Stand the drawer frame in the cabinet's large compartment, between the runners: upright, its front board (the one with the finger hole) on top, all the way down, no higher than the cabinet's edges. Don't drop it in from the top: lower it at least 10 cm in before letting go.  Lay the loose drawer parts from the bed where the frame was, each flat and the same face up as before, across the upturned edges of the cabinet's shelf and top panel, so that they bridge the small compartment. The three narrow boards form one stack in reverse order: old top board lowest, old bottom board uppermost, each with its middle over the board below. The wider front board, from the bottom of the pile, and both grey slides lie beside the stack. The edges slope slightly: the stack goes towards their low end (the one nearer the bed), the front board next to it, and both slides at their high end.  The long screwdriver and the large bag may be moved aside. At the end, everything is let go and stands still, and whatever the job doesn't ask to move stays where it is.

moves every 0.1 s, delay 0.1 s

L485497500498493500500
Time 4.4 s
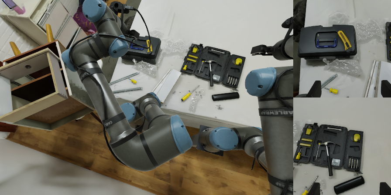C569 R615645343512588546596501473087 L460644388514588545595500469087

L469494499497485499500
L449489499495475498500
L441487499494471498500
L436486499493469498500
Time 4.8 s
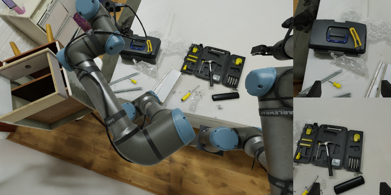C569 R615645343512588546596501473087 L448642388507590544599498489087

L435486499493469498500
L436486499493469498500
L436486499493469498500
L436487498493469498500
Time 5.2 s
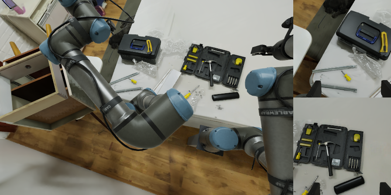C569 R615645343512588546596501473087 L425637387493593535596497528087

L435487498493469498500
L436486498493469498500
L436486498493469498500
L436487497494468497500
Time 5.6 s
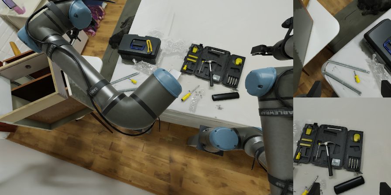C569 R615645343512588546596501473087 L402632387484596523578498562087

L436489496494468496500
L436489495495468496500
L437490494496469496500
L437491493497469495500
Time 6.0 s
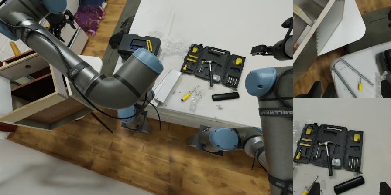C569 R615645343512588546596501473087 L379628385482598509547501588087

L437492492498469495500
L436493492498469494500
L437494491499469494500
L437495490500469493500
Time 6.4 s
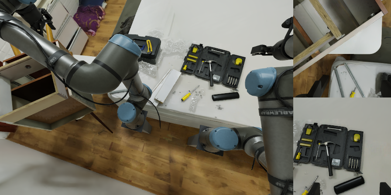C569 R615645343512588546596501473087 L356625382487599500510501599087

L438496489501468494500
L445497490501472495500
L453498491501476495500
L473499495501487497500
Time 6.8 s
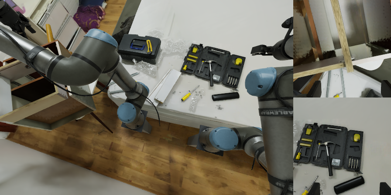C569 R615645343512588546596501473087 L335623379495600497474501596087

L488500498500494498500
hold
hold
hold
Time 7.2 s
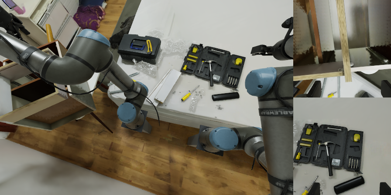C569 R615645343512588546596501473087 L330623378497600497466502594087

hold
L488509494502499496500
L476517488504498493500
L460529478506496487500
L453534475507495485500
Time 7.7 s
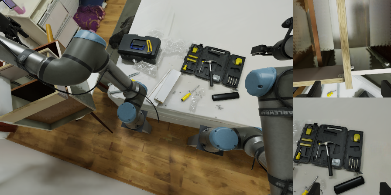C569 R615645343512588546596501473087 L325627375503600500464501593087

L450537473507495484472
L453536475507495486472
L460533479505496488473
L464531482504496490489
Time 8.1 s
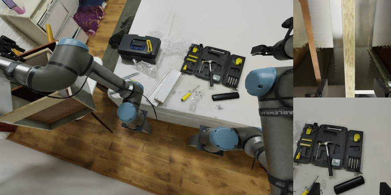C569 R615645343512588546596501473087 L308639366521597509459500591065

L473526487503498494480
L481523490502499497480
L492512495501500499460
L497505498500500500460
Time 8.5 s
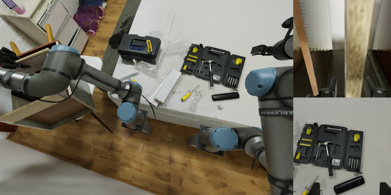C569 R615645343512588546596501473087 L299648362528595513456500590041

L500499500500500500461
L500499500500500500476
L500498500500500500483
L500499500500500500483
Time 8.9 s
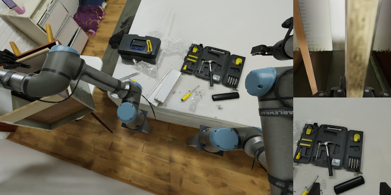C569 R615645343512588546596501473087 L299649361528595513456500590017

L500499500500500500483
hold
L501486500502500501490
L502474501503500502490
L507457499509501504490
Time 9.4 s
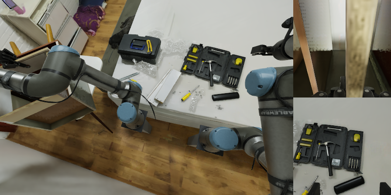C569 R615645343512588546596501473087 L299646361527595514456499590017

L511451497513502506490
L518439493520503509490
L521430492523503512490
L523429490525503512490
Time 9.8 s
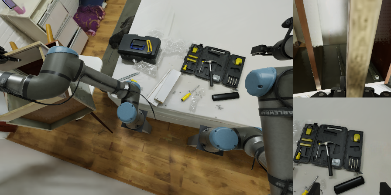C569 R615645343512588546596501473087 L303628360520593531460479589017

L522433490525502512490
L519439492525502512490
L517442495525502512490
L509448502525502513490
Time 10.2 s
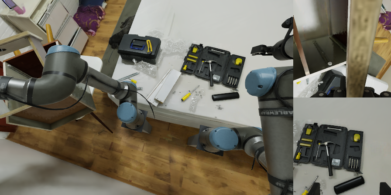C569 R615645343512588546596501473087 L310605357509581558467447578017

L505452506525502512490
L497458512525502512490
L493461515525502512490
L485469524525501512490
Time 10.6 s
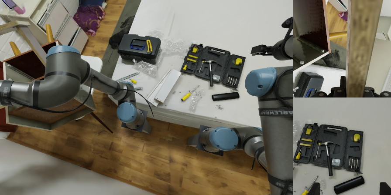C569 R615645343512588546596501473087 L310589360500560580479422558017

L481474529525501512490
L473481539525502512490
L470485543524502512490
L470491543521502510490
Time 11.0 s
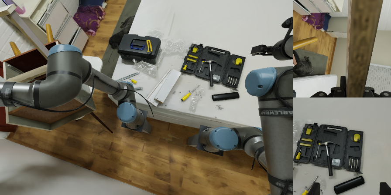C569 R615645343512588546596501473087 L303580371495532595493405531017

L473495538518501508490
L484497523510501505490
L493499510505500502490
hold
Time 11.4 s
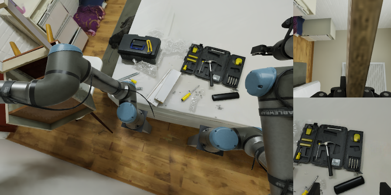C569 R615645343512588546596501473087 L294579383495513599502401513017

hold
L501496500
L501497500
L501497500
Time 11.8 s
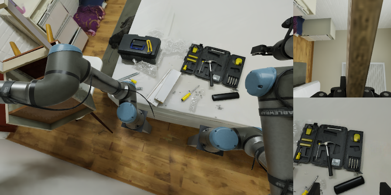C569 R615645343512588546596501473087 L294579383495512599502401512017

L501498500
hold
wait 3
L498516499
L497532499
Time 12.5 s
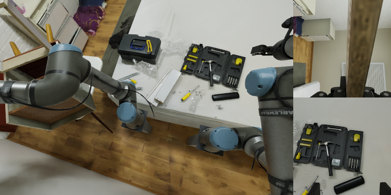C569 R615645343512588546596501473087 L294579383494512599502401512017

L496549499500501499490
L497553500
L496559499
L496563499499500499490
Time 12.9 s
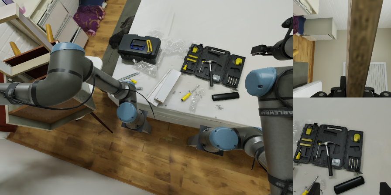C569 R615645343512588546596501473087 L293595382495512599501401512017

L496564498
L497566498
L496568498
L496568498
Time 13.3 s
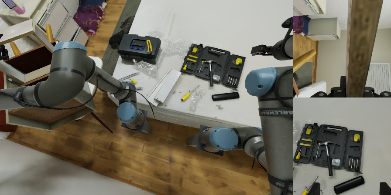C569 R615645343512588546596501473087 L291619382495512599500401513017

L496565498
L496564497
L496552498
L497543498
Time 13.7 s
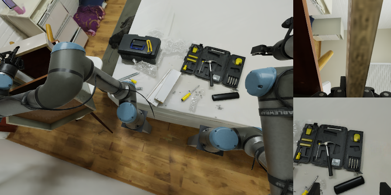C569 R615645343512588546596501473087 L290641381495513599501401513017

L497534498
L498534498
L498522499499500499515
L499512501498500498515
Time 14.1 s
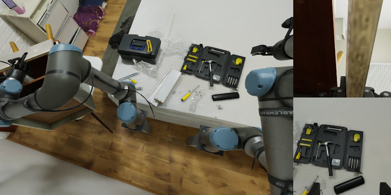C569 R615645343512588546596501473087 L290653380495513599501401513017

L499504503498500498533
L499505504498500499526
L499505505497500499536
L499507505496500498527
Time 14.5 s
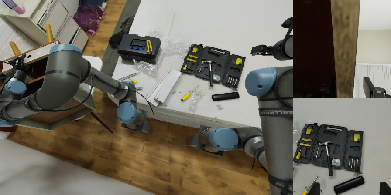C569 R615645343512588546596501473087 L289655381495515599499401515046

L500508507495500497537
L500510508495500497529
L499515506492500496518
L498521503490499495506
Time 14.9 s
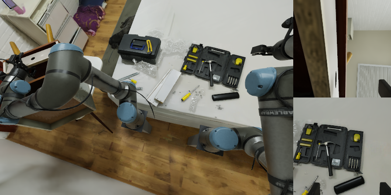C569 R615645343512588546596501473087 L289657383495521598496402521085

L497525502487499493500
L497526502486499493500
L498526501484499492500
L499526499484499493500
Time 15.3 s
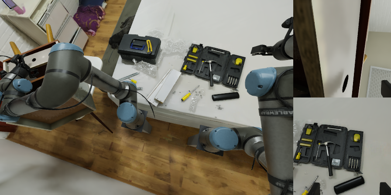C569 R615645343512588546596501473087 L288664384496536593489407536088

L499518499490499495500
L500510500496500497500
L500504500
L500504500
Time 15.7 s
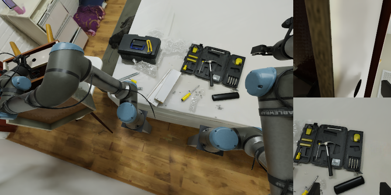C569 R615645343512588546596501473087 L288669384497546589484412545088

L499504499
L499504499
L500503500
hold
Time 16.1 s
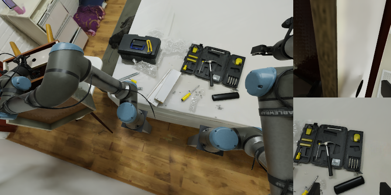C569 R615645343512588546596501473087 L288670384498546589484412545088

hold
hold
L506504496493500497500
L512507491485499494500
L524504484477498490500
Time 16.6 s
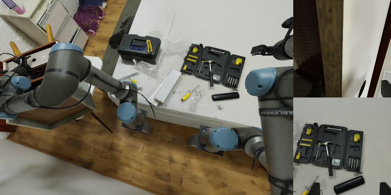C569 R615645343512588546596501473087 L289671383499550586482415549088

L530498480474498489500
L535476483477499490500
L534458488481500492500
L543445494487508498500
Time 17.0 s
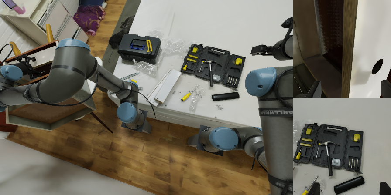C569 R615645343512588546596501473087 L299668377506573568471436571088

L552448496489516503500
L559460498494525508500
L558470499496528510500
L557479500498530511500
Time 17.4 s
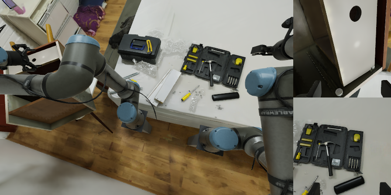C569 R615645343512588546596501473087 L317652375515581556489445583088

L557479500498530511500
L557480500498530511500
L558482499498530511500
L561484499498531511500
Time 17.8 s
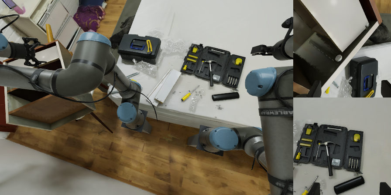C569 R615645343512588546596501473087 L337645375524585546528448581088

L563487498498530511500
L568492498497530510500
L571496497497530511500
L575504497498529510500
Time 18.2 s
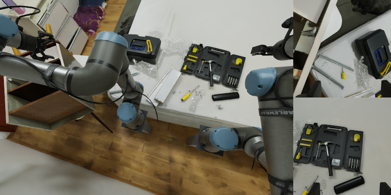C569 R615645343512588546596501473087 L360641374527590534563457565088

L576509496499527510500
L575517495499523508500
L573521495498521508500
L572528495498519507500
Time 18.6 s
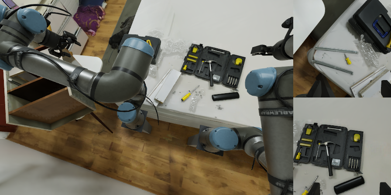C569 R615645343512588546596501473087 L387645373526594523585466541088

L570530495499517506500
L570532494499516505500
L569532494499516505500
L569533494499516506500
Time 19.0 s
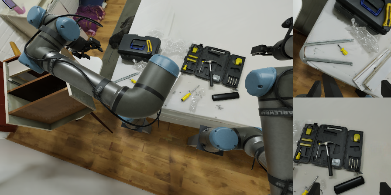C569 R615645343512588546596501473087 L412656371523596516594474522088

L569532494499516506500
L569532494499516506500
L570532495499516506500
L569533494499516506500
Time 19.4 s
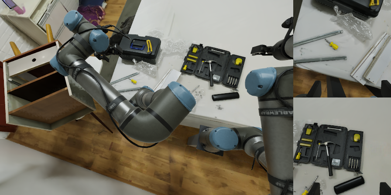C569 R615645343512588546596501473087 L437667369519598510598481503088

L569533494499515505500
L569533494499516505500
L569533494499516505500
L569533494499516506500
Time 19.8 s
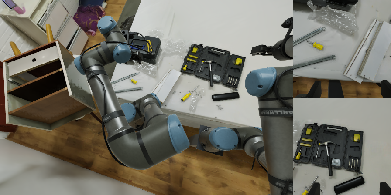C569 R615645343512588546596501473087 L462679367514599506598487484088

L569534494498515506500
L569533494499515506500
L568533494499516505500
L567533494499516505500
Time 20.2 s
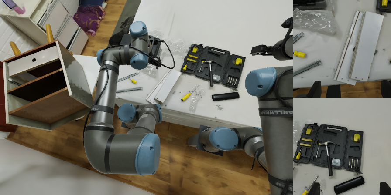C569 R615645343512588546596501473087 L487691366507600503593494465088

L567533494498516505500
L557528495498513505500
L547522496499510504500
L524511498500505502500
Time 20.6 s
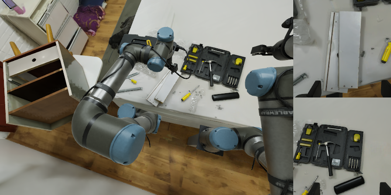C569 R615645343512588546596501473087 L509702364501600500586499448088

L510505499
hold
hold
hold
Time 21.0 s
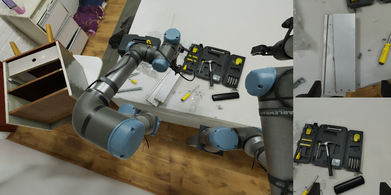C569 R615645343512588546596501473087 L513704363500600500584500446088

L499514499
L498529500
L497551500
L496562500
L496570499
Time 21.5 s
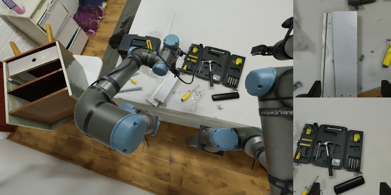C569 R615645343512588546596501473087 L513715363500600500584500446088

L495570499
L496559500
L496549500
L498526500
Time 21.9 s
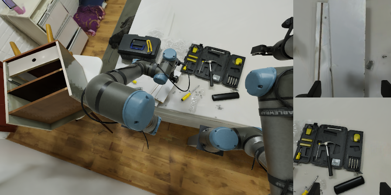C569 R615645343512588546596501473087 L511739363500600500584500446088

L499512499
hold
hold
L500513500
L500526500
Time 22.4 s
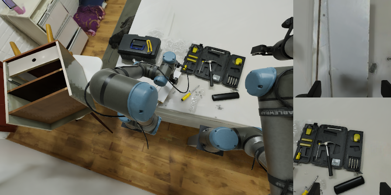C569 R615645343512588546596501473087 L511744363500600500584500446087

L500534500
L500531500
L500524500
L500519499
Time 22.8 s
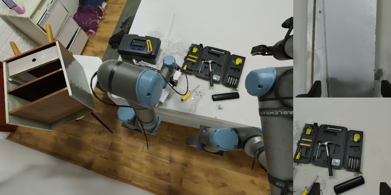C569 R615645343512588546596501473087 L511754364500600500584500446087

L500515499
L500515499
L500510500
L500504500
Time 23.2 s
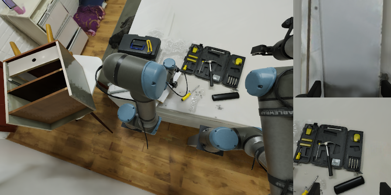C569 R615645343512588546596501473087 L511760363500600500584500446087

L500499500500499500460
L500497500500499500460
L500497500500499500460
L500498501500500500460
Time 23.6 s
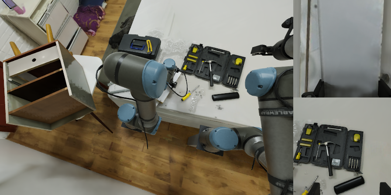C569 R615645343512588546596501473087 L511760363500600500584500446077

L501500501500500500460
L501500501500500500460
hold
hold
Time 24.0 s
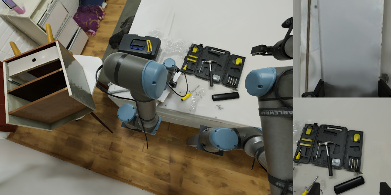C569 R615645343512588546596501473087 L511760363500600500584500446077

hold
L500486500
L500472499
L499448497
L499436494
L498424492
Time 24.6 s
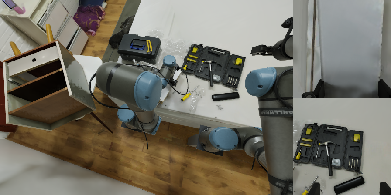C569 R615645343512588546596501473087 L511748362500600499584500446077

L497423491
L490422492501499500490
L484423492501497500490
L470428494501494500490
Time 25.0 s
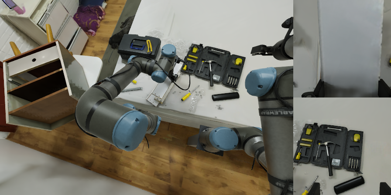C569 R615645343512588546596501473087 L508721359500600499585500447077

L461433494500492500490
L446444496500489501490
L440450497500488501490
L432461499501486501490
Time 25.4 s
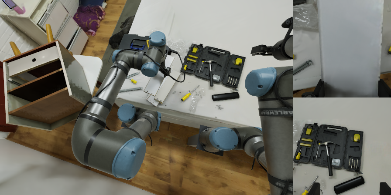C569 R615645343512588546596501473087 L493698357499600499590500457077

L429466500501485501490
L427470500501484502490
L426469500500484502490
L427470500500485501490
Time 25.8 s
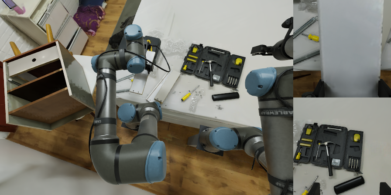C569 R615645343512588546596501473087 L468685357498600500597502474077

L426470500500485501490
L427470500501485501490
L427470499500484501490
L427470499500484501490
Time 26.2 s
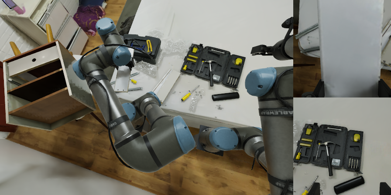C569 R615645343512588546596501473087 L441675357496600499600504493077

L427470499500485501490
L426470500500485502490
L427471500500485501490
L427472498500485501490
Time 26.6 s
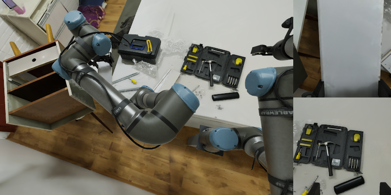C569 R615645343512588546596501473087 L415664357495600499599505513077

L426473496500485501490
L425476492500487501490
L425480489500488501490
L425485481500491501490
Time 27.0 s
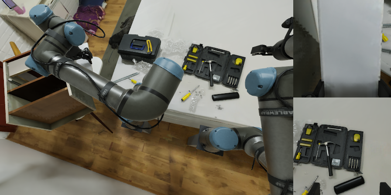C569 R615645343512588546596501473087 L388655355494600498595506530077

L426489477500492501490
L426494471500494501490
L428497469500495500490
L437510471500497500490
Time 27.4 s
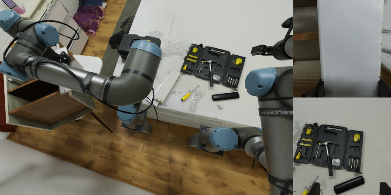C569 R615645343512588546596501473087 L362651347494600497592507539077

L446521475500497500490
L467530485
L483531492
L496526498
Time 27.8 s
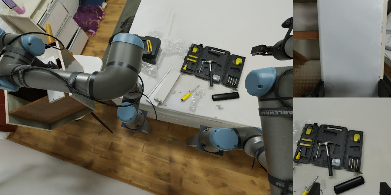C569 R615645343512588546596501473087 L344658339493600497590507542077

L498520499
L499510500
L500505500
hold
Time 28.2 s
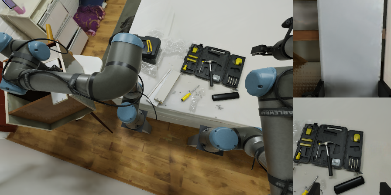C569 R615645343512588546596501473087 L344664339493600497590507542077

hold
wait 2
L500500500500500500514
L500501500500500500511
L500501500500500500511
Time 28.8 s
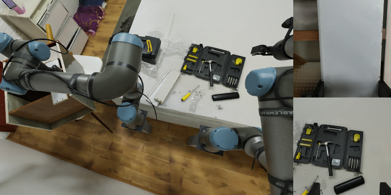C569 R615645343512588546596501473087 L344664339494600497590507542078

L500500500500500500508
hold
hold
L501487500
L502474501
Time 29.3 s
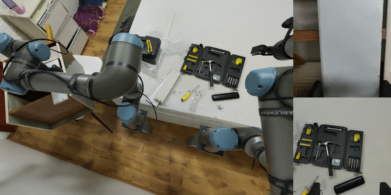C569 R615645343512588546596501473087 L344664339494600497590507542087

L518463508500503500500
L534462516500505500500
L555479525500508500500
L563496530500509500500
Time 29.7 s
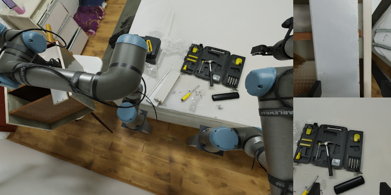C569 R615645343512588546596501473087 L351653342494600497592507539087

L570515530500511499500
L570517528500511499500
L569524523500511499500
L570527521500511499500
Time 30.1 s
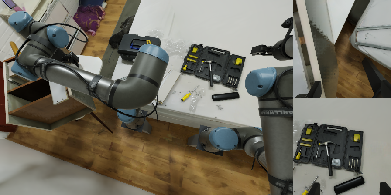C569 R615645343512588546596501473087 L375656352494600498596506526087

L568535515500511499500
L566537511500511499500
L564542506500511499500
L564543505500512499500
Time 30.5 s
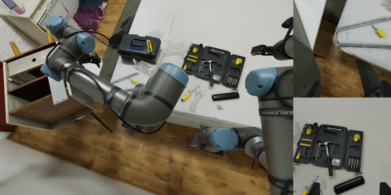C569 R615645343512588546596501473087 L400669358495600499599505513087

L564545504500512499500
L563544504500511500500
L563544504500511500500
L563544504500511500500
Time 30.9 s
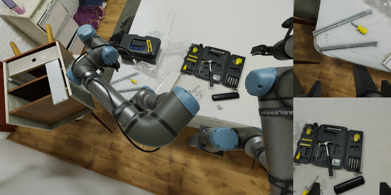C569 R615645343512588546596501473087 L423684359496600499600504498087

L563545504500512499500
L563545503500511499500
L563545503500511499500
L564545503500511499500
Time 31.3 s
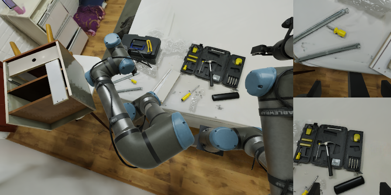C569 R615645343512588546596501473087 L445700361497600500599503484087

L563545504500512499500
L563545504500512499500
L563546503499511499500
L564545503499511499500
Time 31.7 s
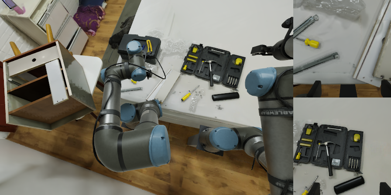C569 R615645343512588546596501473087 L468716362498600501595502470087

L564545503499511499500
L563545503500512499500
L562546502500511499500
L562545502500511499500
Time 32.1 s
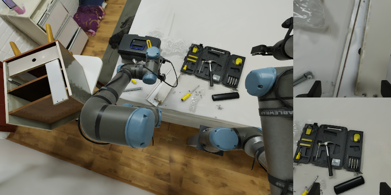C569 R615645343512588546596501473087 L491732364499600500590501457087

L553538502499509500500
L544530502500508500500
L523516501500504500500
L510507500
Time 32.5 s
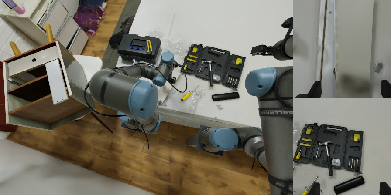C569 R615645343512588546596501473087 L509745364500600500585500447087

hold
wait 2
L499513501
L499527501
L499535500
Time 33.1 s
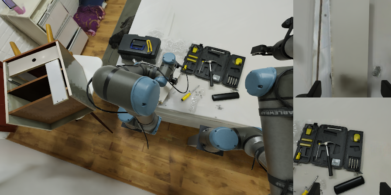C569 R615645343512588546596501473087 L510748365500600500584500446087

L499532499
L499524499
L499519499
L500515499
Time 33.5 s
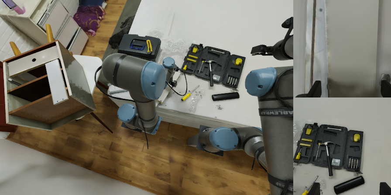C569 R615645343512588546596501473087 L510759365500600500584500446087

L499515499
L499510499
L499505499
L500499499500500500460
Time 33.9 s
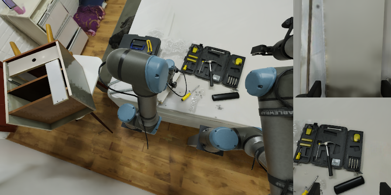C569 R615645343512588546596501473087 L510763365500600500584500446087

L500498499500500500460
L500498499500500500460
L500499499500500500460
L500499500500500500460
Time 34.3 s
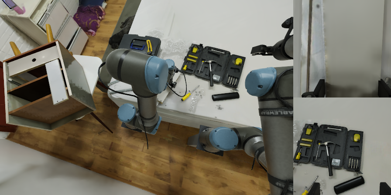C569 R615645343512588546596501473087 L510763365500600500584500446077

L500499500500500500460
L500485499
L500471499
L499448497
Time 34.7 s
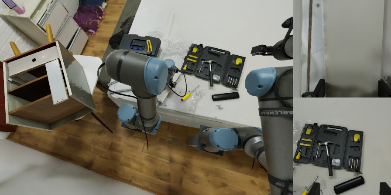C569 R615645343512588546596501473087 L510760364500600500584500446077

L499437494
L498425492
L497422492
L490421492500498500490
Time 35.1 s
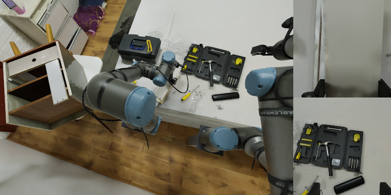C569 R615645343512588546596501473087 L509737362500600500584500446077

L484423493500497500490
L470428493500494500490
L461432495500492500490
L448442496501489501490
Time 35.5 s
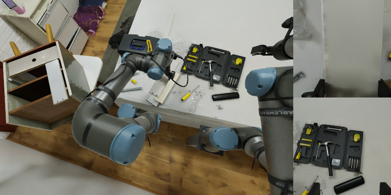C569 R615645343512588546596501473087 L502710359500600500587500451077

L441449498501488501490
L433458498501486501490
L430462499500485501490
L428466499500484501490
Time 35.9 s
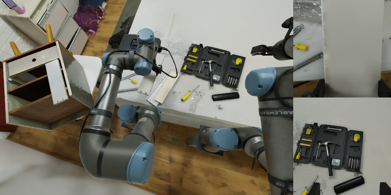C569 R615645343512588546596501473087 L480693358499600500594501465077

L427466500500485502490
L427467500500485501490
L428467500500485501490
L427467499500484501490
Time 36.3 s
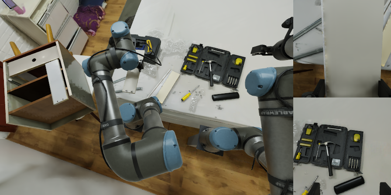C569 R615645343512588546596501473087 L454681358497600499599503483077

L428466499500484502490
L427466499500485502490
L428467499500485501490
L427468499500485501490
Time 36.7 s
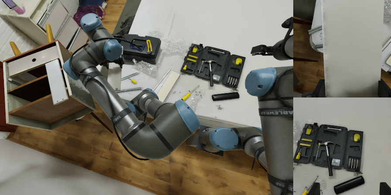C569 R615645343512588546596501473087 L428668357495600499600505503077

L427468499500484501490
L427468498500485501490
L426469497500485501490
L426474492500487500490
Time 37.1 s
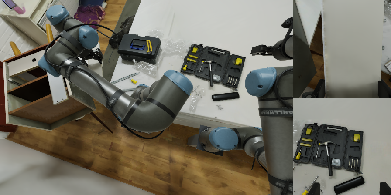C569 R615645343512588546596501473087 L402657357494600498597506522077

L425477488500488500490
L425484481500491500490
L425488477500492501490
L426494471500494501490
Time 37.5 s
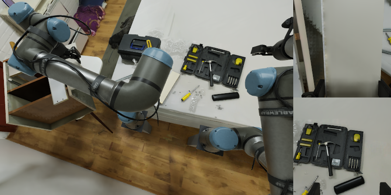C569 R615645343512588546596501473087 L375649352494600498593506535077

L426496469500495501490
L436510471500497500490
L444521475500497500490
L467530484
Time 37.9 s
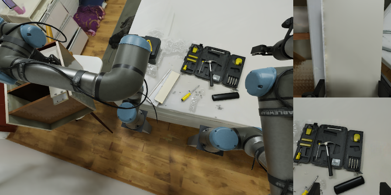C569 R615645343512588546596501473087 L351649342493600497591507541077

L481531491
L495526498
L497520499
L499511500
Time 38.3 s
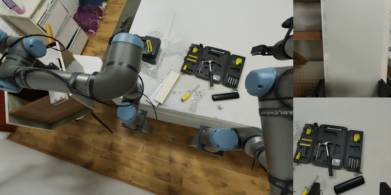C569 R615645343512588546596501473087 L344659339493600497590507542077

L500505499
L499500500
L500500500
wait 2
L500501500500500500514
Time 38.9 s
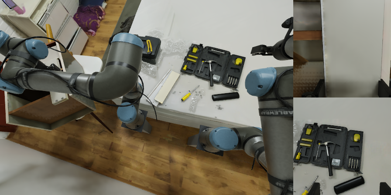C569 R615645343512588546596501473087 L344661339493600497590507542077

L500501500500500500511
L500501500500500500511
L500500500500500500508
hold
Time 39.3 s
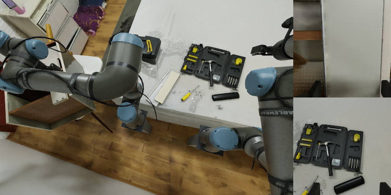C569 R615645343512588546596501473087 L344661339493600497590507542088

hold
L501487500
L502474501
L518463509500502500500
L534463516500505499500
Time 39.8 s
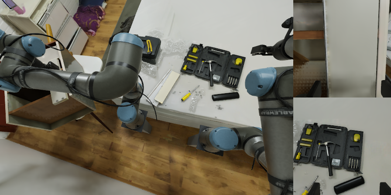C569 R615645343512588546596501473087 L345656339493600497591507542087

L555480525500508499500
L563496529500510500500
L571514531500511500500
L570518528500511500500
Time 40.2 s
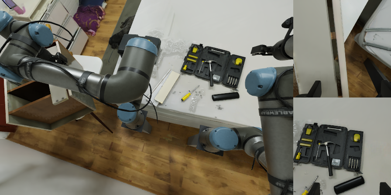C569 R615645343512588546596501473087 L363650348494600498594506533087

L570525523500511499500
L569529519500511499500
L567536514500511499500
L565540510500511500500
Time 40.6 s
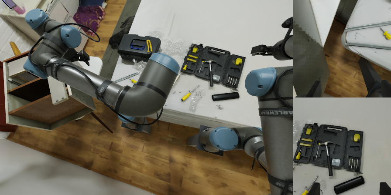C569 R615645343512588546596501473087 L389659356495600498598505519087

L563544506500511500500
L562545504500512499500
L561547502500512499500
L562547503500512499500
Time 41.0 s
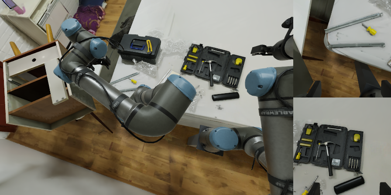C569 R615645343512588546596501473087 L412675358496600499600504505087

L562547503500511500500
L562546503500511499500
L562547503500511499500
L562546503500511499500
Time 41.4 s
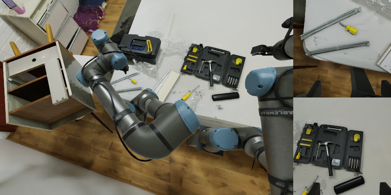C569 R615645343512588546596501473087 L434692359497600500600503491087

L562547503500511500500
L562548502500511499500
L562548503500511499500
L562547503499511499500
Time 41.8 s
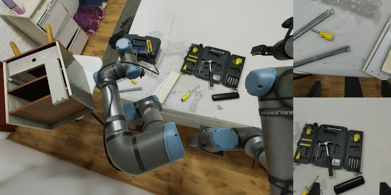C569 R615645343512588546596501473087 L456709360497600500597503477087

L562547503499512499500
L562548502499512499500
L562548502500512499500
L562548502500511499500
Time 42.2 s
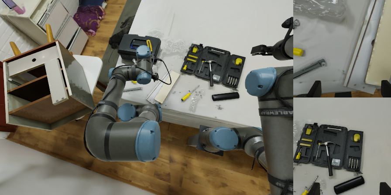C569 R615645343512588546596501473087 L479726362499600500593501463087

L561547502500511499500
L561547502500511499500
L552540502500509500500
L543532502500508500500
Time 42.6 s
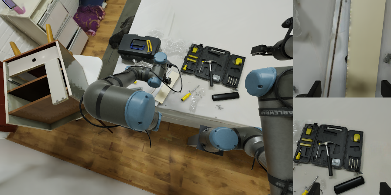C569 R615645343512588546596501473087 L501743362500600500587500451087

L523517502500504500500
L509507501
hold
hold
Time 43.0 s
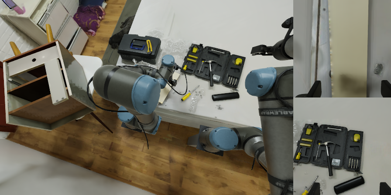C569 R615645343512588546596501473087 L509749363500600500584500446087

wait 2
L500513501
L500527501
L500535501
L500532500
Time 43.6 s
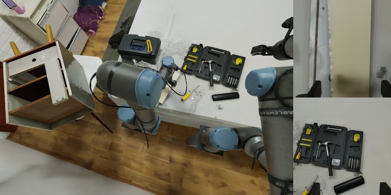C569 R615645343512588546596501473087 L509755363500600501584500446087

L500524500
L500519500
L500514500
L500515500
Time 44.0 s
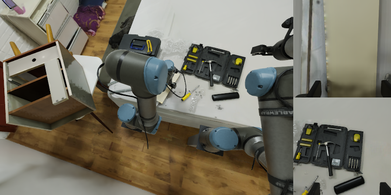C569 R615645343512588546596501473087 L509763363500600500584500446087

L500510499
L500505499
L500499500499500500460
L500498500499500500460
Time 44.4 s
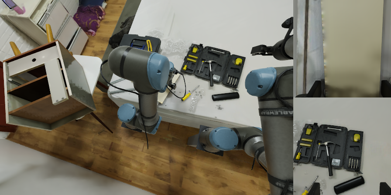C569 R615645343512588546596501473087 L509766363500600500584500446087

L500497501500500500460
L500498501501500500460
L500499501501500500460
L500500500500500500460
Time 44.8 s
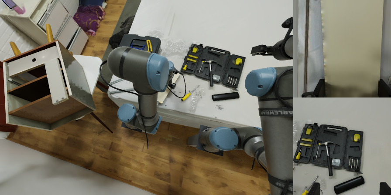C569 R615645343512588546596501473087 L509765363500600500584500446077

hold
L500486499
L500471500
L500447497
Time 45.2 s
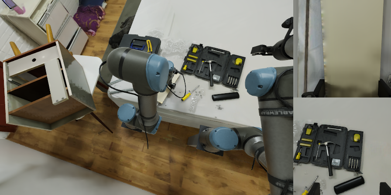C569 R615645343512588546596501473087 L509763363500600499584500446077

L499436494
L498424492
L497422492
L490421492501498500490
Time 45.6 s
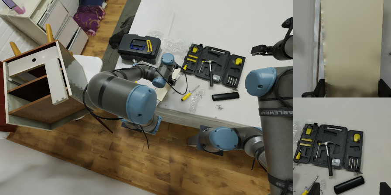C569 R615645343512588546596501473087 L508740360500600499584500446077

L484423492500497500490
L470428494500494500490
L462431496500492500490
L449440497501489501490
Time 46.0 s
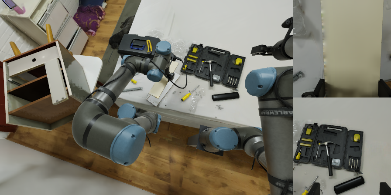C569 R615645343512588546596501473087 L501713358500600499587500450077

L442446498501487501490
L434455499500486501490
L431459500500485501490
L429463500500485501490
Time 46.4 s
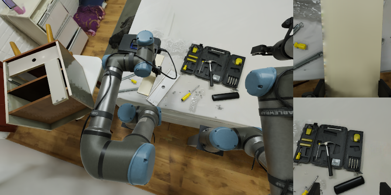C569 R615645343512588546596501473087 L480694357499600500594501465077

L429464500500485502490
L428464500500485501490
L429463501500485501490
L428463500501484501490
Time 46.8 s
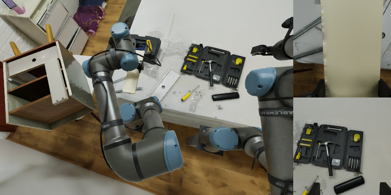C569 R615645343512588546596501473087 L454681357497600499599503483077

L429463500500484502490
L428464500500484502490
L429464501500485501490
L428465500500485501490
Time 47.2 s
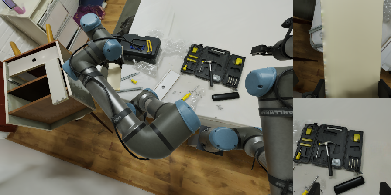C569 R615645343512588546596501473087 L428668357495600499600505503077

L428464500500485501490
L428465499500485501490
L428466498500485501490
L427471493500487500490
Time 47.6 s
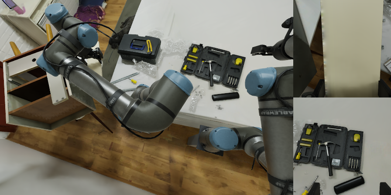C569 R615645343512588546596501473087 L403655357494600498597506522077

L425475489500488500490
L424482481500490500490
L425486478500492501490
L426493472500494501490
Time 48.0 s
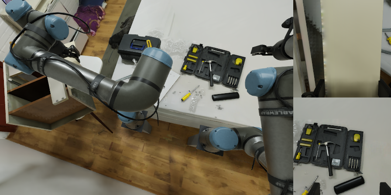C569 R615645343512588546596501473087 L376646352494600498593506536077

L426496469500495500490
L435510470500496500490
L444520474
L466530485
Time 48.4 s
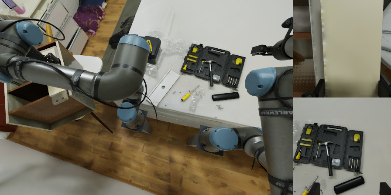C569 R615645343512588546596501473087 L351647342494600497591507541077

L480531491
L495527498
L497521498
L499511500
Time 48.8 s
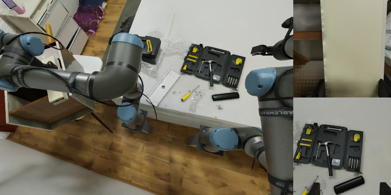C569 R615645343512588546596501473087 L344657339493600497591507541077

L499505500
hold
hold
L500500500500499500514
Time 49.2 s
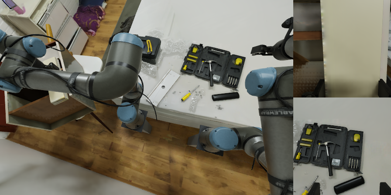C569 R615645343512588546596501473087 L344659339493600497591507541077

L500501500500499500511
L500501500500499500511
L500501500500500500508
hold
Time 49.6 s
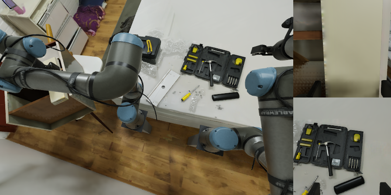C569 R615645343512588546596501473087 L344659339493600497590507542087

hold
L501487500
L502473501
L519462509498503500467
L535463517497505500467
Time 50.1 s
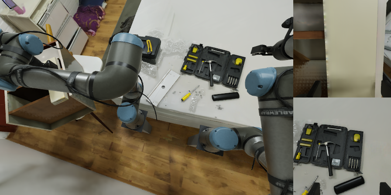C569 R615645343512588546596501473087 L345653339494600497591507542087

L556480526496509500468
L564497529495510500484
L571515529494512500500
L571518527494511500500
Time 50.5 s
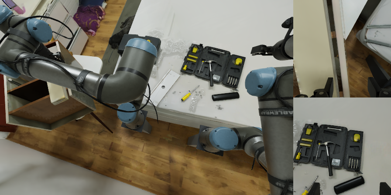C569 R615645343512588546596501473087 L364647348493599492595509531055

L571525522495512500500
L569529519494512500500
L568537513494512500500
L566540510494512500500
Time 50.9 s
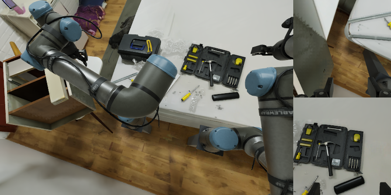C569 R615645343512588546596501473087 L389657356492599486598511516055

L564544505495512500500
L563545504494512500500
L562547503494511500500
L563546503494512500500
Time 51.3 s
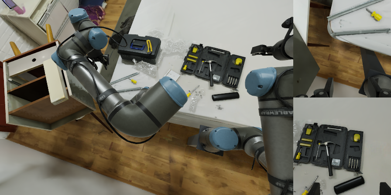C569 R615645343512588546596501473087 L413673358489597480599511500055

L562546503495512500500
L563546503494512500500
L562547503494511500500
L563547503494512500500
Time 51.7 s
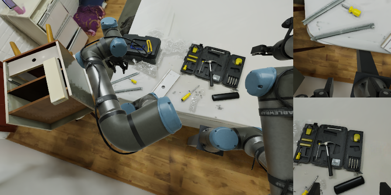C569 R615645343512588546596501473087 L435689359486596475598510485055

L562547503494512500500
L563547503494512500500
L563547503494512500500
L563547503494512499500
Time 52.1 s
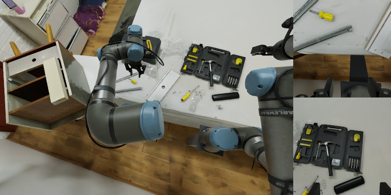C569 R615645343512588546596501473087 L458706360482594471595509469055

L563548503494512499500
L562548503494511500500
L562547503494512500500
L562546504494512500500
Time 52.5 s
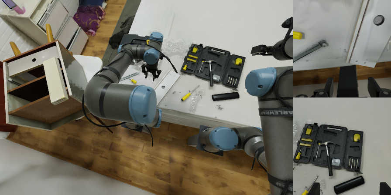C569 R615645343512588546596501473087 L480723361478592467589505455055

L562546504494512500500
L562546504495511500500
L553539503495510500500
L544533502496508500500
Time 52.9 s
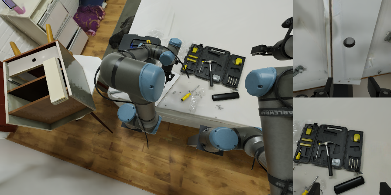C569 R615645343512588546596501473087 L502740363473589464582502442055

L523517502498504500500
L510508501
hold
hold
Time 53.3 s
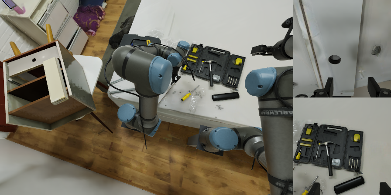C569 R615645343512588546596501473087 L511746363471588463578500438055

hold
L495514494
L491528489
L488538485
L489538486
L492529491
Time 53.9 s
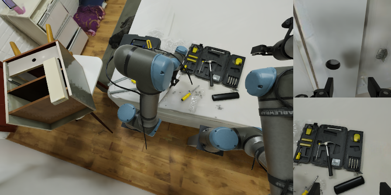C569 R615645343512588546596501473087 L508755360471588463578500438055

L496521495
L499514499
L499515499
L500510502501500499495
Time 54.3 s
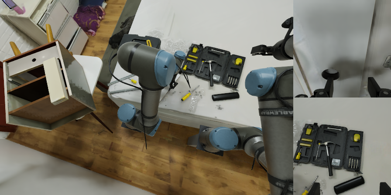C569 R615645343512588546596501473087 L507763358471588463578500438055

L500506504503500498495
L501502506506500495495
L501501506509500493500
L501501505515500488500
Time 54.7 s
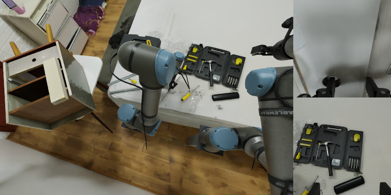C569 R615645343512588546596501473087 L507765359474591468578500438050

L500502503519500485500
L500504501521500483500
L500505500520500484500
L500506500514500489500
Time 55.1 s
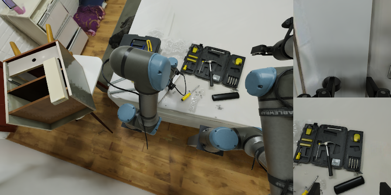C569 R615645343512588546596501473087 L507766360492599490579500438050

L500505500508500494500
L501503501503500498500
hold
L500500500500500500460
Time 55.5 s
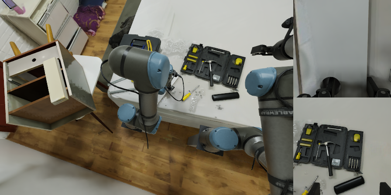C569 R615645343512588546596501473087 L507768360500600500579500438050

L500499500499500500460
L500499500499500500460
L500499500500501500460
L500499501501501500460
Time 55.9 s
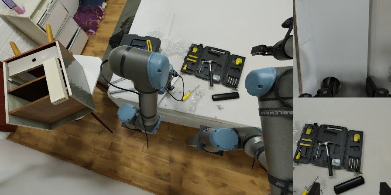C569 R615645343512588546596501473087 L507767360500600499579500438047

L500499501501500500460
hold
hold
hold
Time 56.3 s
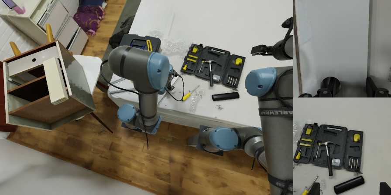C569 R615645343512588546596501473087 L507767360500600500579500438047

hold
L500487500
L500473500
L503451503
L505439506
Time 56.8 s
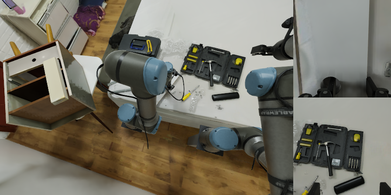C569 R615645343512588546596501473087 L507761360500600500578500438047

L507427508
L506425507
L501423506500499500490
L495424505500497500490
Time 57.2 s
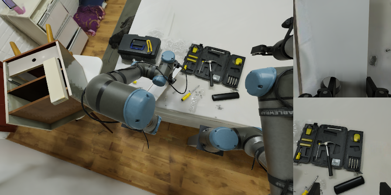C569 R615645343512588546596501473087 L509736362500600500578500438047

L481428504500494500490
L471431504500492500490
L456439501500489501490
L449445500501488501490
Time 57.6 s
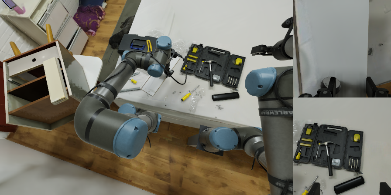C569 R615645343512588546596501473087 L502711363500600499583500444047

L438455498501486501490
L435460498501485501490
L431465497500484501490
L432465497500484501490
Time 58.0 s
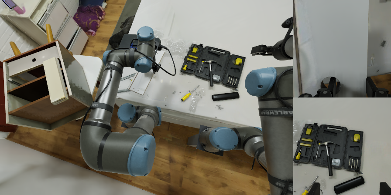C569 R615645343512588546596501473087 L480694363498600500591501459047

L431465496500484501490
L432465496500484501490
L431465496500484501490
L431466497500484501490
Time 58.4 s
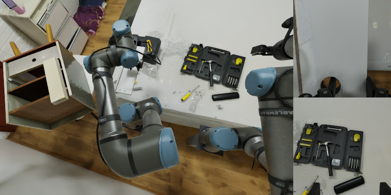C569 R615645343512588546596501473087 L455682361497600499598502478047

L430466496500484502490
L431466496500484502490
L431466496500484501490
L431466496500484501490
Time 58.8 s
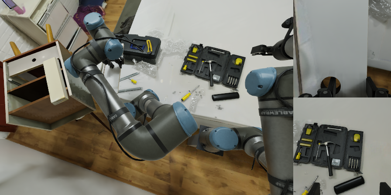C569 R615645343512588546596501473087 L431670360495600499600505498047

L430466496500484501490
L430466496500485501490
L430468495500485501490
L430469493500486501490
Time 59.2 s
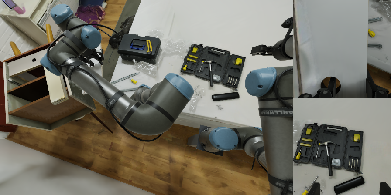C569 R615645343512588546596501473087 L406657358494600498598506518047

L430474488500487501490
L428477484500489500490
L428484479500491500490
L428488476500493500490
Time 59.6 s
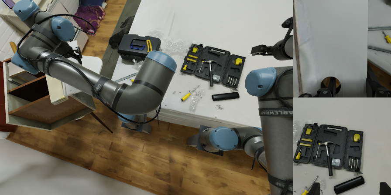C569 R615645343512588546596501473087 L380648354494600497594507533047

L429493472500495500490
L429495469500497500490
L429497468500497500490
L430498468
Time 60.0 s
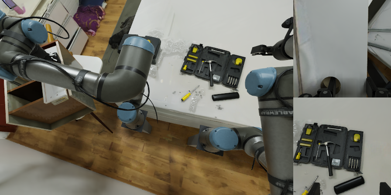C569 R615645343512588546596501473087 L355645344494600497592507538047

L430501468500497500490
L431503468
L445518475500498500490
L458531481
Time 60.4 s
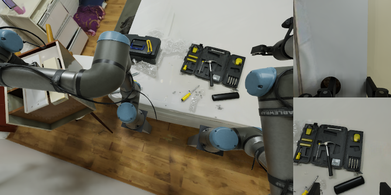C569 R615645343512588546596501473087 L330646332494600497591507541047

L480537491
L489533494500499500490
L497525499
L498519499
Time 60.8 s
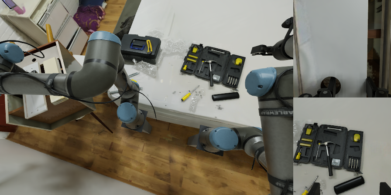C569 R615645343512588546596501473087 L323657329494600497591507542047

L499509500
L499505500
hold
hold
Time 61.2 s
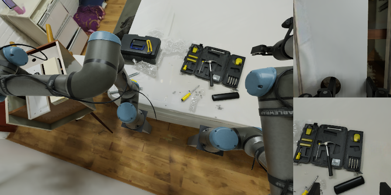C569 R615645343512588546596501473087 L322661329494600497591507542047

L500500500500500500514
L500501500
L500501499
L500501500
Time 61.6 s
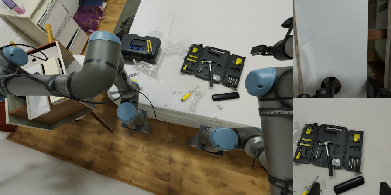C569 R615645343512588546596501473087 L322661329494600497591507542056

L500500500500500500490
L500500500500500500491
L500500500500500500491
hold
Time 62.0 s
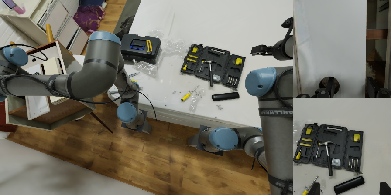C569 R615645343512588546596501473087 L322661329494600497590507542051

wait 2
L501487500
L502473501
L513455506500499500479
L523448511500498500479
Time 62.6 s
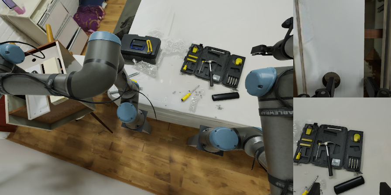C569 R615645343512588546596501473087 L323655329494600497590507542051

L546465521501495500479
L560486528501493500495
L572506534501491500500
L572507534500491500500
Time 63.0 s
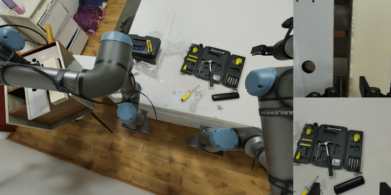C569 R615645343512588546596501473087 L339645337494600497588506548030

L572510533500491500500
L572511533500492500500
L569520531501490500500
L568527529501487500500
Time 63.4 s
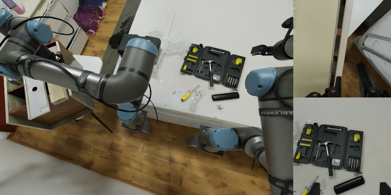C569 R615645343512588546596501473087 L365649349495600497582506557030

L559543523501483500500
L552553519501481499500
L539566511501478499500
L533570507501477499500
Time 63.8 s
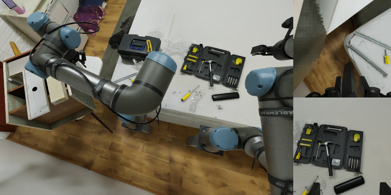C569 R615645343512588546596501473087 L386665357496600497568505573030

L527575503501477500500
L526575503502477500500
L524575503502477500500
L524575503502477499500
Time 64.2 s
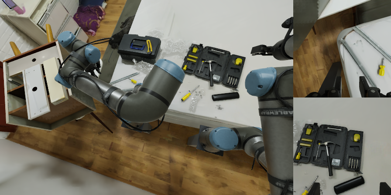C569 R615645343512588546596501473087 L396691358497600498544503590030

L524575503501477499500
L525576503501477499500
L525575503501477499500
L525575503501477499500
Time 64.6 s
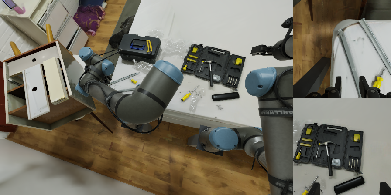C569 R615645343512588546596501473087 L405718359499600499517501599030

L520563502501480499500
L517552502501484499500
L509528501501492500500
L505513500500497500500
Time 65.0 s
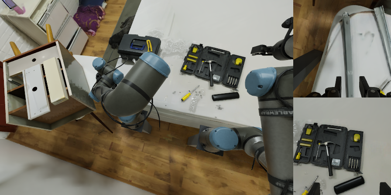C569 R615645343512588546596501473087 L412740360500600500493500600030

hold
hold
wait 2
L503514501
L506527502500499500500
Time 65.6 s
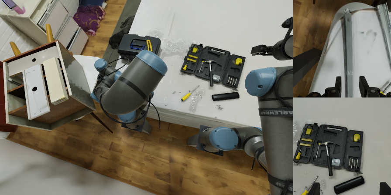C569 R615645343512588546596501473087 L412742360500600500492500600030

L510541502500498499500
L511542502
L510541502500498500500
L509536502
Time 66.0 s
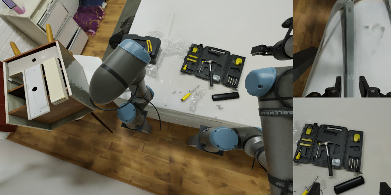C569 R615645343512588546596501473087 L415755361500600500490500600030

L505527501
L503520500
L500515500
L500515500
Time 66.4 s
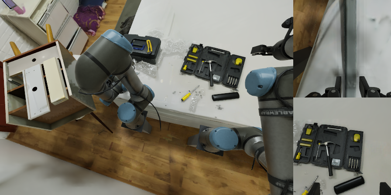C569 R615645343512588546596501473087 L417765361500600500489500599030

L500509500
L500504500
L500499500500500500470
L500499500500500500470
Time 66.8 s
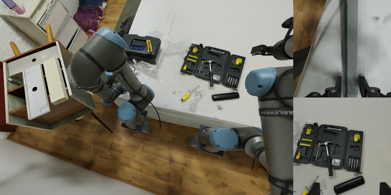C569 R615645343512588546596501473087 L417768361500600500489500599030

L500499500500500500471
L500499500500500500483
L500499500500500500483
L500499500500500500483
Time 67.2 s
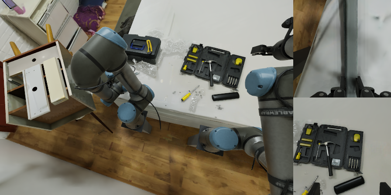C569 R615645343512588546596501473087 L417768361500600500489500599017

hold
hold
L500486500
L500473500
L499450501
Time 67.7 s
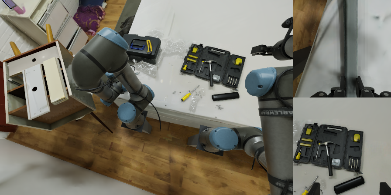C569 R615645343512588546596501473087 L417765361500600500489500599017

L499440500
L497427501500502500490
L495425500500504500490
L489424499500509500490
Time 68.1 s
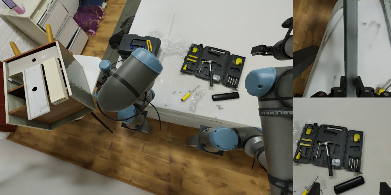C569 R615645343512588546596501473087 L417743361500600500491501600017

L485425498500513501490
L479427497499520501490
L476428497499524501490
L472429496498527501490
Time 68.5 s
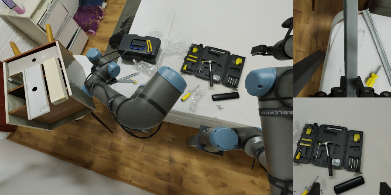C569 R615645343512588546596501473087 L411716360499600499509501600017

L472429497499527501490
L471429497498528501490
L471429496499528501490
L471430496498528501490
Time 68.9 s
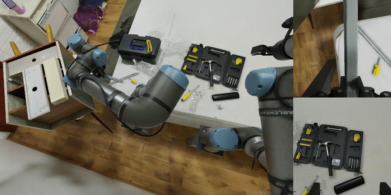C569 R615645343512588546596501473087 L401690359498600498542503591017

L471430496499528501490
L469432495498527500490
L466432494498527500490
L457441488498524500490
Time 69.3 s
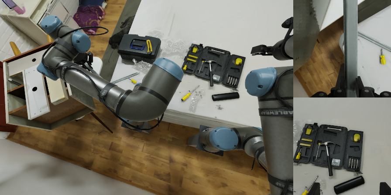C569 R615645343512588546596501473087 L391665358496600497571505570017

L449448484499521501490
L439464476499515500490
L435473473499511500490
L432487469500506500490
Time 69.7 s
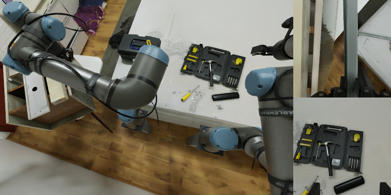C569 R615645343512588546596501473087 L372647351494600497586507551017

L431493468500503500490
L430498468
L429497468500502500490
L430497467
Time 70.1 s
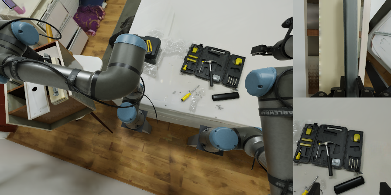C569 R615645343512588546596501473087 L347644340494600497588507547017

L430497468
L430497467500501500490
L430497468500502500490
L430498467
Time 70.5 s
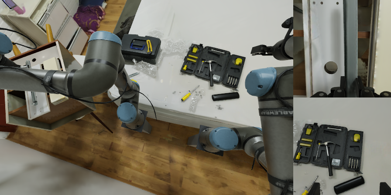C569 R615645343512588546596501473087 L322643329493600497589507546017

L430498468500502499490
L431501467
L431503468500502500490
L446518474
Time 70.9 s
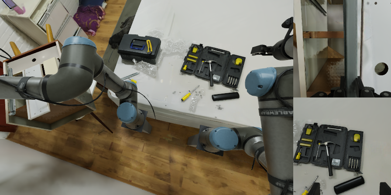C569 R615645343512588546596501473087 L297642317494600497590507543017

L459531481
L480538490500501499490
L489534495
L497526498
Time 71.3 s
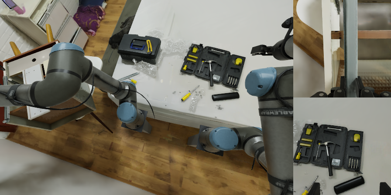C569 R615645343512588546596501473087 L284651311493600497590507542017

L498520499
L499511499
L500505500
hold
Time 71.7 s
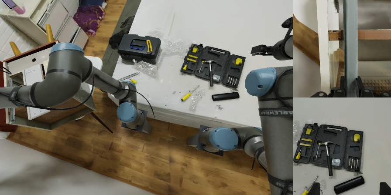C569 R615645343512588546596501473087 L283658310494600497591507542017

hold
L500500499500500500514
L500500499500500500510
L500500500500500500510
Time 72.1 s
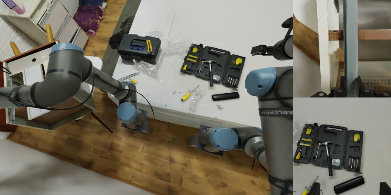C569 R615645343512588546596501473087 L283658310494600497591507542020

hold
hold
hold
hold
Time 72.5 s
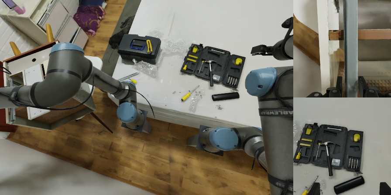C569 R615645343512588546596501473087 L283658310494600497590507542027

L501488500
L502475501
L511456505
L519450509500498500500
L540465519500496500500
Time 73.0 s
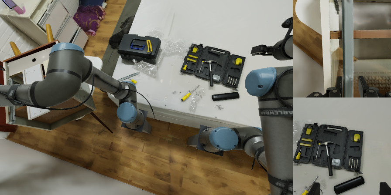C569 R615645343512588546596501473087 L285648311494600497590507542027

L556483526500495500500
L569502532500495500500
L569504532500494500500
L569508532500494500500
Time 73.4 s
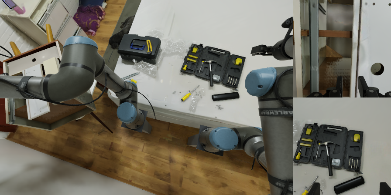C569 R615645343512588546596501473087 L305641321494600497588507548027

L568508532500494500500
L568508532500494500500
L568508532500494500500
L569509532500494500500
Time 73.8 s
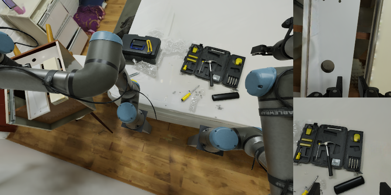C569 R615645343512588546596501473087 L330644332494600497584507554027

L569509531500494500500
L569509532501494500500
L569508532501494500500
L568512533501493499500
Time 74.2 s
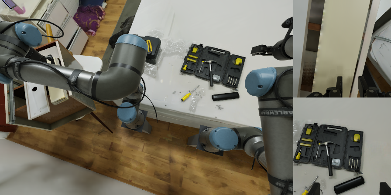C569 R615645343512588546596501473087 L354647344494600497579507560027

L566516533500492499500
L559529532500487499500
L555539532500484500500
L543554530501479500500
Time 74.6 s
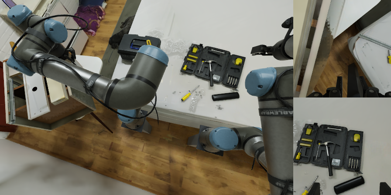C569 R615645343512588546596501473087 L377654356495600497571506570027

L535560529501477500500
L525567526501475499500
L521568525501474499500
L518571524501474499500
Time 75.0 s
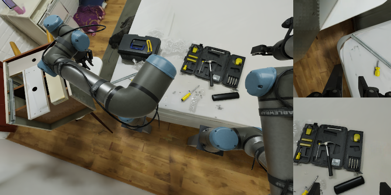C569 R615645343512588546596501473087 L390676366496600497548504587027

L518571524501474499500
L519571524501474499500
L519571524501474499500
L519572524501474499500
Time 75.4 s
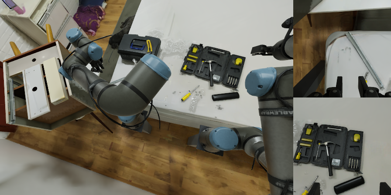C569 R615645343512588546596501473087 L396701374498600498517503598027

L519572523501474499500
L519571523501474499500
L519569523501474499500
L516559520501479499500
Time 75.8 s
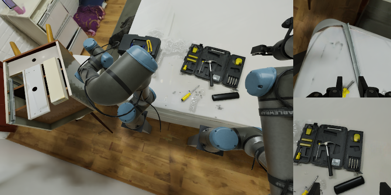C569 R615645343512588546596501473087 L403726383499600499485501599027

L514549515501482499500
L507526508500491500500
L504512503500496500500
hold
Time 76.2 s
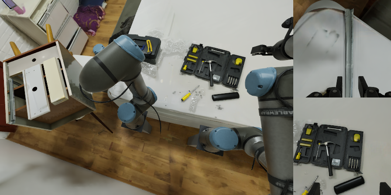C569 R615645343512588546596501473087 L407741388500600500466500594027

hold
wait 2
L503515501500500500507
L506528503500500500507
L510542505499500500507
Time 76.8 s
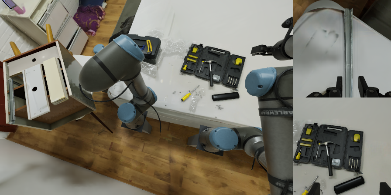C569 R615645343512588546596501473087 L407744388500600500466500594030

L511543505
L510542504
L508537504
L505528502
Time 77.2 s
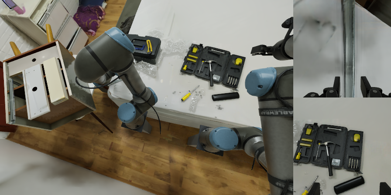C569 R615645343512588546596501473087 L411758390500600500466500594034

L503521501
L501515500
L501515500
L501510500
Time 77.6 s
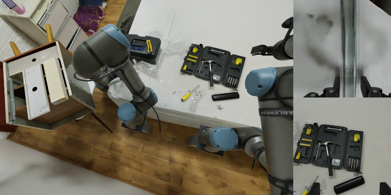C569 R615645343512588546596501473087 L412766391500600500466500594034

L501505499
L501500500500500499466
L500499500500500499466
L500499500500500500467
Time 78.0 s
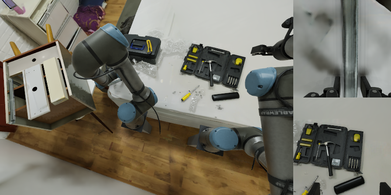C569 R615645343512588546596501473087 L412768391500600499466501594025

L499499501501500501483
L500500501501500501483
L500500500500500500483
hold
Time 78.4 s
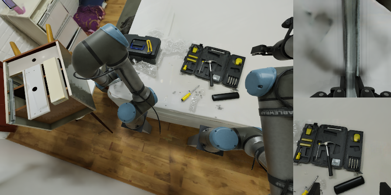C569 R615645343512588546596501473087 L412768391500600500466500594017

L500486500
L500471500
L500448501
L499436501
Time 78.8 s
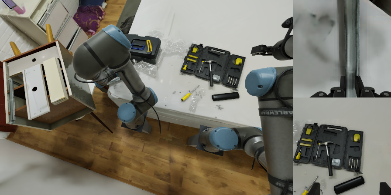C569 R615645343512588546596501473087 L412761390500600499466501594017

L497425499500502500490
L495423496500505500490
L490423490500512500490
L487423486500518501490
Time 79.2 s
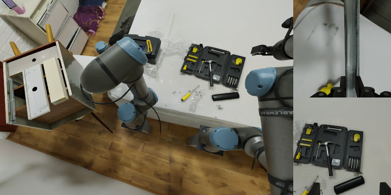C569 R615645343512588546596501473087 L411736390500600499470501595017

L482426479499525501490
L479427476499529501490
L476429473499532501490
L476429472499532501490
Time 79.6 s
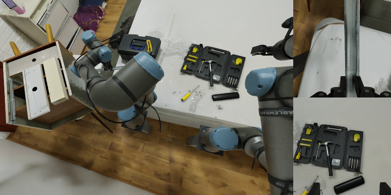C569 R615645343512588546596501473087 L405709382499600498501502600017

L476430472498532501490
L475430472498533501490
L476430472498533501490
L476430472499533501490
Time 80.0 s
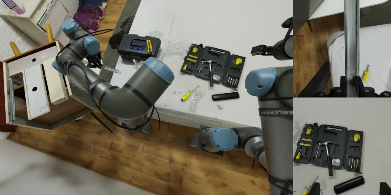C569 R615645343512588546596501473087 L396684372497600497541504591017

L474431471499532500490
L471433471499532500490
L462441468498528501490
L454448466499525501490
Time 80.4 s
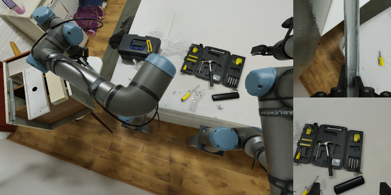C569 R615645343512588546596501473087 L386659362496600497573505568017

L442464464499517501490
L436474465499513500490
L431487466499507500490
L429492466500505500490
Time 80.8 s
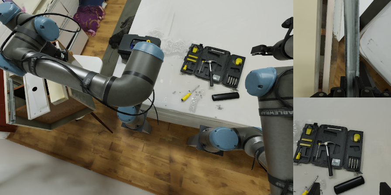C569 R615645343512588546596501473087 L366646349494600497586507550017

L428497466
L428497467500502500490
L428497467
L428497467500503500490
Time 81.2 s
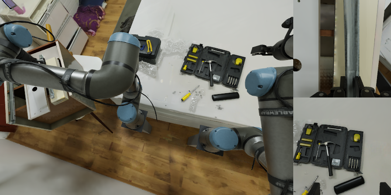C569 R615645343512588546596501473087 L340644337494600497588507547017

L428497466
L428497467500503500490
L428499467
L428501467500503500490
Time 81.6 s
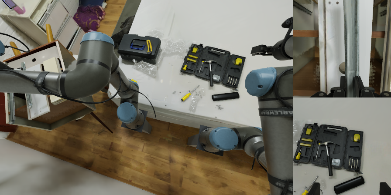C569 R615645343512588546596501473087 L315643325493600497589507545017

L442516473
L455530479
L476538489
L487535494
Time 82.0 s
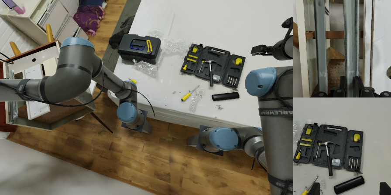C569 R615645343512588546596501473087 L295649316493600497590507543017

L497527499
L498520499
L499509500
L500504500
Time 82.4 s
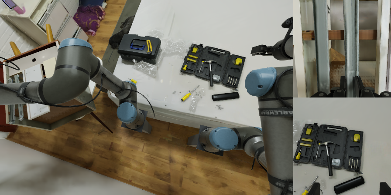C569 R615645343512588546596501473087 L293658315494600497590507543017

hold
hold
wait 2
L500501500500501500514
L500501500500501500510
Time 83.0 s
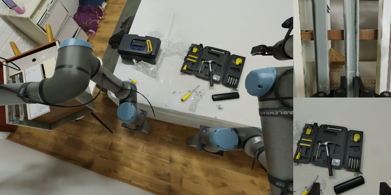C569 R615645343512588546596501473087 L293658315493600497590507543017

L500501500500500500510
hold
hold
hold
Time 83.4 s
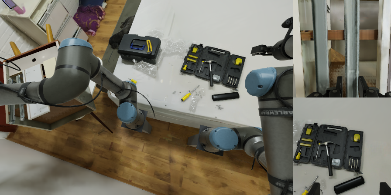C569 R615645343512588546596501473087 L293659315493600497590507543027

hold
L502485500
L503469501
L512450506500500500540
L520444510500500500540
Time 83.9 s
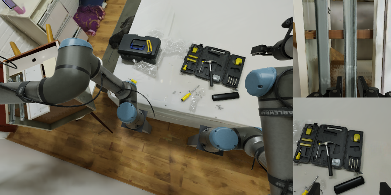C569 R615645343512588546596501473087 L294652315493600497590507542027

L531439515500500500540
L536435517499500500540
L539434519499500500534
L538435518500500500521
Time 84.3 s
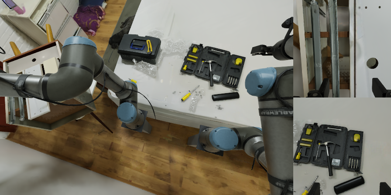C569 R615645343512588546596501473087 L304630320494600497590507542073

L532445515500500500508
L526455513
L514476508
L505491503
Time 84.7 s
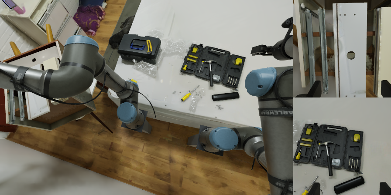C569 R615645343512588546596501473087 L316611326494600497590507542087

hold
hold
hold
hold
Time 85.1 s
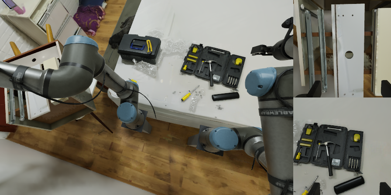C569 R615645343512588546596501473087 L316610326494600496590507542087

hold
hold
hold
hold
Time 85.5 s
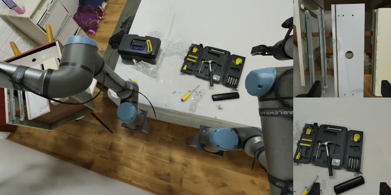C569 R615645343512588546596501473087 L316610326494600496590507542087

hold
hold
hold
hold
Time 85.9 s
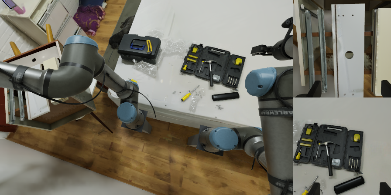C569 R615645343512588546596501473087 L316610326494600496590507542087

done
